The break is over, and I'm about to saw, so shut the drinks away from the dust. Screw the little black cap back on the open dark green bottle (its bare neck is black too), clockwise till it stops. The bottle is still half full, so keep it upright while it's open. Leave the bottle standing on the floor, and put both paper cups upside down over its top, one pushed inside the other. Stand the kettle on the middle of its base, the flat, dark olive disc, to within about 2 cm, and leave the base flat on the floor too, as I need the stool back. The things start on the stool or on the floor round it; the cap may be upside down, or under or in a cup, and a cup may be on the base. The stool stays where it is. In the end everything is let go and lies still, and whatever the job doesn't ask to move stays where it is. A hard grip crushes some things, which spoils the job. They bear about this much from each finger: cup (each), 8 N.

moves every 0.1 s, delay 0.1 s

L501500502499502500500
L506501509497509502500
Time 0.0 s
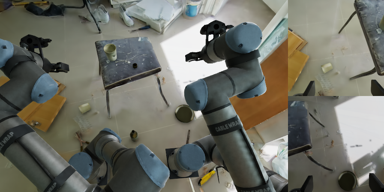C562 R558642372496585552600500508088 L399648360495588547599499511088

L513503520495519504500
L522506534492531507500
L534510549489544510500
L549517564487556512500
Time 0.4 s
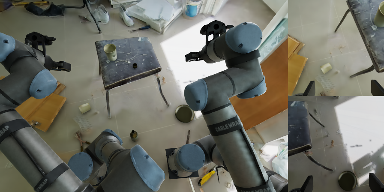C562 R558642372496585552600500508088 L402649364499590544600502497088

L566525576485566515500
L585535584484574516500
L571530566488558513500
L586538567488562513500
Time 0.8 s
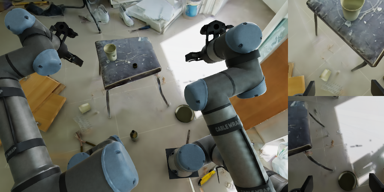C562 R558642372496585552600500508088 L416654381508595530585509448088

L601546565488565514500
L584538550491552511500
L601546549491556512500
L612552544491558512500
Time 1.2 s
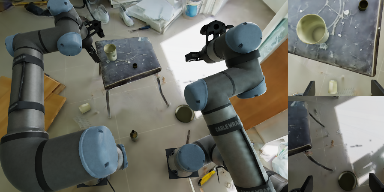C562 R558642372496585552600500508088 L437663396510598516548510413088

L591543533493546509500
L599547528493548510500
L598548520493545509500
L593546515494542509500
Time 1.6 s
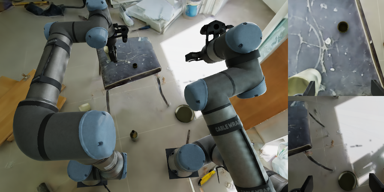C562 R558642372496585552600500508088 L460674405506600506508506400088

L577538510495534507500
L553527506496523505500
L532516503498514503500
L517508501499508501500
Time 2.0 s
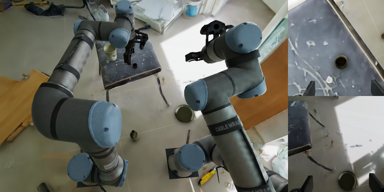C562 R558642372496585552600500508088 L479684408501600501478501402088

L508504500499504501500
L504502500
L502501500
hold
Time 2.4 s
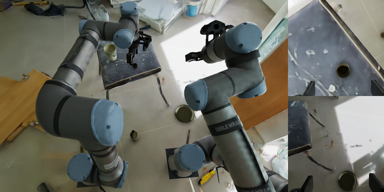C562 R558642372496585552600500508088 L482685408500600500473500404088

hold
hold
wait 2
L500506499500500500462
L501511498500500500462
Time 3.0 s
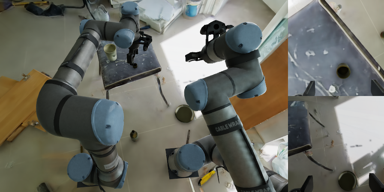C562 R558642372496585552600500508088 L482685408500600499473499404088

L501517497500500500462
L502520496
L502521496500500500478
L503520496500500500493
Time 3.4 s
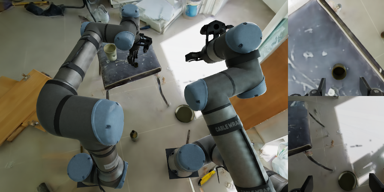C562 R558642372496585552600500508088 L482688408500600499473499404053

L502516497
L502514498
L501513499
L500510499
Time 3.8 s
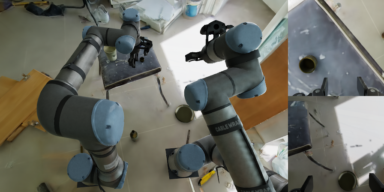C562 R558642372496585552600500508088 L483692407500600500473499404050

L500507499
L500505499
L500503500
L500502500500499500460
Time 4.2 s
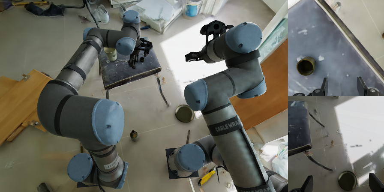C562 R558642372496585552600500508088 L483694407500600500473499404050

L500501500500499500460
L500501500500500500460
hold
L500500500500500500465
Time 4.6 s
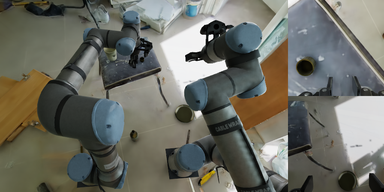C562 R558642372496585552600500508088 L483695407500600500473499404028

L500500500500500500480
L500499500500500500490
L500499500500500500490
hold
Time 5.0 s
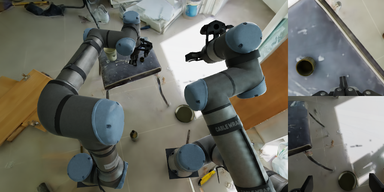C562 R558642372496585552600500508088 L483695407500600500473499404000

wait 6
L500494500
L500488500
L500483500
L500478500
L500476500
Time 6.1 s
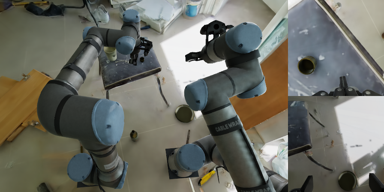C562 R558642372496585552600500508088 L483693407500600499473499404000

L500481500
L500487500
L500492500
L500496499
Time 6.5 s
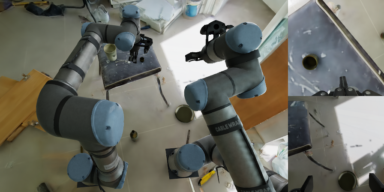C562 R558642372496585552600500508088 L483688407500600499473499404000

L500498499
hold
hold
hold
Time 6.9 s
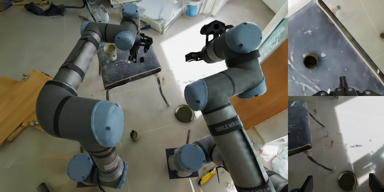C562 R558642372496585552600500508088 L483687407500600500473499404000

hold
hold
L504502505500500500540
L508502509500500500540
L512502514500500500540
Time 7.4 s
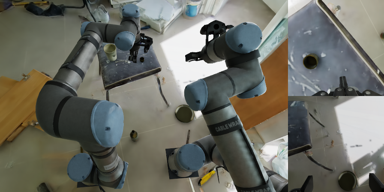C562 R558642372496585552600500508088 L483687407500600500473500404000

L514502517500500500540
L516502518500500500535
L516502519500500500520
L517502519500500500509
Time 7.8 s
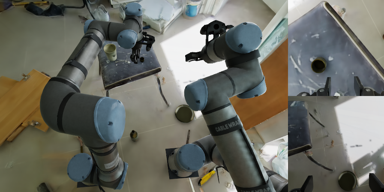C562 R558642372496585552600500508088 L486687411500600500473500404041

L515501517500500500509
L514505516
L513509514
L512513513
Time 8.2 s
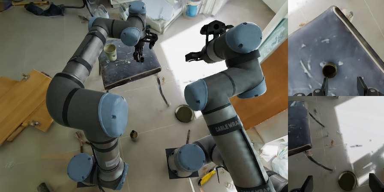C562 R558642372496585552600500508088 L490688415500600500473500404050

L511515513
L510515512
L508513510
L506513508
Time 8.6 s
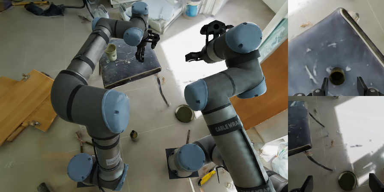C562 R558642372496585552600500508088 L493691418500600500473500404050

L504513505
L502510503
L501507502
L500505501
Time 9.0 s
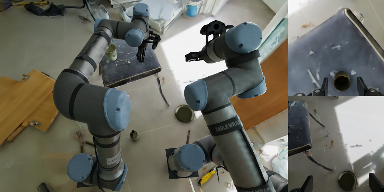C562 R558642372496585552600500508088 L494694419500600500473500404050

L500503501
L500502500500500500460
L500502500500500500460
L500502500500500500460
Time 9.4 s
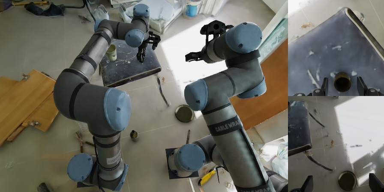C562 R558642372496585552600500508088 L494694419500600500473500404050

hold
L500501500500500500466
L500500500500500500473
L500500500500500500473
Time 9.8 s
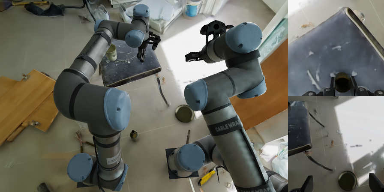C562 R558642372496585552600500508088 L494695419500600500473500404027

L500500500499500500473
hold
hold
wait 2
L500494500
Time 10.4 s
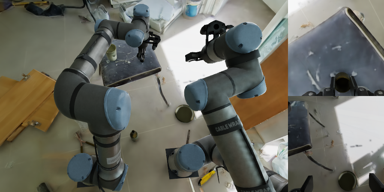C562 R558642372496585552600500508088 L494695419500600500473500404027

L500488500
L500482500
L500477501
L500474501
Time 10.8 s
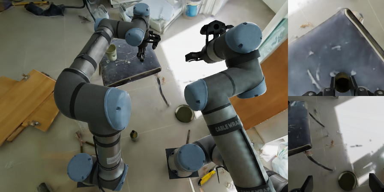C562 R558642372496585552600500508088 L494693419500600499473499404027

L500478501
L500483500
L500489500
L500492500
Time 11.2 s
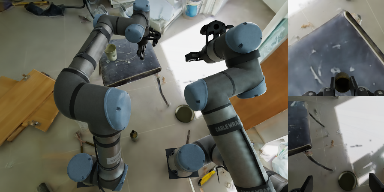C562 R558642372496585552600500508088 L494689419499600499473499404027

L500494500
L500495500
L500496500
L500497500
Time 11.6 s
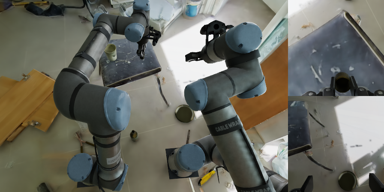C562 R558642372496585552600500508088 L494688419500600499473499404027

hold
hold
hold
hold
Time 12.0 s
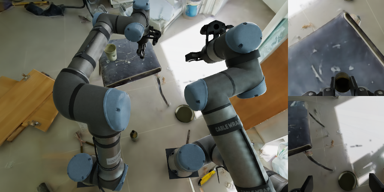C562 R558642372496585552600500508088 L494687419500600500473499404027

hold
L494502497499500500490
L478504486494501501490
L456506468487502501490
L432506445479503501490
L412504420471504499490
L400500397465505496490
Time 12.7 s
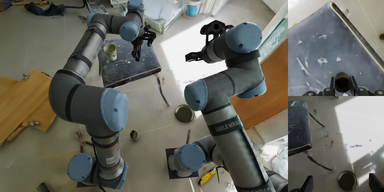C562 R558642372496585552600500508088 L485688413499600491472491405027

L421498414471504496490
L423493400468504493490
L428486390466503489490
L446487411473502490490
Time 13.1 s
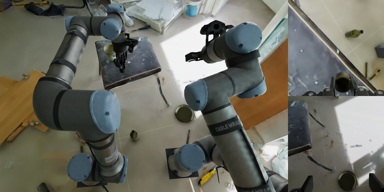C562 R558642372496585552600500508088 L463687390501594465468467411027

L449481401471502486490
L457476399472501483490
L463472398472500481490
L471471406475499482490
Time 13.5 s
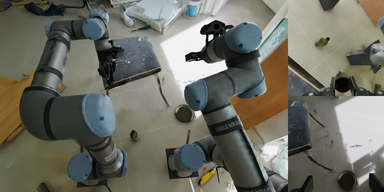C562 R558642372496585552600500508088 L450683367510582443462450422027

L481475426480499485490
L489483451487499489490
L494489471492499493490
L497495485496499496490
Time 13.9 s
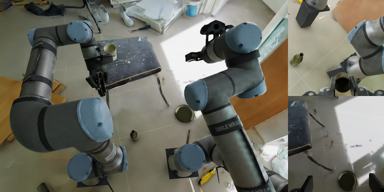C562 R558642372496585552600500508088 L445677348520569430455443431027

L499498493
L500499496
hold
hold
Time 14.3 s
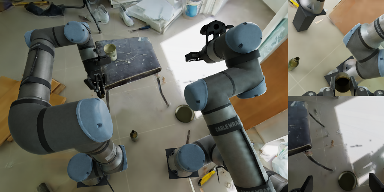C562 R558642372496585552600500508088 L444676345522566429454443432027

hold
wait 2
L501503498497500498490
L504511490490499491490
L509519479480496479490
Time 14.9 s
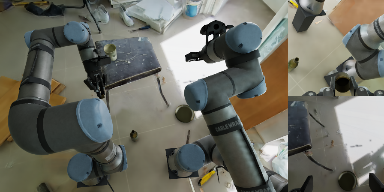C562 R558642372496585552600500508088 L444676345523566428454442433027

L514525469469490465490
L520523464460483452490
L525514467455474442490
L525502478453465436490
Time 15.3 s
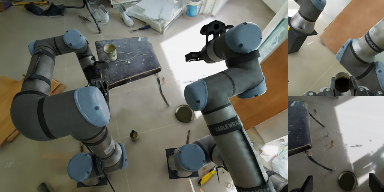C562 R558642372496585552600500508088 L447682338541540418443441443027

L522490494454457435490
L515483512456452438490
L507480526460451446490
L499482533466455457490
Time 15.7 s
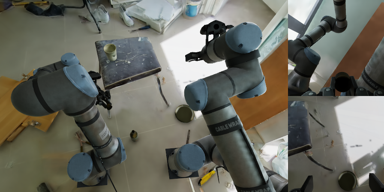C562 R558642372496585552600500508088 L453681334571478433432453443027

L495487530474464469490
L495492523483476481490
L496496514490486489490
L497499508495493495490
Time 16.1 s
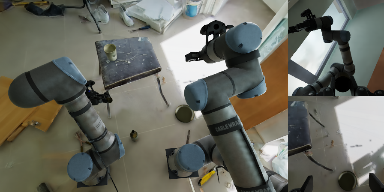C562 R558642372496585552600500508088 L453677341576444466439458433027

L498500504497496497490
L499500502
hold
hold
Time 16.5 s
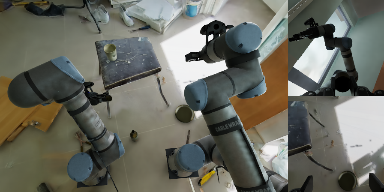C562 R558642372496585552600500508088 L452677342575440471441458431027

hold
R497501501500498500500
R487504505501493498500
R471508509503485497500
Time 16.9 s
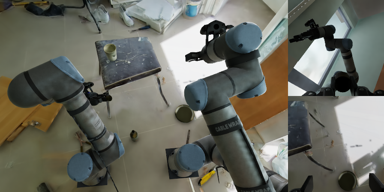C562 R558642373496585552600500509088 L452677342575440472441458431027

R451514513506475495500
R430519515508465492500
R410524514511455490500
R393528509514447489500
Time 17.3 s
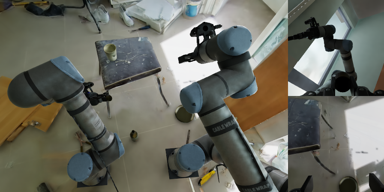C562 R547645375489584554596495526088 L452677342575440472441458431027

R380532500517440488500
R370535488520436487500
R398528486517450490500
R396529475519448491500
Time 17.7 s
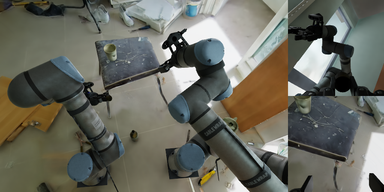C562 R520652376471578555573481566088 L452677342575440472441458431027

R396529464521446491500
R390531451524442491500
R389533439527439492500
R416525449521453494500
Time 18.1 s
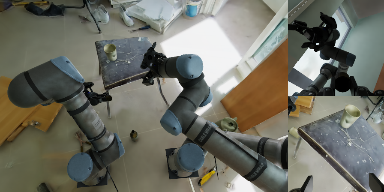C562 R495659369453572551536463586088 L452677342575440472441458431027

R423524443522454496500
R432523440521457497500
R437522437522457498500
R444521437521460498500
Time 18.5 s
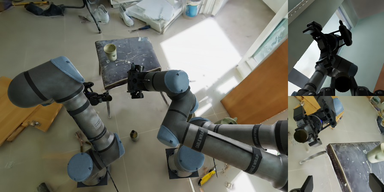C562 R475665355437566541499446584088 L452677342575440472441458431027

R455518444518466499500
R468513457514475500500
R480509471509484500500
R489505483505491500500
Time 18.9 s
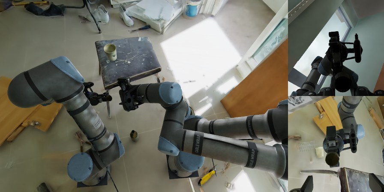C562 R463669342427561531475434571088 L452677342575440472441458431027

R494503491503495500500
R497501496
R499501498
hold
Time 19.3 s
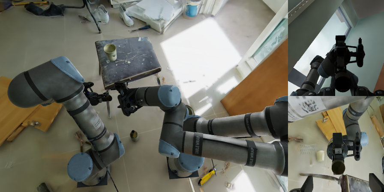C562 R461670339425560529471432567088 L452677342575440472441458431027

hold
hold
hold
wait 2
R497503502500500500463
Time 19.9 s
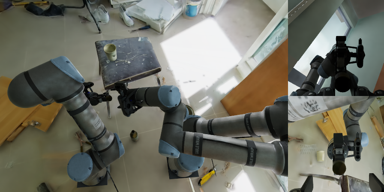C562 R461671339425560528471431567088 L452677342575440472441458431027

R494506504500500500463
R491508505500500500463
R490510505
R490510505500500500475
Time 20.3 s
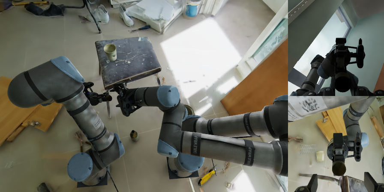C562 R460671339425559528471431567068 L452677342575440472441458431027

R490510505500500500489
R491510504
R493508503
R493507503
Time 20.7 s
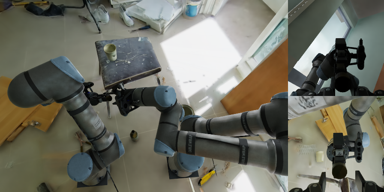C562 R457674340425559528471431567050 L452677342575440472441458431027

R494506503
R494506503
R494505503
R495505502
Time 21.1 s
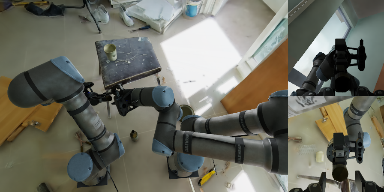C562 R456675341425559528471431567050 L452677342575440472441458431027

R495505502
R495504502
R496504502
R496504502
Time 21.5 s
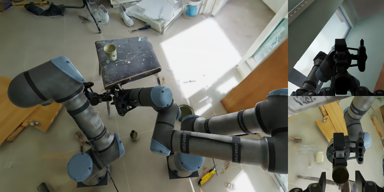C562 R455676341425559528471431567050 L452677342575440472441458431027

R497503502
R497503501
R497502501
R497502501
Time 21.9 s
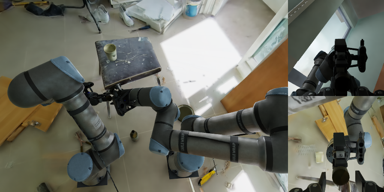C562 R454677342425559528471431567050 L452677342575440472441458431027

R497503501
R497503501
R497503501
R497503501
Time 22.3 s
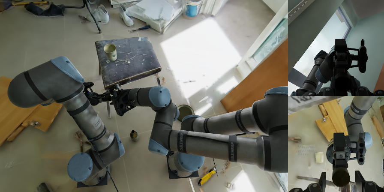C562 R453677342425559528471431567050 L452677342575440472441458431027

R497503502
R497502502
R498502501
R498501501
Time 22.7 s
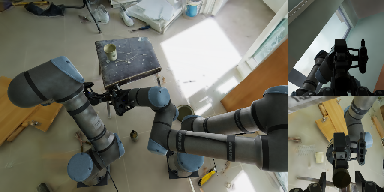C562 R452678342425559528471431567050 L452677342575440472441458431027

hold
hold
R500500500500500500460
R500499500500500500460
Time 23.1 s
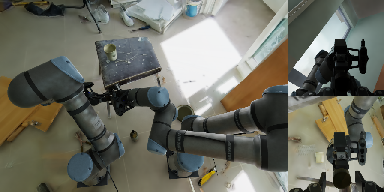C562 R452679342425560528471431567050 L452677342575440472441458431027

R500499500500500500460
hold
R500500500500500500462
R500500500500500500472
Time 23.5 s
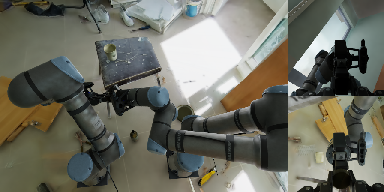C562 R452678342425560528471431567028 L452677342575440472441458431027

R500500500500500500472
R500500500500500500472
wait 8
L500500500500500500540
L500500500500500500540
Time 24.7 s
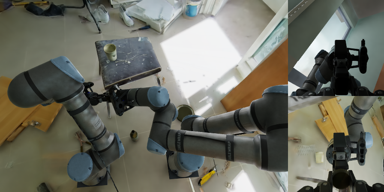C562 R452678342425560528471431567028 L452677342575440472441458431027

L500500500500500500540
L500500500500500500540
L500500500500500500540
L500500500500500500537
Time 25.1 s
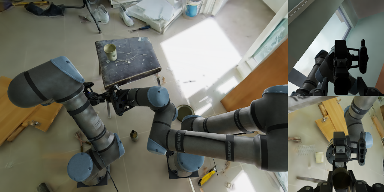C562 R452678342425560528471431567028 L452677342575440472441458431058

L500500500500500500522
L500500500500500500521
L500500500500500500512
hold
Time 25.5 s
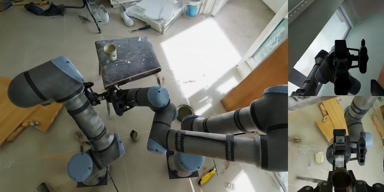C562 R452678342425560528471431567028 L452677342575440472441458431087

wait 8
R504497499
R507495498
R509493497
R510492496
R510493496
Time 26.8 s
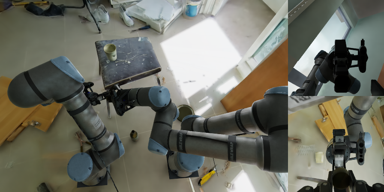C562 R453677342425559528471431567028 L452677342575440472441458431087

R510493496
R509494496
R509494496
R508495497
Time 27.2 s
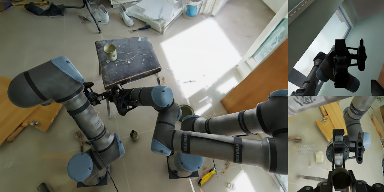C562 R456675341425559529471431567028 L452677342575440472441458431087

R507496497
R506496497
R505497497
R505497498
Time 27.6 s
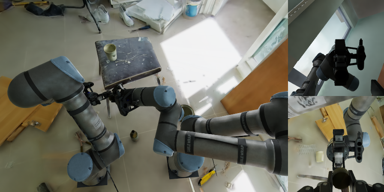C562 R457674340425559529471431567028 L452677342575440472441458431087

R504497498
R504497498
R504497498
R503497498
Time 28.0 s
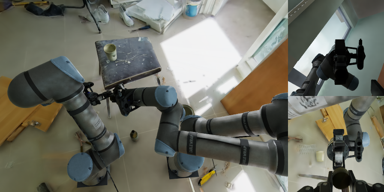C562 R458673340425559528471431567028 L452677342575440472441458431087

R503498499
R503498499
R503498499
R503498499
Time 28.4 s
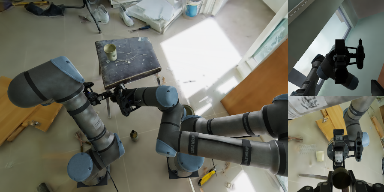C562 R459673340425559528471431567028 L452677342575440472441458431087

R503497498
R503497498
R503497498
R503498499
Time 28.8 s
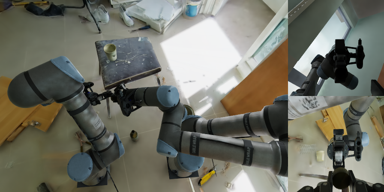C562 R460672339425559528471431567028 L452677342575440472441458431087

R502499499
hold
hold
hold
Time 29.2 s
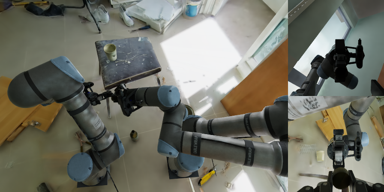C562 R461671339425559528471431567028 L452677342575440472441458431087

hold
L500503500501500501500
L501509498502500502500
L502520496504499503500
L504533493506499505500
L506547490509498506500
L508561488511497508500
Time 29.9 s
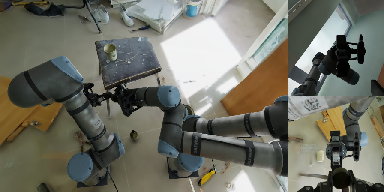C562 R461672339425560528471431567028 L453681341576443471442459430087

L509573486513496509500
L510584484515495511500
L511592483517495512500
L512599483519495513500
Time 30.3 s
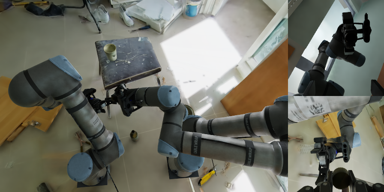C562 R461672339425560528471431567028 L455697338581452467447462424087

L512605483520494514500
L512608484521494515500
L512610485521494516500
L511609487522494516500
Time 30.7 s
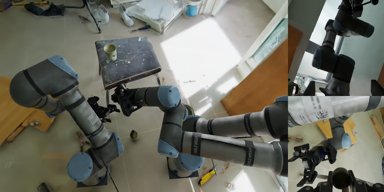C562 R461672339425560528471431567028 L458722334588467465455469416087

L510607489522494517500
L509603490522494516500
L508598492521494516500
L507591494520494515500
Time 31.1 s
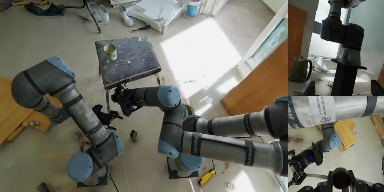C562 R461672339425559528471431567028 L460748331593486465463479410087

L505584496519494515500
L504576497518495514500
L503567498516495513500
L502557499515496511500
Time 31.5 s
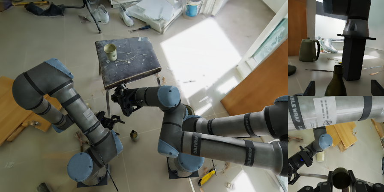C562 R461672339425560528471431567028 L462769330595503468469490406087

L501547500512496509500
L501537500510497507500
L500526500507498505500
L500516500505499503500
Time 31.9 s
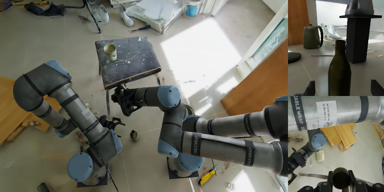C562 R461672339425560528471431567028 L462781330595514472472498404087

L500509500503499502500
L500505500
L500502500
hold
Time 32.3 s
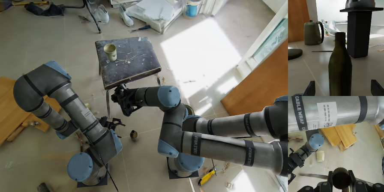C562 R461672339425560528471431567028 L462784330595517474473500404087

hold
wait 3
L506502499
L511503497
L517505496
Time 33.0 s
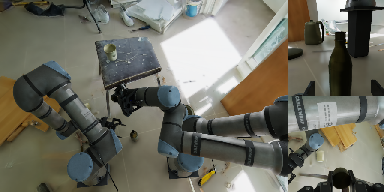C562 R461672339425560528471431567028 L463784330595517474474500404087

L521506495
L522506494
L523506494
L522506494
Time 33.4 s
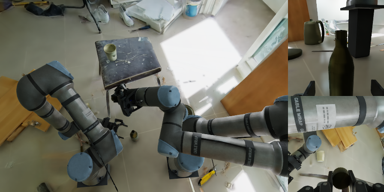C562 R461672339425560528471431567028 L467785329595517474474500404087

L520505494
L519505495
L517505495
L516504495
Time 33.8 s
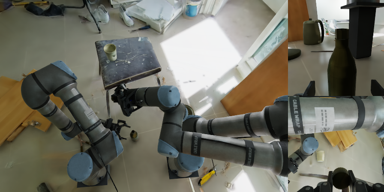C562 R461672339425560528471431567028 L472787327595517474474500404087

L515504495
L514504496
L513503496
L511503497
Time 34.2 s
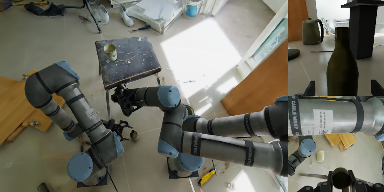C562 R461672339425560528471431567028 L475788326595517474474500404087

L510503497
L509502497
L508502497
L508502497
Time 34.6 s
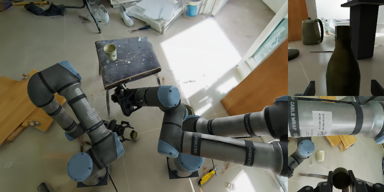C562 R461672339425560528471431567028 L478788326595517474474500404087

L507502498
L506502498
L506501498
L505501498
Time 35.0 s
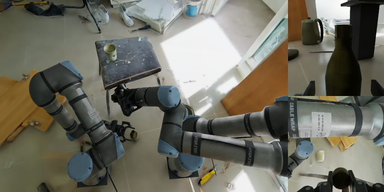C562 R461672339425560528471431567028 L479789325595517474474500404087

L504501498
L503501499
L502501499
hold
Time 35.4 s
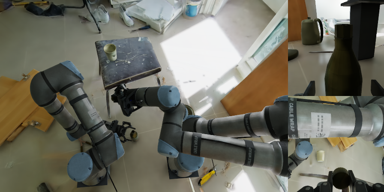C562 R461672339425560528471431567028 L480789325595517474474500404087

hold
L501500500499501500460
L500500500500500500460
L500500500500500500460
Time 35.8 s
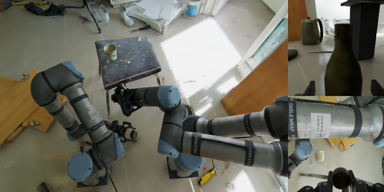C562 R461672339425560528471431567028 L481789325595517474473500404087

hold
L499500500500500500460
L499500500500500500460
L499500500500500500460
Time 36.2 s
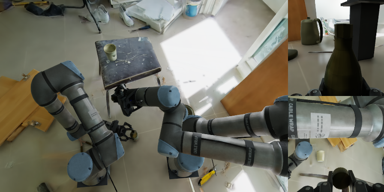C562 R461672339425560528471431567028 L481789325595517474473500404056

L500500500500500500460
L500500500500500500460
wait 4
L500495500
L500491500
L500491500
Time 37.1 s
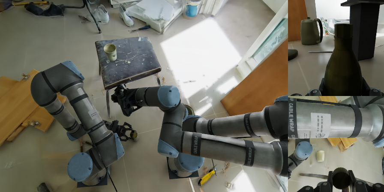C562 R461672339425560528471431567028 L481789325595517474473500404056

L500492500
L500495500
L500497500
hold
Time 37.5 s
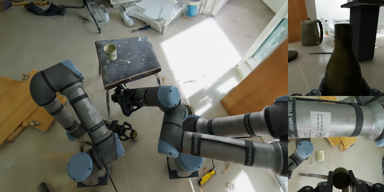C562 R461672339425560528471431567028 L481787325595517474473500404056

hold
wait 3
R500508500498501499490
R501529500492505496490
R504561499484510491490
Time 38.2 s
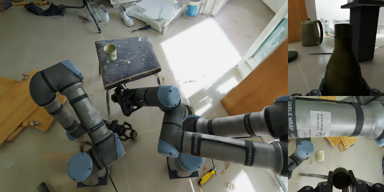C562 R461672339425560528471432567028 L481787325595517474473500404056

R511595497476516485490
R521624494469522480490
R520604494475519483490
R532614491473523480490
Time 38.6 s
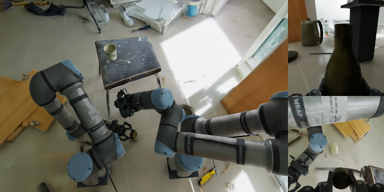C562 R462691339435572525473447581028 L481787325595517474473500404056

R542615488473526479490
R551617485473529477490
R554608483475528478490
R548585485480523482490
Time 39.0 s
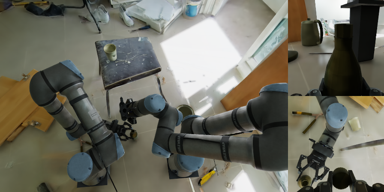C562 R471719336453586518484471594028 L481787325595517474473500404056

R535556489487516487490
R522533493492510492490
R512517496496505496490
R506508498498503498490
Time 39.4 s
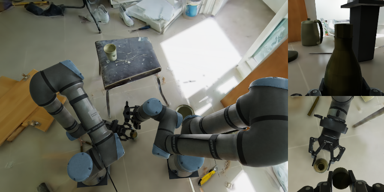C562 R480735333466593513496485599028 L481787325595517474473500404056

R503504499
R501502499
R501501500
hold
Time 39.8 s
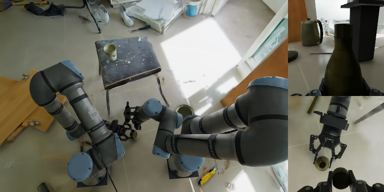C562 R481736333468594512498486599028 L481787325595517474473500404056

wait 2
R498505499499501498490
R494517495495506493490
R490535490490513487490
R486552484486520481490
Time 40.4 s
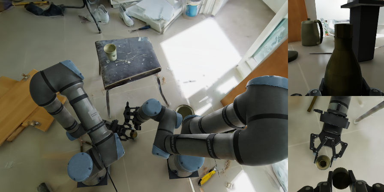C562 R481738333470595512500488599028 L481787325595517474473500404056

R487565479485525476490
R489568478486526475490
R493558481490522478490
R496541486493515485490
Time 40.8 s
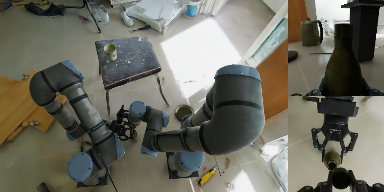C562 R478752328489599504516498599028 L481787325595517474473500404056

R498525492496509491490
R498513495498505495490
R498506498499502498490
R498503499
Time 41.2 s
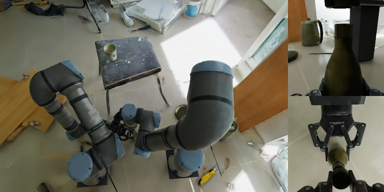C562 R478759326500600500526500597028 L481787325595517474473500404056

hold
hold
hold
hold
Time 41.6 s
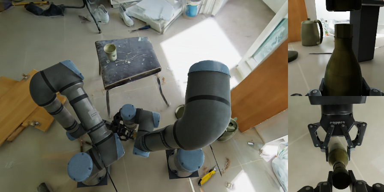C562 R478760326500600500527500596028 L481787325595517474473500404056

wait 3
R500503500
R501506500
R501508500
R502510499
R502511499
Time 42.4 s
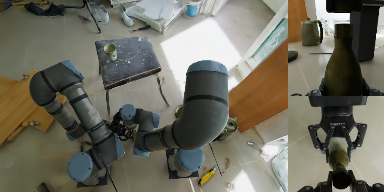C562 R477761326499600500527500596028 L481787325595517474473500404056

R501510499
R501509499
R501508499
R502508500
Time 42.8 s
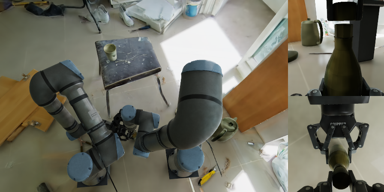C562 R477763326500600500526500596028 L481787325595517474473500404056

R501507500
R501507500
R501506500
R501506500
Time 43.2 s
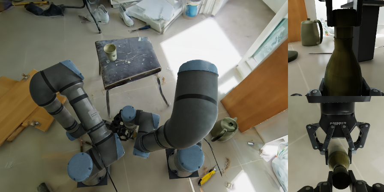C562 R477765326500600500526500596028 L481787325595517474473500404056

R501505500
R501505500
R502505499
R502505499
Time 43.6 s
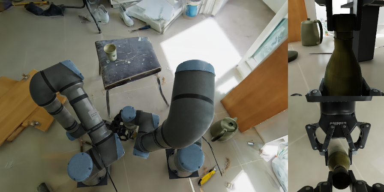C562 R477766326500600500526500596028 L481787325595517474473500404056

R502505499
R502505500
R502505499
R502506499
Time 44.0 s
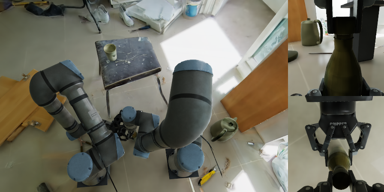C562 R477767326499600500526500596028 L480787325595517474473500404056

R503505499500515499490
R503505499500530499490
R504504498500544498490
R500500500500500500490
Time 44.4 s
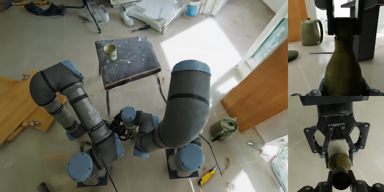C562 R476767326499600500533500595028 L480787325595518474473500404056

R500500500500500500490
R500500500500496500490
R500500500500496500490 L500498499
L500498499
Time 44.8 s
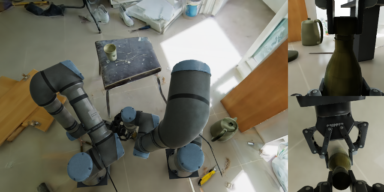C562 R476767326499600500534500594028 L481787325595517474474500404056

L500498499
L500498499
hold
hold
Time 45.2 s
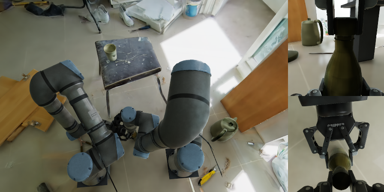C562 R476767326499600500533500594028 L481787325595517474474500404056

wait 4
R502501500500505500490
R503502500500509500490
R504502500500513500490
R506503499500515499490
R505503499499526499490
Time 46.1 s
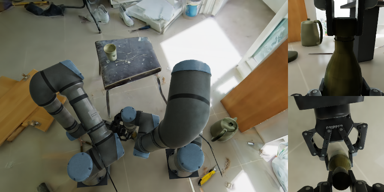C562 R476767326498600500538501593028 L481787325595517474473500404056

R505503499499536499490
R505502499499546499490
R504502499499552499490
R505502499499542499490
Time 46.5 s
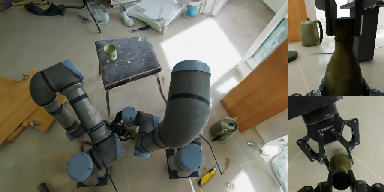C562 R476767326497600500561501579028 L481787325595517474473500404056

R504502499499530499490
R504502499499517499490
R504502499500509499490
R504502499500504499490
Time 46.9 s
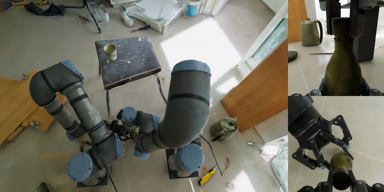C562 R476767326497600500581502559028 L481787325595517474473500404056

R504502499
R504502499
R504502499
R504502499
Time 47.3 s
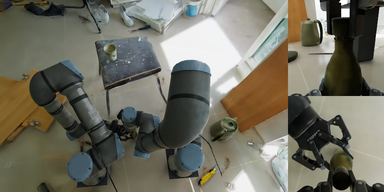C562 R476767326497600501582502557028 L481787325595517474473500404056

R504502499
R504502499
R504502499
R504502499
R504503499499505499490
R505503499499510499490
R506504498499514499490
R506504498499515498490
R506504498499516498490
R506504499499516498490
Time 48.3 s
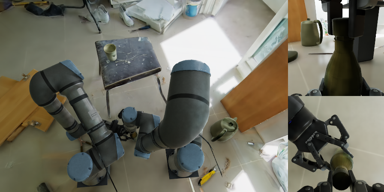C562 R476767325497600500587502549028 L481787325595517474473500404056

R505503499500512498490
R505503499500508499490
R504502499500505499490
R504502499
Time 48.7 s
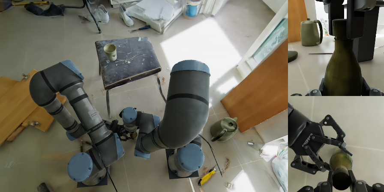C562 R476767325498600500592502540028 L481787325595517474473500404056

R504502499
R504502499
R504502500
R503502500
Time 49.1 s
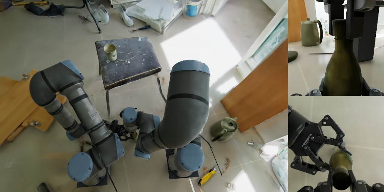C562 R477767325497600500592502539028 L481787325595517474473500404056

R503502500
R503502500
R503502500
R503502499
R503502499
R503503499500502499490
R503504499500504499490
R503504499500504499490
R504504499499508499490
R504505499499511499490
R504504499499528499490
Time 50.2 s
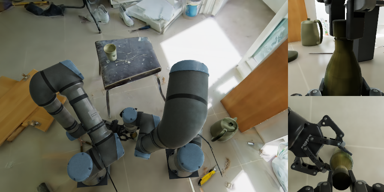C562 R476768325497600501593502535028 L480787325595517474473500404056

R504504499499544499490
R503503499499558499490
R502503499498568499490
R500500500500500500490
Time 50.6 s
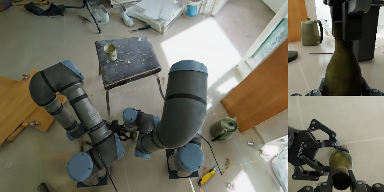C562 R477768325498600500599502513028 L481787325595517474473500404056

R500500500
hold
hold
hold
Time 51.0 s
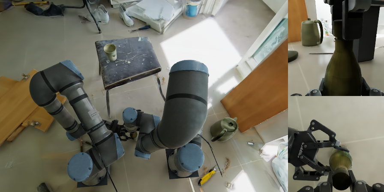C562 R477768325498600500599502512028 L481787325595517474474500404056

hold
hold
hold
R501500500500509499490
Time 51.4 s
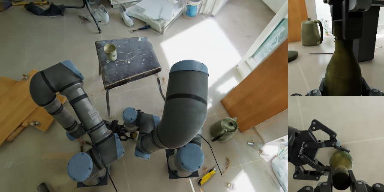C562 R477768325497600500599503514028 L481787325595517474474500404056

R501500500500517499490
R500500500499525499490
R500500500499530499490
R499500500499532499490
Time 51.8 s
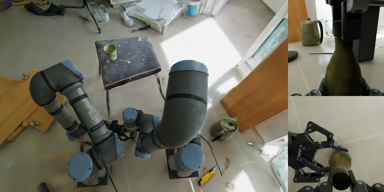C562 R477768325498600500600502502028 L481787325595517474474500404056

R499500500499534499490
R499500500499534499490
R499500500500535499490
R499501500500535499490
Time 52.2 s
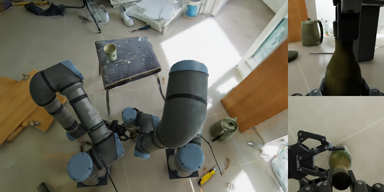C562 R477768325499600500597501476028 L481787325595517474474500404055

R499501501500535499490
R499501501500526499490
R500501501500518499490
R500500501500510499490
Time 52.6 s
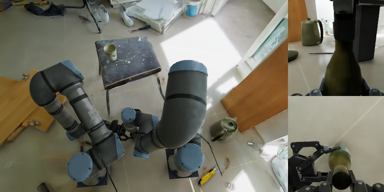C562 R477768325500600500587500451028 L480787325595517474474500404055

R500500500500505500490
hold
hold
hold
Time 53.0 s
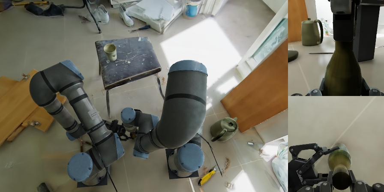C562 R477768325500600500584500445028 L480787325595517474474500404055

hold
hold
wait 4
R500500501500495500490
R500499501500490500490
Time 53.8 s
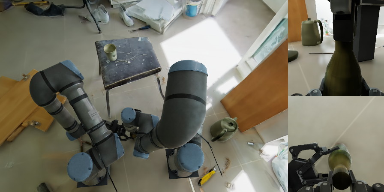C562 R477768325500600500584500445028 L480787325595517474474500404055

R500499501500491500490
R500499500500493500490
R500499500500496500514
R499499500500498500510
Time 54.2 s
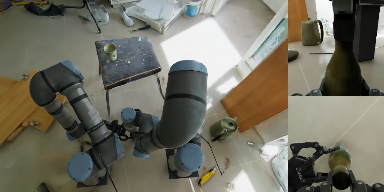C562 R477768325500600500587500451028 L481787325595517474474500403055

R499499500500499500510
R499499500500499500510
R499499500500500500507
hold
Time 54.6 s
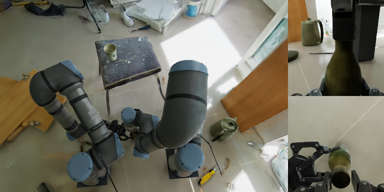C562 R477768325500600500588500452038 L481787325595517474474500404055

hold
hold
hold
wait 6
R501501500500499500463
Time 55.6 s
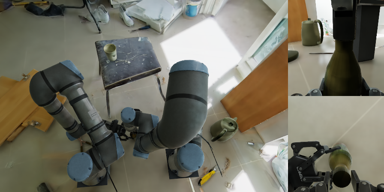C562 R477768325500600500588500452038 L481787325595517474474500404055

R502501501500499500463
R502501501500499500463
R503501501
R502500501500519499472
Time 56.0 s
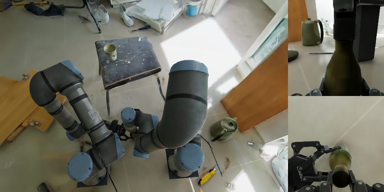C562 R477768325500600500588500452028 L480787325595517474474500404055

R502500501500537499473
R502501501500555499473
R501500501500566499490 L500498499
R501500501500572500490 L500498499
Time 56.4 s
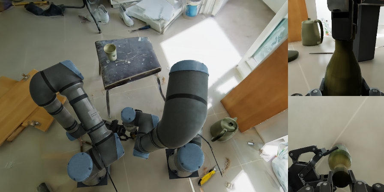C562 R477768325500600500574500432028 L480787325595517474474500404055

R501500501500575500490
R501501500500576500490
R502501500500576500490
R502501500500577499490
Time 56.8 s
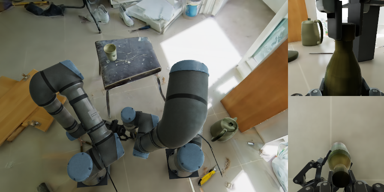C562 R477768326500600500521500402028 L480787325595517474474500404055

R502501500500577499490
R502501500500558499490
R502501500500540499490
R501501500500523500490
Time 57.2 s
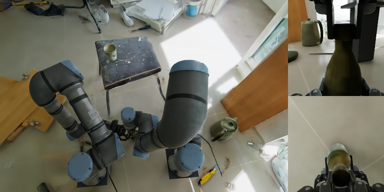C562 R477768326500600500463500407028 L481787325595517474474500404055

R501501500500511500490
R501500500500505500490
R501500500
hold
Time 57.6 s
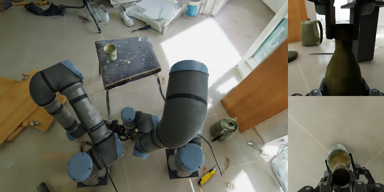C562 R477768326500600500450500413027 L480787325595517474473500404055

hold
R501500499500501500533
R501500499500501500533
R501500500500501500533
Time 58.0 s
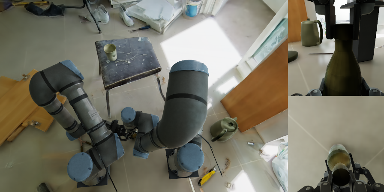C562 R477768326500600500450500414027 L481787325595517474473500404055

R500500500500500500533
R499494500500500500526 L500501500
R499488500500500500512 L500502500
R499482500 L500503500
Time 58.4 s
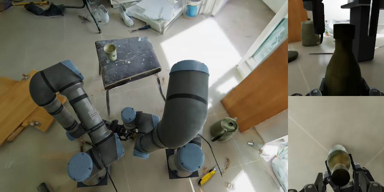C562 R477768326500600500449500414060 L481787325595517474474500404055

R499484500 L500503500
R499482500 L501503499
R499480500 L501503499
R499478500 L501503499
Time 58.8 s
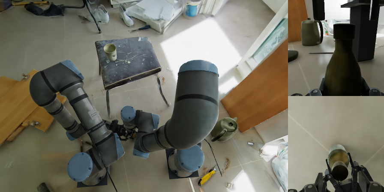C562 R477764326500600500449501414060 L480787325595517474473500404055

R499481500 L500503499
R499486500 L500502499
R499492500
R499496500 L500501499500500500533
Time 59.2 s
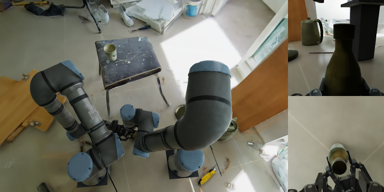C562 R477759325500600500449501414060 L481788325595517474473500404055

R499498500 L500500499500500500533
L500500500500500500533
L500500500500500500533
L500500500500500500525
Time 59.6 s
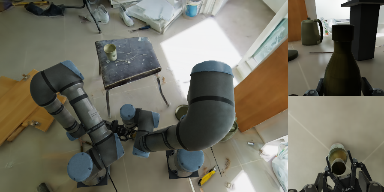C562 R477758325500600500449500414060 L481788325595517474473500404069

L500500500500500500511
L494498501
L489496503
L485494504
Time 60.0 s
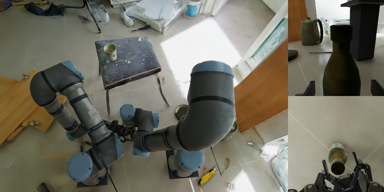C562 R477758325500600500449500414060 L480788325595517474473500404087

L483493506
L483493506
L483493506
L486494505
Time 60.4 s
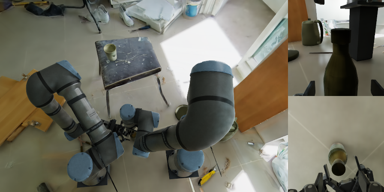C562 R477759325500600500449500414060 L477786326595517474473500404087

L487495505
L488496504
L489496504
L489496504
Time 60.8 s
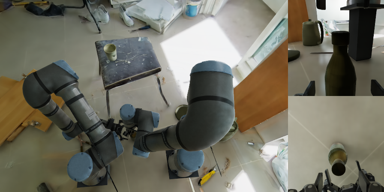C562 R477759325500600500449500414060 L474785327595517474473500404087

L490496504
L491497504
L491497503
L492497503
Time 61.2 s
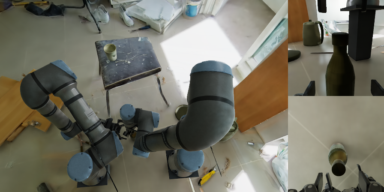C562 R477759325500600500449500414060 L471784327595517474473500404087

L493498503
L493498503
L494498503
L495498503
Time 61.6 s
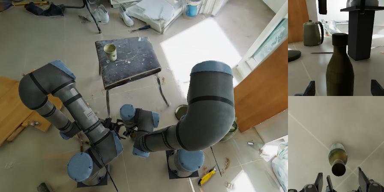C562 R477759325500600500449500414060 L470784328595517474473500404087

L495498503
L495498502
L495498502
L495499502
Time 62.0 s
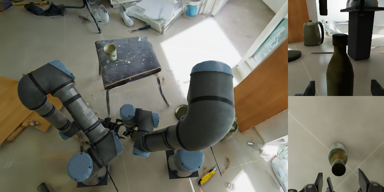C562 R477759325500600500449500414060 L469783328595517474473500404087

L495499502
L495499502
L495499502
L495498503
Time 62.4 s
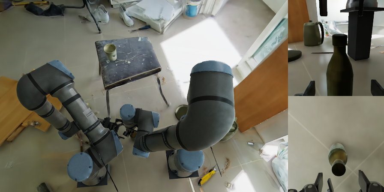C562 R477759325500600500449500414060 L468783328595517474473500404087

L496498503
L497499502
L498499502
L498500501
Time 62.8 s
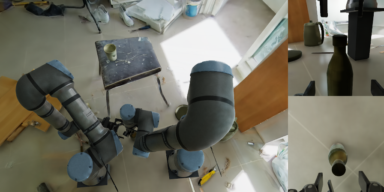C562 R477759325500600500449500414060 L467783328595517474473500404087

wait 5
R501500501499497500500
R504501503498492501500
R508502504497484502500
R511503506496478503500
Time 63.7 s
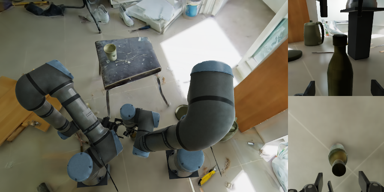C562 R477759326500600500451500413060 L466783329595517474473500404087

R513504506496475503500
R512504505496478503500
R509503504498484502500
R506502502498490501500
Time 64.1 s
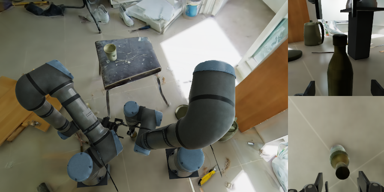C562 R480759327498600496468496405060 L466783329595518474473500404087

R504502501499494501500
R503501500
R502501500
hold
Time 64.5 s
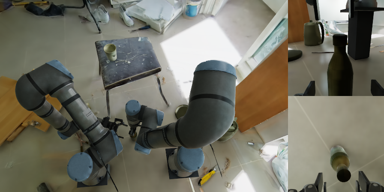C562 R481760328497600495474495403060 L466783329595518474473500404087

hold
R501500501
R502500503
R504500507501499500500
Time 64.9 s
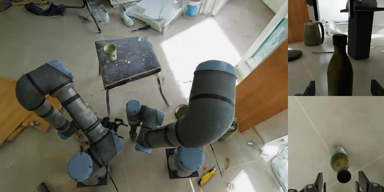C562 R481760328497600495475494403060 L466783329595518474473500404087

R508500512
R512500517501497501500
R517500522501496501500
R521500527502494501500
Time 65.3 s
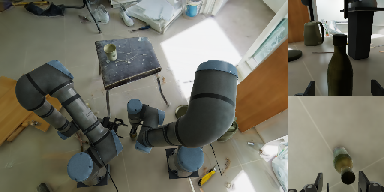C562 R483760330497600495476495403060 L467783329595517474473500404087

R526500531502493501500
R531499535502492501500
R536499538503491502500
R542499540503490502500
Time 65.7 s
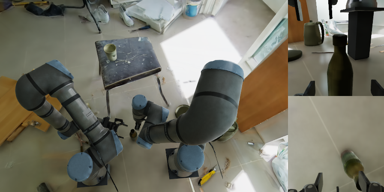C562 R489760337496600497482496402060 L467783329595517474473500404087

R547499542503490502500
R553500543504489501500
R559500543504488501500
R564500541505487501500
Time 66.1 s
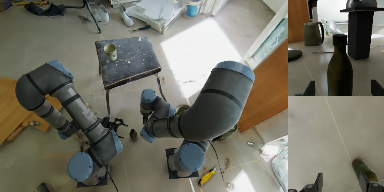C562 R500760347495600499491498400060 L467783329595517474473500404087

R570499540505487500500
R574499537505486500500
R579499534505486499500
R583499530505485499500
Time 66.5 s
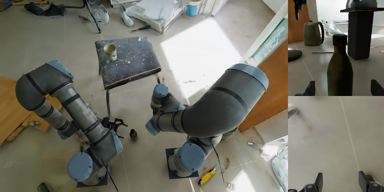C562 R516760357494600502502502400060 L467783329595517474473500404087

R587499525505485498500
R591499520505485498500
R593499515505485497500
R595499509505485496500
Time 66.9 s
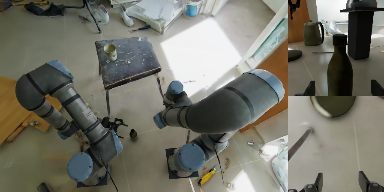C562 R536759364495600505514506401060 L467783329595517474473500404087

R596499503505485496500
R597499497505484495500
R596499490504484495500
R595499484504484494500
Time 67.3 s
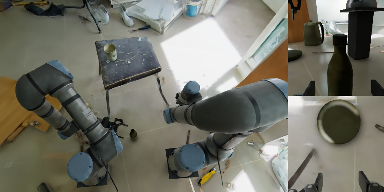C562 R559759365497600509527509404060 L467783329595517474473500404087

R593499478503485494500
R591499473503485494500
R587499468502486493500
R583498464502486493500
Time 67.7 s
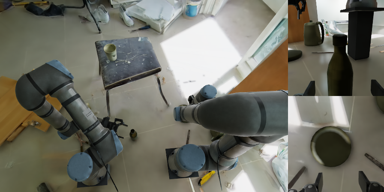C562 R582759361500599512540511409060 L467783329595517474473500404087

R579498460501486493500
R574498457500487493500
R569498455500487493500
R564499454499488494500
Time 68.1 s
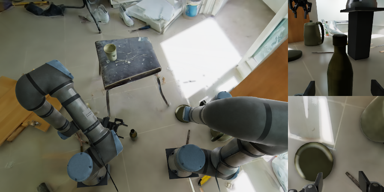C562 R601759352504599513551509414060 L467783329595517474473500404087

R558499453499489494500
R553499453499490494500
R547499454499490495500
R541499456499491495500
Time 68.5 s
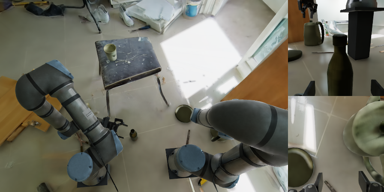C562 R616758341508599513559506420060 L467783329595517474473500404087

R536499459498492495500
R531499463498493496500
R526499468498494496500
R521499473499495497500
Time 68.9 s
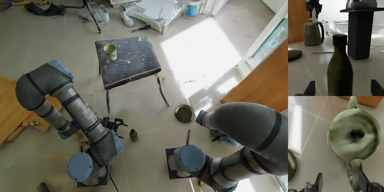C562 R625758331511599513565503424060 L467783329595517474473500404087

R516499478499496498500
R511499484499497498500
R507500490
R504500495
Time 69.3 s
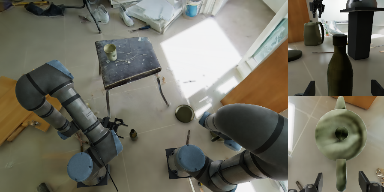C562 R629758325512599512568500427060 L467783329595517474473500404087

R503499498
R501500499
R501500500
hold
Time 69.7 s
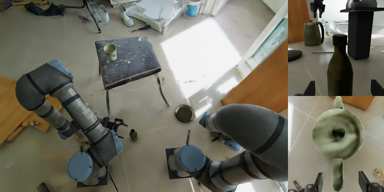C562 R630758324513598512569500427060 L467783329595517474473500404087

hold
R501506501
R501511503500501500500
R502517504
R502520504500502500500
R502523504
R502524505500502501500
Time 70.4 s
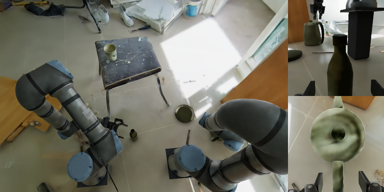C562 R630762325513598511568499427060 L467783329595517474473500404087

R502523504
R502523504
R502523505
R503523504
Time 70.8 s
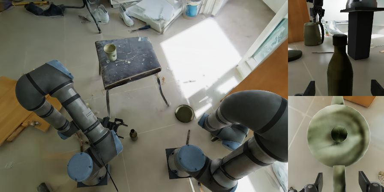C562 R631767326513599511567500426060 L467783329595517474473500404087

R503522504
R502517503
R502515502
R501513502
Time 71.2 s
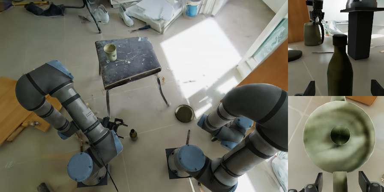C562 R631772327513599511567500426060 L467783329595517474473500404087

R501509502
R501506502
R500503501
hold
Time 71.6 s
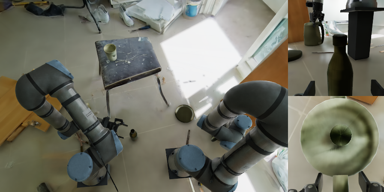C562 R632775327513599511567500426060 L467783329595517474473500404087

R500501501501500500460
R500500501501500500460
R500500501500500500460
hold
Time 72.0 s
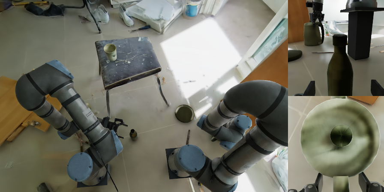C562 R632775327513599512567500426054 L467783329595517474473500404087

R500500500500500500460
R500500500500500500466
R500499500500500500478
R500499500500500500478
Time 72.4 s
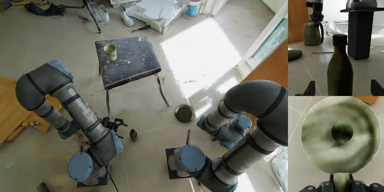C562 R632775327512599512567500426022 L467783329595517474473500404087

R500499500500500500478
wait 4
R500494500
R500488500
R500483500
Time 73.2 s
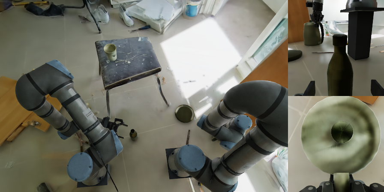C562 R632775327512599511567500426022 L467783329595517474473500404087

R500479500
R500477500
R500477500
R500483500
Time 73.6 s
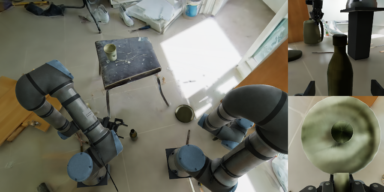C562 R632770327512599511567500426022 L467783329595517474473500404087

R500488500
R500493500
R500497500
hold
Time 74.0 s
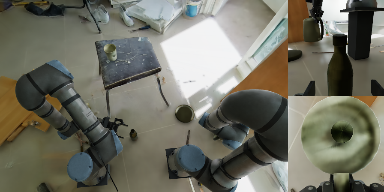C562 R632767327512599511567500426022 L467783329595517474473500404087

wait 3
R496500507500496500490
R481498524500485500490
R460497547500468500490
R434495568500450500490
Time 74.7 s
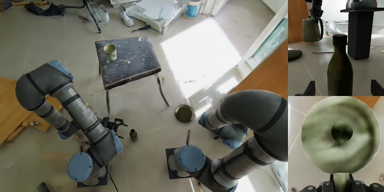C562 R630766329512599512570500429022 L467783329595517474473500404087

R408493581500435500490
R421495565500446500490
R409494563501441500490
R404494555501440500490
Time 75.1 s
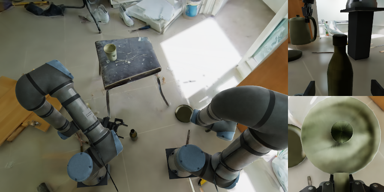C562 R613765346506599516594500466022 L467783329595517474473500404087

R403494548502441500490
R417495537501451500490
R441497523501466500490
R464498512501479500490
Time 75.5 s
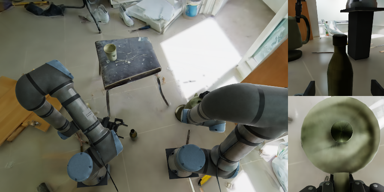C562 R591763358498598518599500511022 L467783329595517474473500404087

R481499505500489500490
R491500502500495500490
R496500501
R498500500
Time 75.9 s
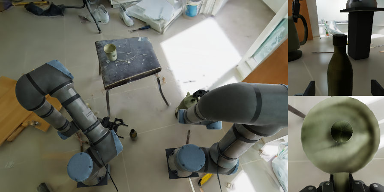C562 R585763360495598518597500524022 L467783329595517474473500404087

hold
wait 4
R500503500
R500506501
R500508501
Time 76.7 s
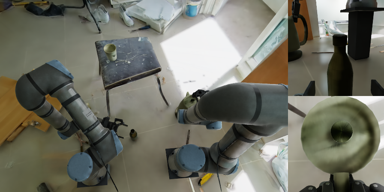C562 R584763360495598518597500525022 L467783329595517474473500404087

R500509501
R500509501
R500508501
R500507501
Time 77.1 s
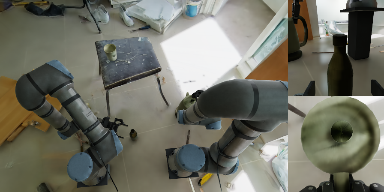C562 R584765360495598518597500525022 L467783329595517474473500404087

R500507501
R500506501
R500506501
R500505501
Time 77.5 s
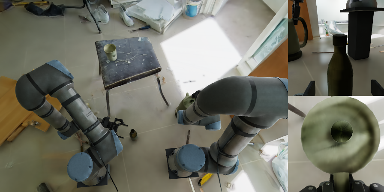C562 R584767361495598518597500525022 L467783329595517474473500404087

R500504501
R500504501
R500504501
R500504501
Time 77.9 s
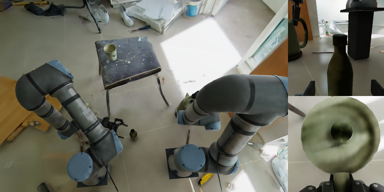C562 R584768361495598518597500525022 L467783329595517474473500404087

R500504501
R500504501
R500504501
R500504501
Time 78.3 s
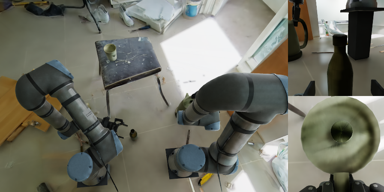C562 R584769361495598518597500525022 L467783329595517474473500404087

R500504501
R500504501
R500503501
R500502501
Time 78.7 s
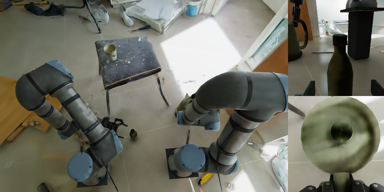C562 R584769361495598518597500525022 L467783329595517474473500404087

hold
hold
R500501500500500500538
R500500500500500500538
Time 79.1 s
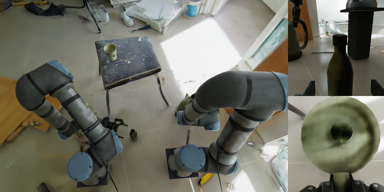C562 R584770361495598518597500525022 L467783329595517474473500404087

R500500500500500500538
R500500500500500500538
R500500500500500500530
R500500499500500500516
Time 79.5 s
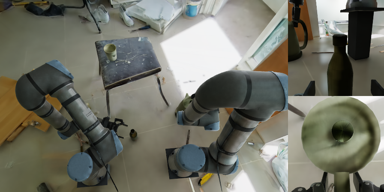C562 R584770361495598518597500525051 L467783329595517474473500404087

R500494498
R500488497
R501482496
R501479495
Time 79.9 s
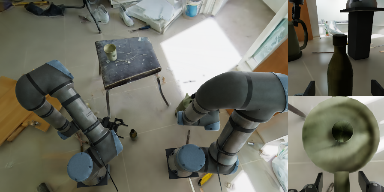C562 R584769361495598518597500525060 L467783329595517474473500404087

R501477495
R501479495
R501479495
R501478495
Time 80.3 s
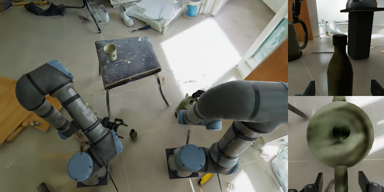C562 R584763360495598518597500525060 L467783329595517474473500404087

R501477494
R502476495
R502476495
R502478496
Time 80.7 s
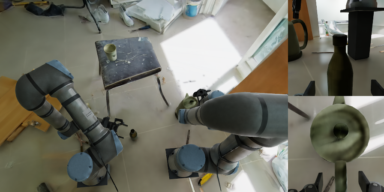C562 R585758359495598518597500525060 L467783329595517474473500404087

R501483497
R501489498
R500494499
R500497499
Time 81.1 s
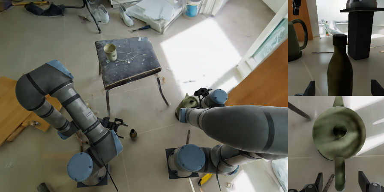C562 R585754358495598518597500525060 L467783329595517474473500404087

hold
hold
hold
hold
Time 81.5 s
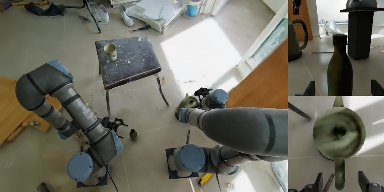C562 R585753358495598518597500525060 L467783329595517474473500404087

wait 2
L499500500499501501500
L494503497498503505500
L486507494496506511500
L475512491494509519500
L464517490491511528500
L451520490489512536500
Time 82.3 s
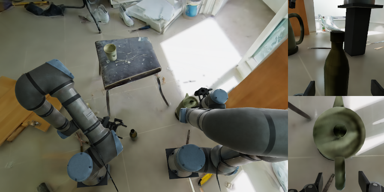C562 R585753358495598518597500525060 L464784327592524469469495405087

L438522493488510544500
L426521498488508551500
L415518505490504557500
L408512512492499560500
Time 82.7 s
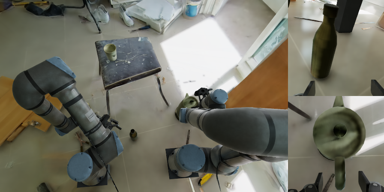C562 R585753358495598518597500525060 L450789325576549457466474410087

L403505518494494562500
L404496523497490560500
L409488525500487556500
L418483525502486550500
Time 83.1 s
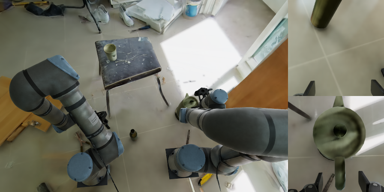C562 R585753358495598518597500525060 L428791329545577455486456411087

L432481522504487541500
L449483517504490531500
L467488511503493520500
L481493507502496512500
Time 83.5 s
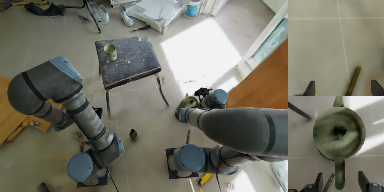C562 R585753358495598518597500525060 L411788334519590460511457410087

L490496503501498506500
L496498502
L498499501
hold
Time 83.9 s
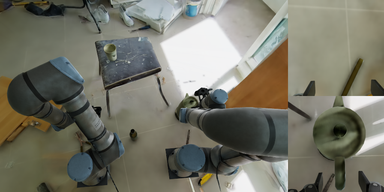C562 R585753358495598518597500525060 L407786335513591461516459410087

L494501506501499502500
L480505523502496508500
L461509548504492517500
L442512575508488526500
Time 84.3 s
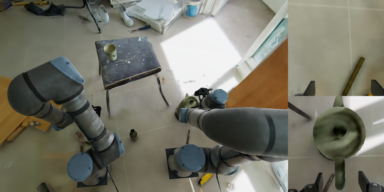C562 R585753358495598518597500525060 L405786337511592462519460410087

L428514599511484533500
L441511584510486527500
L440509593513484528500
L444506594515483527500
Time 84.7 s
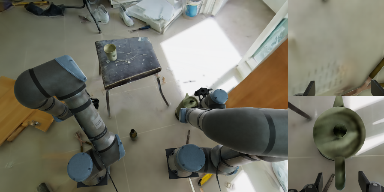C562 R585753358495598518597500525060 L391789356493595469536473411087

L448504593516484526500
L458502578514486522500
L472501555510490515500
L484501533506494509500
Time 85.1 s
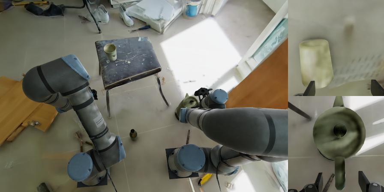C562 R585753358495598518597500525060 L378790377476594478552493415087

L492501517503497505500
L497502508
L499502503
L500502501
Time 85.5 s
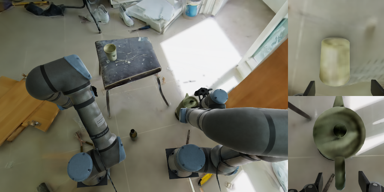C562 R585753358495598518597500525060 L375790383471594481555500417087

hold
hold
hold
hold
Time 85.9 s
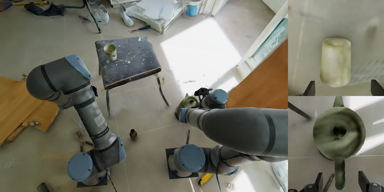C562 R585753358495598518597500525060 L375790384470594481555500417087

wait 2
L499505501
L498511502500501499500
L497517504
L496520505500502499500
L496522506
L496522506500502500500
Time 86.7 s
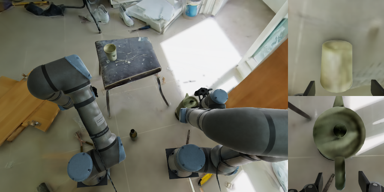C562 R585753358495598518597500525060 L375794384471594481554500416087

L496521505
L497518505
L497516503
L498515502
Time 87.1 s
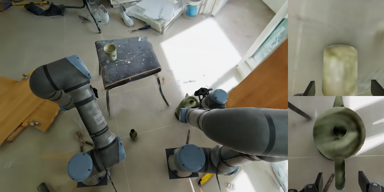C562 R585753358495598518597500525060 L374799386471594481553499415087

L499514501
L499513501
L499512500
L499511500
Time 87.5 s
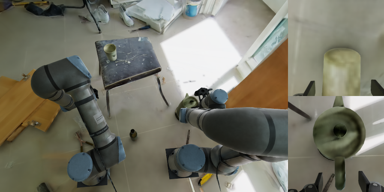C562 R585753358495598518597500525060 L374802386471594481553499415087

L499510500
L499509500
L499508501
L499507501
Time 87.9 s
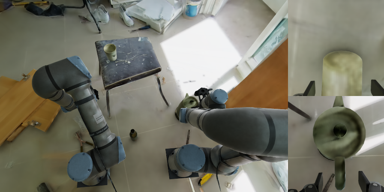C562 R585753358495598518597500525060 L374805386471594481553499415087

L499506501
L499506500
L499505500
L499505500
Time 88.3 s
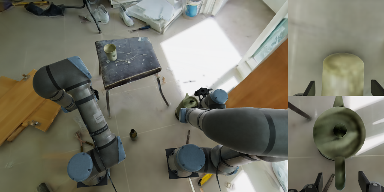C562 R585753358495598518597500525060 L374807386471594481553499415087

L499504500
L499504500
L499504500
L499504500
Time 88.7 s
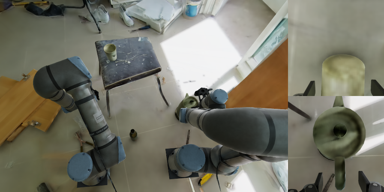C562 R585753358495598518597500525060 L374808386471594481553499415087

L499504500
L499504500
L499504500
L499504500
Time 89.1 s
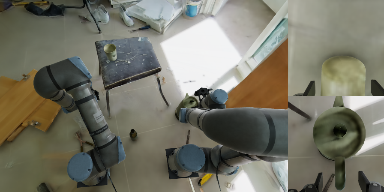C562 R585753358495598518597500525060 L374809386471594481553499415087

L499503500
L499502500
hold
hold
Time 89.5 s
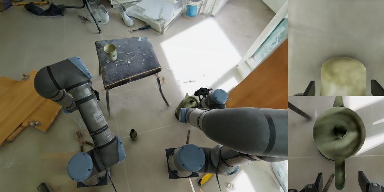C562 R585753358495598518597500525060 L374810386471594481553499415087

hold
L499500500500501500480
L499500500500501500480
L499500500500501500480
hold
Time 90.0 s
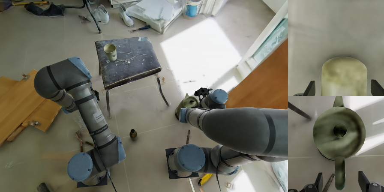C562 R585753358495598518597500525060 L373810386470594481552500415080

L500500500500500500495
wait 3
L499500498
L497500497
L495499496
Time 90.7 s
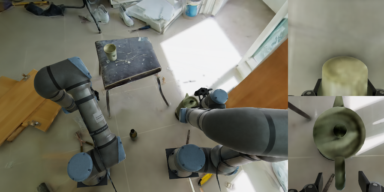C562 R585753358495598518597500525060 L373810386470594482552500415068

L494499496
L493499497
L494499497
L494499498
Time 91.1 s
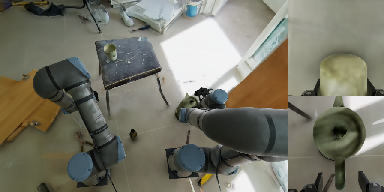C562 R585753358495598518597500525060 L372810385471594481552499415068

L494499498
L495498498
L495498498
L496498499
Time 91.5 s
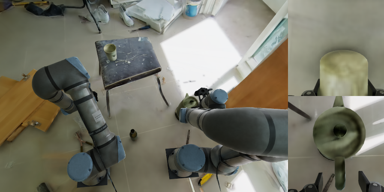C562 R585753358495598518597500525060 L371810384471594481552499415068

L496498499
L496498500
L495498500
L495498500
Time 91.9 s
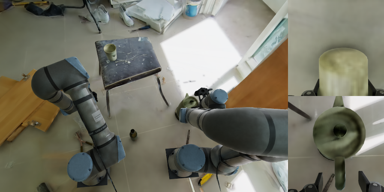C562 R585753358495598518597500525060 L370810383471594481552499415068

L495498499
L495498499
L496498499
L496498499
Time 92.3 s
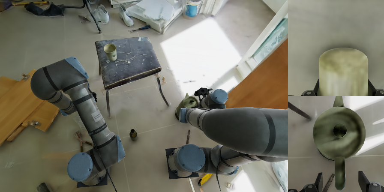C562 R585753358495598518597500525060 L369810383471594481552499415068

L496498500
L497498500
L498498501
L498498501
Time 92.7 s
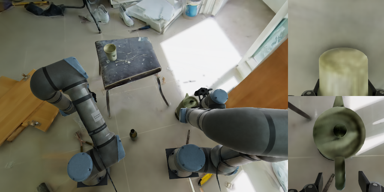C562 R585753358495598518597500525060 L369810382471594481552499415068

L499498501
L499498501
L499498501
hold
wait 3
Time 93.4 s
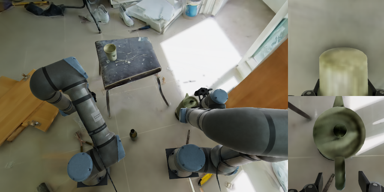C562 R585753358495598518597500525060 L368809383470594482552500415068

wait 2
L499501500500500500520
L498501499500500500520
L498501499500500500520
L498501499500500500520
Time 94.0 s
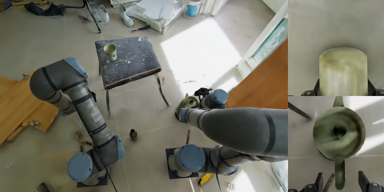C562 R585753358495598518597500525060 L368809383470594482552500415075

L499501499500500500505
hold
hold
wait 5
L501499500500500500480
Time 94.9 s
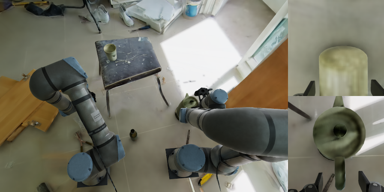C562 R585753358495598518597500525060 L368809382470594482552500415087

L501499501500500500480
L501499501500500500480
hold
L501499501500500500495
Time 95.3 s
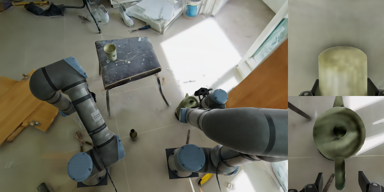C562 R585753358495598518597500525060 L368809382470594481552500415070

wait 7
L500495500
L500489500
L500483500
L500479499
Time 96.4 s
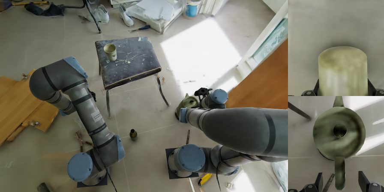C562 R585753358495598518597500525060 L368808383470594482552500415067

L500477499
L500480499
L500486498
L500491498
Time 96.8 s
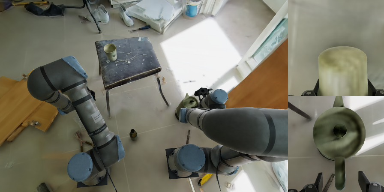C562 R585753358495598518597500525060 L368803383470594482552500415067

L501496498
L500498499
hold
hold
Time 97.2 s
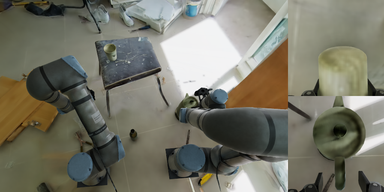C562 R585753358495598518597500525060 L368801383470594482552500415067

hold
L503499496499501498500
L511496488497504494500
L524491476493508487500
L540484460489513479500
L558475444486518471500
L576466428484522463500
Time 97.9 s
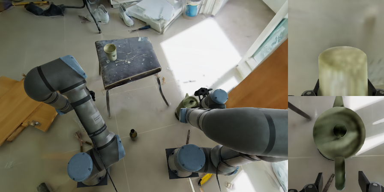C562 R585753358495598518597500525060 L373799378478595478547491412067

L594456415485525456500
L577463431488519464500
L588455424490519460500
L597448420492519456500
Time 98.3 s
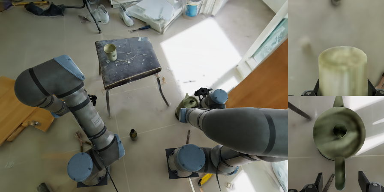C562 R585753358495598518597500525060 L392790360504595468523468408067

L579457436495514464500
L590449430497514460500
L597443429499512458500
L578453444500509466500
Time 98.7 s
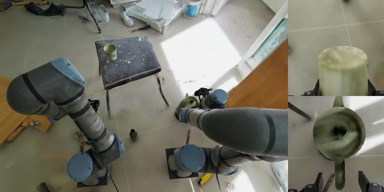C562 R585753358495598518597500525060 L413779343529587461498460409067

L584448442501508464500
L583447445503506465500
L582447448504505465500
L574451455505503469500
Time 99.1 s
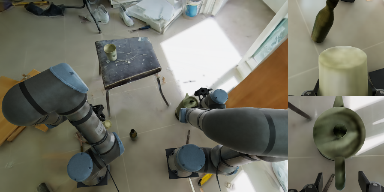C562 R585753358495598518597500525060 L433767329551575458480464409067

L558462466504502476500
L538475478503501484500
L522485487502500491500
L511492494501500495500
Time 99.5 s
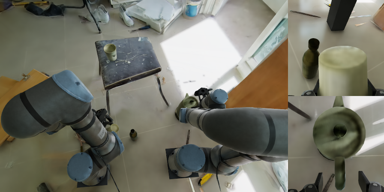C562 R585753358495598518597500525060 L448757320565564460471472409067

L505496497
L503499499
hold
hold
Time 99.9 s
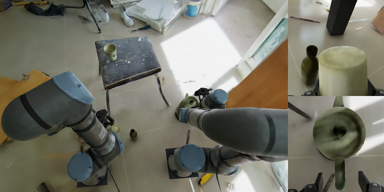C562 R585753358495598518597500525060 L450755319567562460470474408067

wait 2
L508501501501500497500
L528502504503500487500
L555502508505498476500
L578500512508496465500
L591499515509492460500
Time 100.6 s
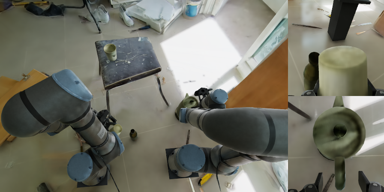C562 R585753358495598518597500525060 L456756320573556462468479408067

L589497515509490461500
L572497513507490468500
L549497509505492479500
L529498506503495487500
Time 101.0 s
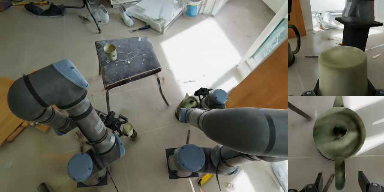C562 R585753358495598518597500525060 L477755323590533471470496405067

L515499503502497494500
L507500501501499497500
L503500500
hold
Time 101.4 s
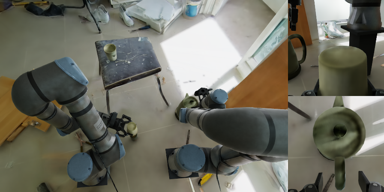C562 R585753358495598518597500525060 L482755325593526474473500404067

hold
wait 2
L500506500
L500512500
L499518500
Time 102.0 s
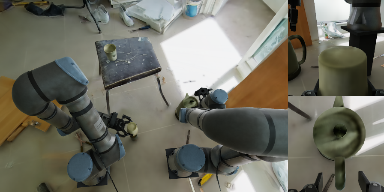C562 R585753358495598518597500525060 L482755324593526474473500404067

L499521500
L499523500
L499524501
L500523501
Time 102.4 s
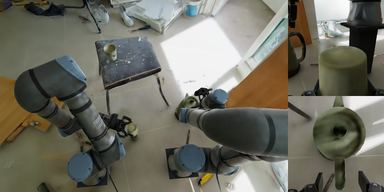C562 R585753358495598518597500525060 L482760324593526474473500404067

L500524501
L500524500
L500525500
L500525500
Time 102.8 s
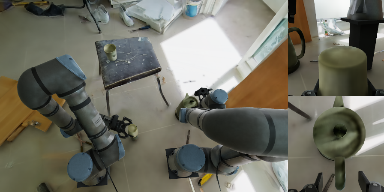C562 R585753358495598518597500525060 L482766324593526474473500404067

L500525500
L500525500
L499523500
L499523501
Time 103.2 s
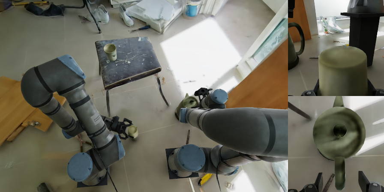C562 R585753358495598518597500525060 L482772324593526474473500404067

L499522501
L499520501
L500518500
L500513500
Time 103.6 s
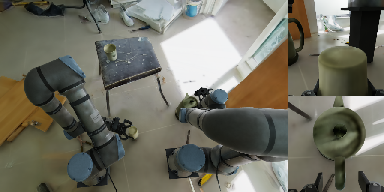C562 R585753358495598518597500525060 L482777324593526474473500404067

L500508500
L500505500
L499502500
L499501501500500500520
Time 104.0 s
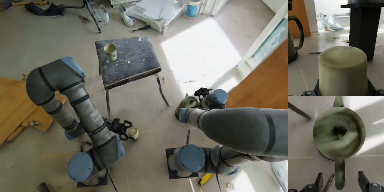C562 R585753358495598518597500525060 L482779324593526474473500404067

L499501501500500500520
L499500501500500500520
L499500500500500500520
L499500500500500500505
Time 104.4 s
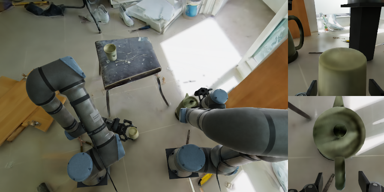C562 R585753358495598518597500525060 L482779325593526474473500404085

hold
L494499502
L489498503
L484497505
L482496506
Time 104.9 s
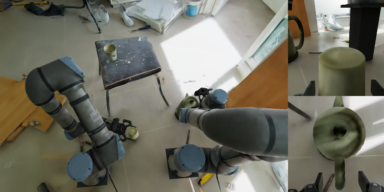C562 R585753358495598518597500525060 L481779325593526474473500404087

L481496506
L482496505
L485497505
L486497504
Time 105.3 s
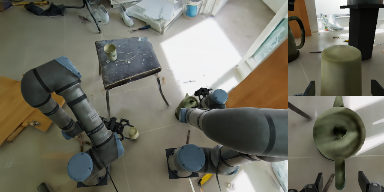C562 R585753358495598518597500525060 L477778326593526474473500404087

L487498504
L488498504
L489498504
L489498504
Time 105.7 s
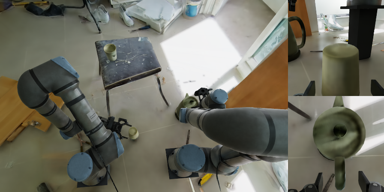C562 R585753358495598518597500525060 L474778327593526474473500404087

L490498503
L491498503
L492498502
L493498502
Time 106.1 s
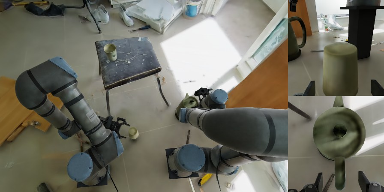C562 R585753358495598518597500525060 L471777327593526474473500404087

L494499502
L494499502
L495499502
L495499502
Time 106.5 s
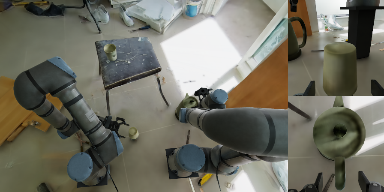C562 R585753358495598518597500525060 L470777328593526474473500404087

L496499502
L496499502
L496499502
L496499502
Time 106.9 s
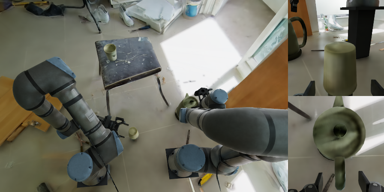C562 R585753358495598518597500525060 L469777328593526474473500404087

L496499502
L496499502
L496499502
L496499501
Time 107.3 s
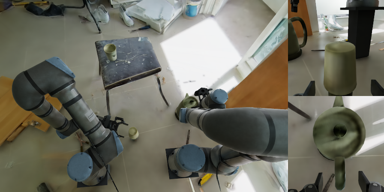C562 R585753358495598518597500525060 L468777329593526474473500404087

L496499501
L497499501
L498500501
hold
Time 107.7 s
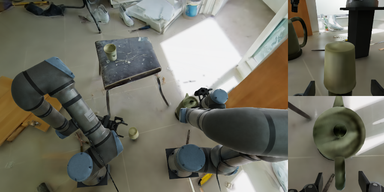C562 R585753358495598518597500525060 L467777329593526474473500404087

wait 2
L498497503
L491488509500498501500
L482475518500495501500
L471458528500492502500
L460440536500489502500
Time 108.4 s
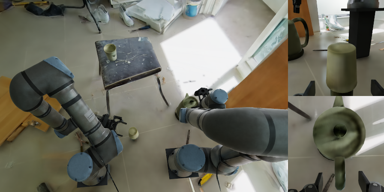C562 R585753358495598518597500525060 L465774331593526475474500403087

L452423540500486503500
L447408540500484503500
L446396536500483503500
L449388529499482503500
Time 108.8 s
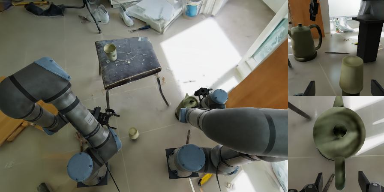C562 R585753358495598518597500525060 L454757340595528485485500401087

L455385521499482503500
L464387512499482503500
L473394505499483503500
L482406500500485503500
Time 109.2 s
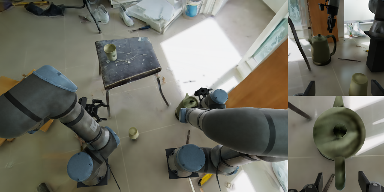C562 R585753358495598518597500525060 L442730346595531499499499400087

L490422497500487503500
L495443496500490502500
L498463497500494501500
L499479498500496501500
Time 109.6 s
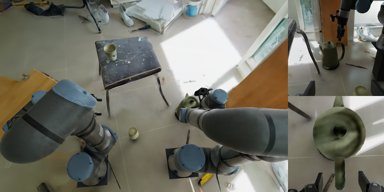C562 R585753358495598518597500525060 L439711346594533510510499401087

L500490499
L500495500
L500498500
hold
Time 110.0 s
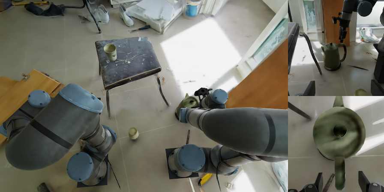C562 R585753358495598518597500525060 L438707345593534512513499401087

L497498506
L490494521499499500500
L480487543499498501500
L472478571499496502500
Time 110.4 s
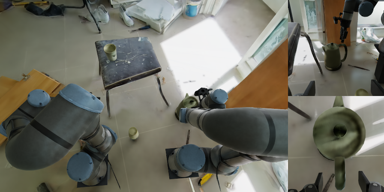C562 R585753358495598518597500525060 L437706347593534513514499401087

L467470598499495502500
L467462623500494501500
L476469601500495501500
L483466613501495499500
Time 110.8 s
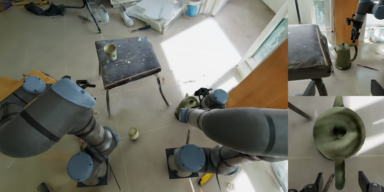C562 R585753358495598518597500525060 L430700367592536516518499402087

L493463620501495498500
L497471596501496498500
L505468602501496497500
L511469599501496496500
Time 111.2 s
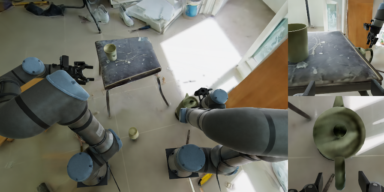C562 R585753358495598518597500525060 L426691394592535520522499402087

L516470594502497496500
L516476577501498496500
L513484553501499498500
L509491532
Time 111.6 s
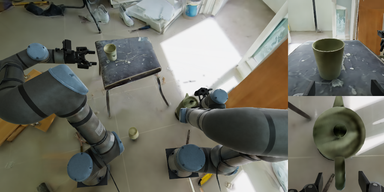C562 R585753358495598518597500525060 L429684415592532523525500403087

L505496517
L503499509
L502501505
L501501502
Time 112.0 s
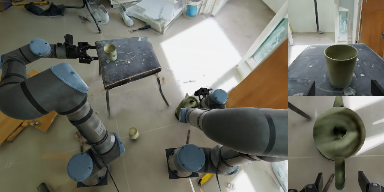C562 R585753358495598518597500525060 L430682421592531524525500403087

hold
hold
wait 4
L505503500
L510505501
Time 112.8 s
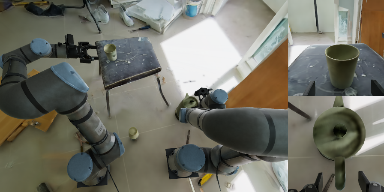C562 R585753358495598518597500525060 L430682422592531523525500403087

L515507503
L520508504
L522509505
L523509505
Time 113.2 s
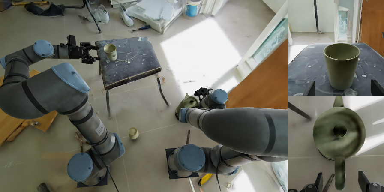C562 R585753358495598518597500525060 L433684422592531523525500403087

L523509505
L521508504
L520508504
L518507504
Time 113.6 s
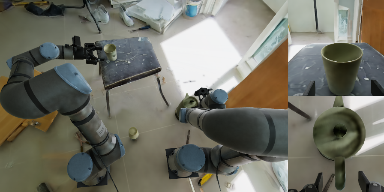C562 R585753358495598518597500525060 L438687423592531523525500403087

L517506504
L516505504
L515504504
L513504504
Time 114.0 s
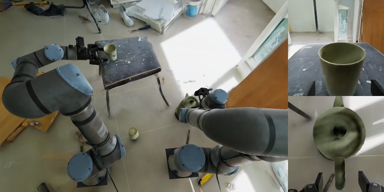C562 R585753358495598518597500525060 L442689424592531523525500403087

L512503504
L511503504
L510503503
L509503503
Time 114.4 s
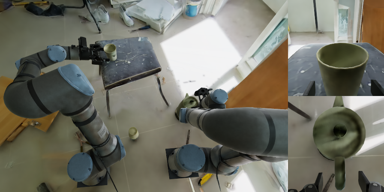C562 R585753358495598518597500525060 L445689424592531523525500403087

L508503503
L508503503
L507502502
L506502502
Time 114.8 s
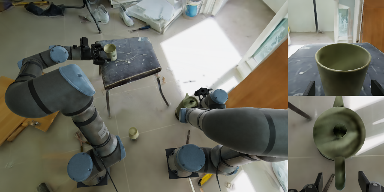C562 R585753358495598518597500525060 L447690425592532524525500403087

L506502502
L505502502
L505502502
L505502502
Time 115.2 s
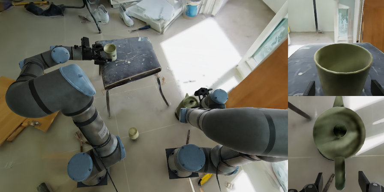C562 R585753358495598518597500525060 L448691425592532524525500403087

L505502502
L505502502
L505501502
L505501502
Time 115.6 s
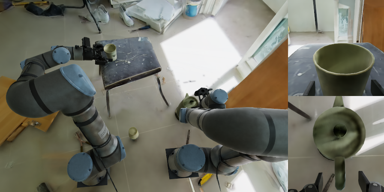C562 R585753358495598518597500525060 L449691425592532524525500403087

L505501502
L504501502
L503501501
L503501501
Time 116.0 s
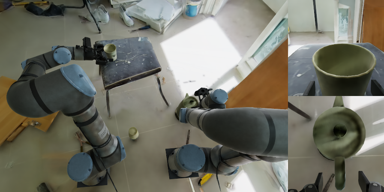C562 R585753358495598518597500525060 L450691426592532524525500403087

L502501501
hold
L501500501500500499480
L500499500500500499480
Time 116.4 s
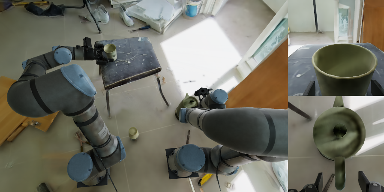C562 R585753358495598518597500525060 L450692426592531524525500403087

L500499500500500499480
hold
L499499500500500500495
hold
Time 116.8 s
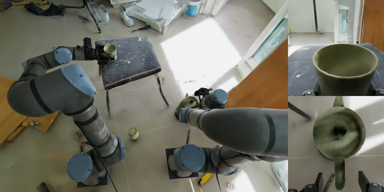C562 R585753358495598518597500525060 L451692426592531523525499403067

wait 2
L499496500
L499492500
L500489500
L500485500
L500484500
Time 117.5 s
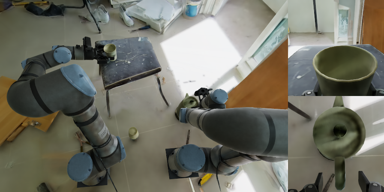C562 R585753358495598518597500525060 L450690426592531523525499403067

L500483500
L500487500
L501491500
L501495499
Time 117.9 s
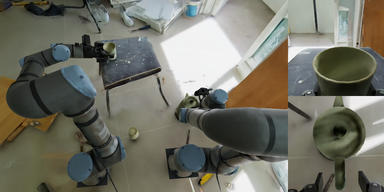C562 R585753358495598518597500525060 L450687426592531523525499403067

L501497499
L501498499
hold
hold
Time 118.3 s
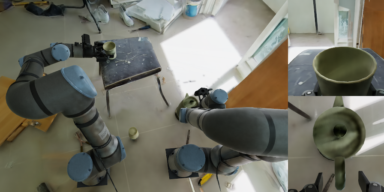C562 R585753358495598518597500525060 L450686426592531523525499403067

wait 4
L500502500
L500503500
L500505501
L500505501
L500506501
L500506501
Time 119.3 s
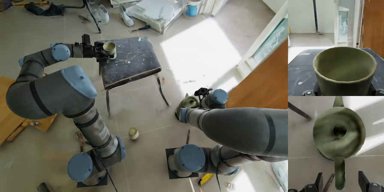C562 R585753358495598518597500525060 L450686426592531524525500403067

L500506500
L500506500
L500505500
L499505501
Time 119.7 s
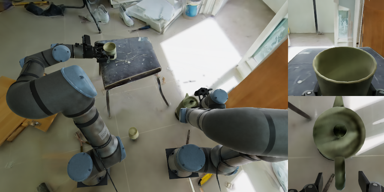C562 R585753358495598518597500525060 L451687426592531523525500403067

L499505501
L499505501
L499506501
L500506500
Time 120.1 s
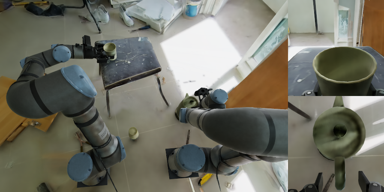C562 R585753358495598518597500525060 L451688426592531523525500403067

L500504500500500500520
L500503500500500500520
L500502501500500500520
L499501501500500500520
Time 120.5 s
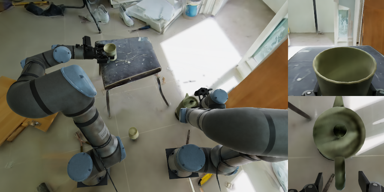C562 R585753358495598518597500525060 L451689426592531523525500403075

L499501501500500500505
hold
hold
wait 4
L500499499500500500480
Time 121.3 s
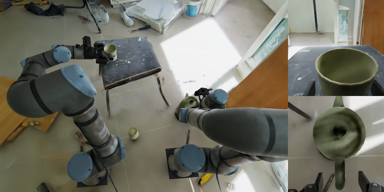C562 R585753358495598518597500525060 L450689426592531523525500403087

L500499499500500500480
L500499499500500500480
hold
L500499500500500500495
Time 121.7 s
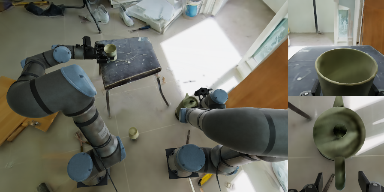C562 R585753358495598518597500525060 L450689426592531523525499403070

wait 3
L500494500
L500488500
L500482500
L500479500
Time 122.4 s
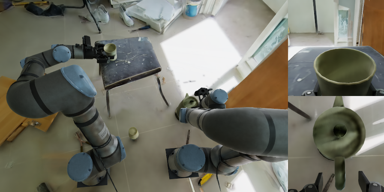C562 R585753358495598518597500525060 L450688426592531523525499403067

L500477500
L500480500
L500485500
L500491500
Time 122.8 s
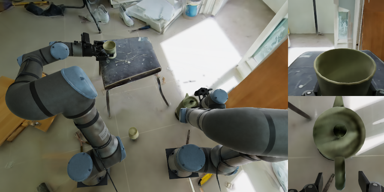C562 R585753358495598518597500525060 L450683426592531523525499403067

L500495501
L500498501
hold
hold
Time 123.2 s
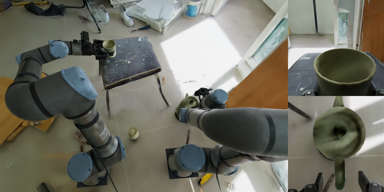C562 R585753358495598518597500525060 L450681426592531523525499403067

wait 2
L495500493497498499500
L483500474488494497500
L468500444474488494500
L456499409459481489500
L455499376445475482500
L466499395454479484500
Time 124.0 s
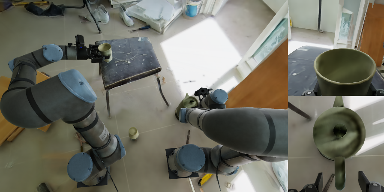C562 R585753358495598518597500525060 L444681415591531526533481407067

L478499378447476479500
L496498370443475473500
L502499396454480477500
L517498391451479471500
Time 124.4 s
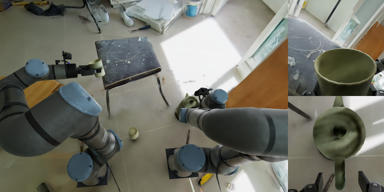C562 R585753358495598518597500525060 L437680386591528531542438434067

L531497398451480468500
L540497404452480465500
L544496419457482465500
L538497441467486471500
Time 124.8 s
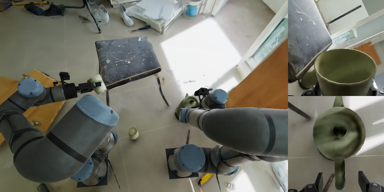C562 R585753358495598518597500525060 L442680360591519537531409472067

L528498463478491480500
L517499480487495488500
L509500490493497494500
L505500495497499497500
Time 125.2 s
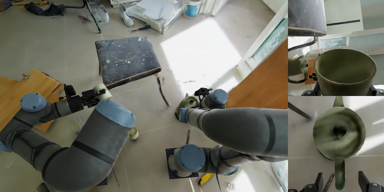C562 R585753358495598518597500525060 L450679349590510542514401495067

L502501497
L501501498
L501501499
hold
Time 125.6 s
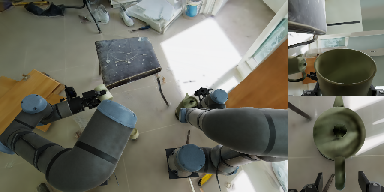C562 R585753358495598518597500525060 L450679348590509543512401497067

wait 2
L499501501499500499500
L499504501496501497500
L498510502491503494500
L498517502485505490500
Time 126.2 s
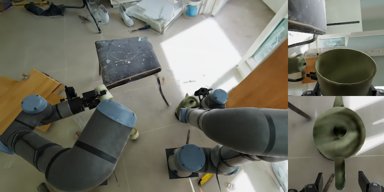C562 R585753358495598518597500525060 L450680348590509542511401498067

L498526502479508486500
L500535502473510482500
L503544501467512479500
L508553500462515477500
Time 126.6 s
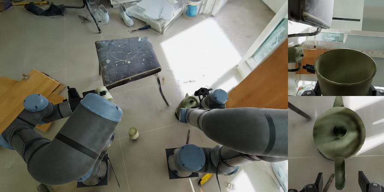C562 R585753358495598518597500525060 L450685349593505536500401513067

L514561498457517476500
L521569494454519476500
L528574489451521476500
L535578483449523478500
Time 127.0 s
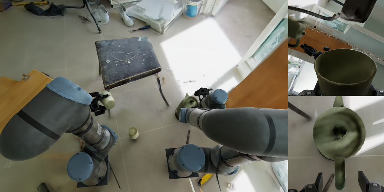C562 R585753358495598518597500525060 L452699349597496523485413546067

L542579477448524479500
L547578470448525481500
L550575464449525484500
L551570459452525486500
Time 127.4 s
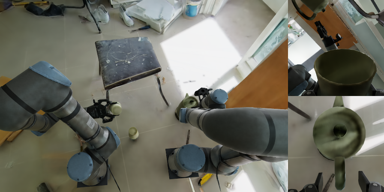C562 R585753358495598518597500525060 L462718344598484508484443581067

L550564456455524488500
L547556455460522491500
L541546458465519493500
L534536463472516495500
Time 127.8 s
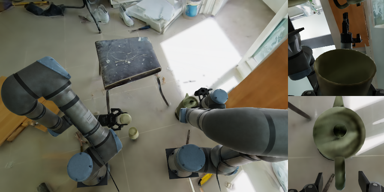C562 R585753358495598518597500525060 L473733334597475497498479598067

L525525472480512496500
L516516481487508497500
L509509489492505498500
L504505494496502499500
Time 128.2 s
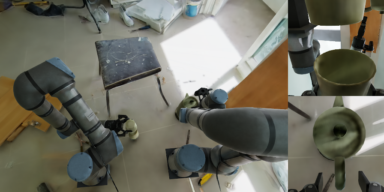C562 R585753358495598518597500525060 L480740327595470492508498600067

L502503497
L501502499
hold
hold
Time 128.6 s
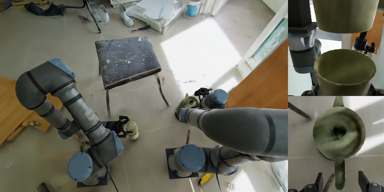C562 R585753358495598518597500525060 L481741326595469491509500600067

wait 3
L500505500
L500511500
L501517500
L501522501
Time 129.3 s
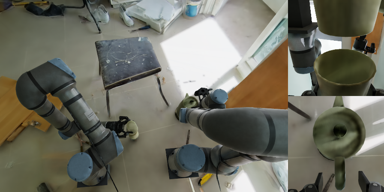C562 R585753358495598518597500525060 L481742326595469491509500600067

L501524501
L501525501
L501523500
L501523500
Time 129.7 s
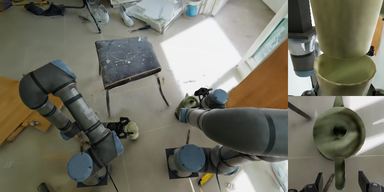C562 R585753358495598518597500525060 L481748326595469491509500600067

L501522500
L500522500
L500521500
L500519500
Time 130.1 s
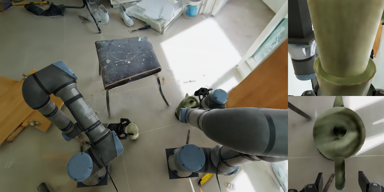C562 R585753358495598518597500525060 L482753326595469491509500600067

L500517500
L500516500
L500514500
L500513500
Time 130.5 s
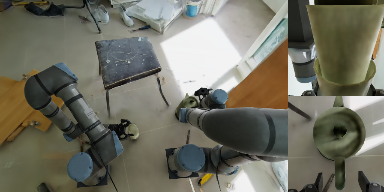C562 R585753358495598518597500525060 L482757326595469491509500600067

L500512500
L500511500
L500509500
L500508500
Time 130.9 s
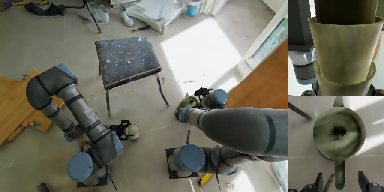C562 R585753358495598518597500525060 L482760326595469491509500600067

L500507500
L500507500
L500507500
L500506500
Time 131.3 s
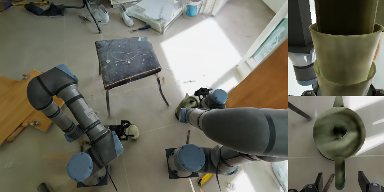C562 R585753358495598518597500525060 L482762326595469491509500600067

L500506500
L500505500
L500505500
L500504501
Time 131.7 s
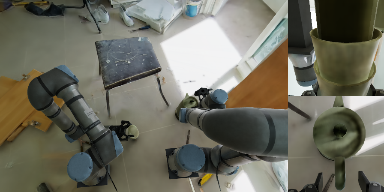C562 R585753358495598518597500525060 L482763326595469491509500600067

L500504501
L500504501
L500505500
L500505500
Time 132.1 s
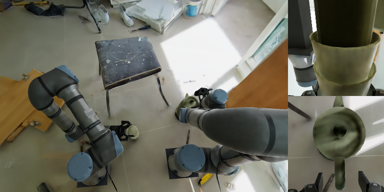C562 R585753358495598518597500525060 L482764326595469491509500600067

L500505500
L499505500
L499503500
L499502500
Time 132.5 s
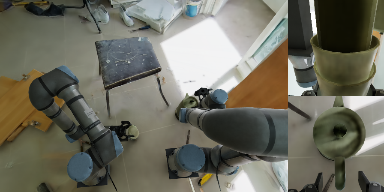C562 R585753358495598518597500525060 L482765326595469491509500600067

hold
hold
L500501500500501500507
L500500500500501500507
L500500500500500500507
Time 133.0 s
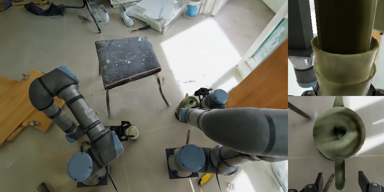C562 R585753358495598518597500525060 L482766326595469491509500600067

L501500500500500500507
L500500500
hold
hold
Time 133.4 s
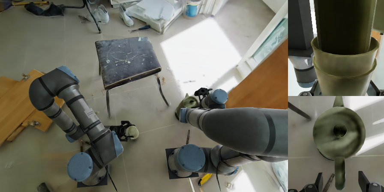C562 R585753358495598518597500525060 L481766326595469491509500600075

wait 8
L500500500500500500493
L500500500500500500493
L500500500500500500493
hold
hold
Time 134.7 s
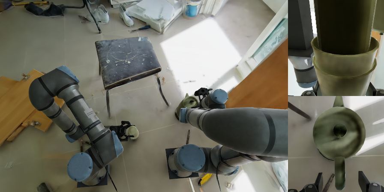C562 R585753358495598518597500525060 L481766326595469491509500600068

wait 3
L500501500
L500502500
L500503500
L500504500
L500505500
L500504500
L500504500
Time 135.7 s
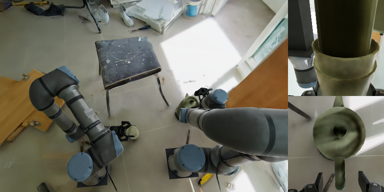C562 R585753358495598518597500525060 L482766326595469491509500600067

L500504500
L500504500
L500504500
L500505500
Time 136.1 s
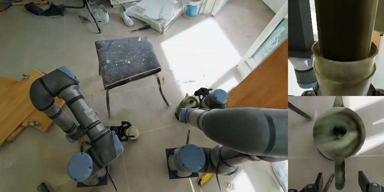C562 R585753358495598518597500525060 L482767326595469491509500600068

L500504501
L500503501
L500502501
hold
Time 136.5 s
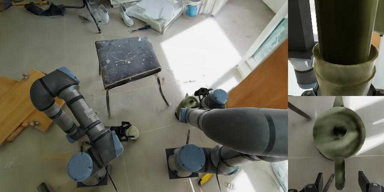C562 R585753358495598518597500525060 L482768326595469491509500600068

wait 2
L500497500
L500493500
L500493500
L500493500
L500495499
L500497499
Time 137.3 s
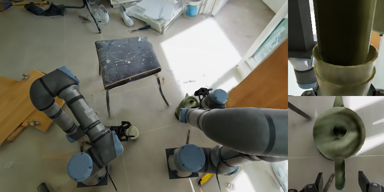C562 R585753358495598518597500525060 L482767326595469491509500600068

L500498499
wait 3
L499502500
L499505500
L500505500
L500505500
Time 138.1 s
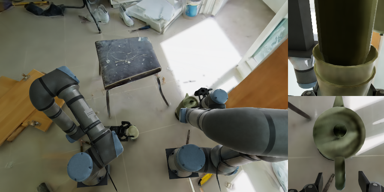C562 R585753358495598518597500525060 L482767326595469491509500600068

L500504500500500500520
L500503501500500500520
L500502501500500500520
L500501501500500500519
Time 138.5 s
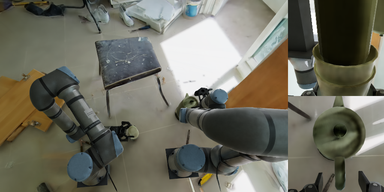C562 R585753358495598518597500525060 L482768326595469491509500600075

L500501500500500500505
hold
L494499500
L488498501
L482497502
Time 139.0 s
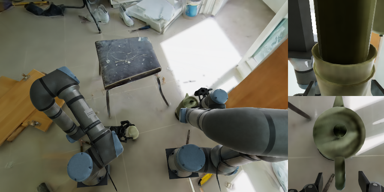C562 R585753358495598518597500525060 L481768326595469491509500600087

L479497502
L478497503
L479497502
L482497502
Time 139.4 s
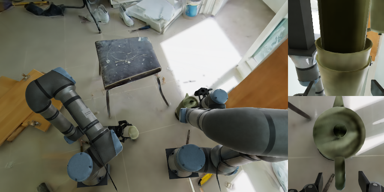C562 R585753358495598518597500525060 L477767327595469491509500600087

L483497502
L484497502
L485497502
L486497502
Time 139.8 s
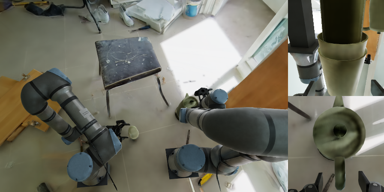C562 R585753358495598518597500525060 L473767327595469491509500600087

L487498501
L489498501
L490498501
L491498501
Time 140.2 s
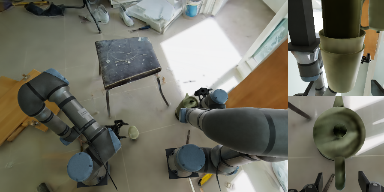C562 R585753358495598518597500525060 L470766327595469491509500600087

L491498501
L492498501
L492499501
L493499501
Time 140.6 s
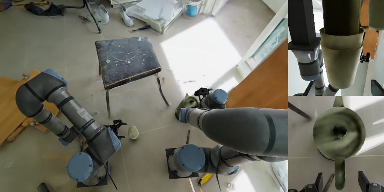C562 R585753358495598518597500525060 L468766327595469491509500600087

L494499501
L494499501
L495499501
L495498501
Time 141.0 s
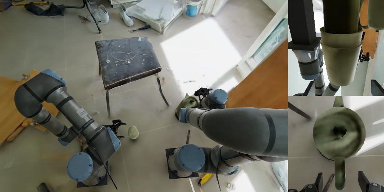C562 R585753358495598518597500525060 L467766328595469491509500600087

L495498501
L495498501
L495499501
L495499500
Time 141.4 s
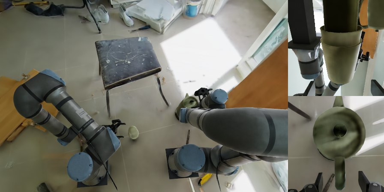C562 R585753358495598518597500525060 L466766328595469491509500600087

L495499500
L494499500
L495499500
L496499501
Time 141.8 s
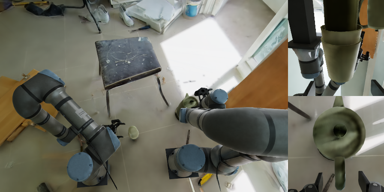C562 R585753358495598518597500525060 L465766328595469491509500600087

L498499501
hold
hold
hold
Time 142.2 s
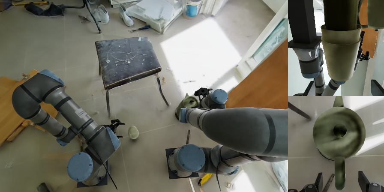C562 R585753358495598518597500525060 L464765328595469491509500600087

hold
hold
hold
hold
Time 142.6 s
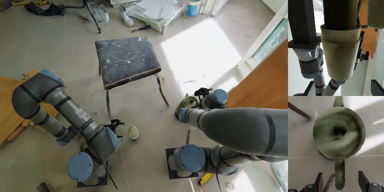C562 R585753358495598518597500525060 L464765328595469491509500600087

hold
hold
hold
hold
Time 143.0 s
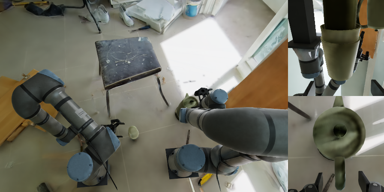C562 R585753358495598518597500525060 L464765328595469491509500600087

hold
hold
hold
hold
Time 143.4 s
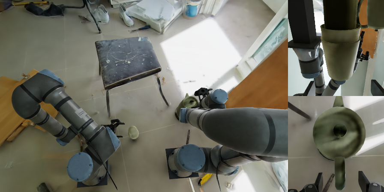C562 R585753358495598518597500525060 L464765328595469491509500600087

done
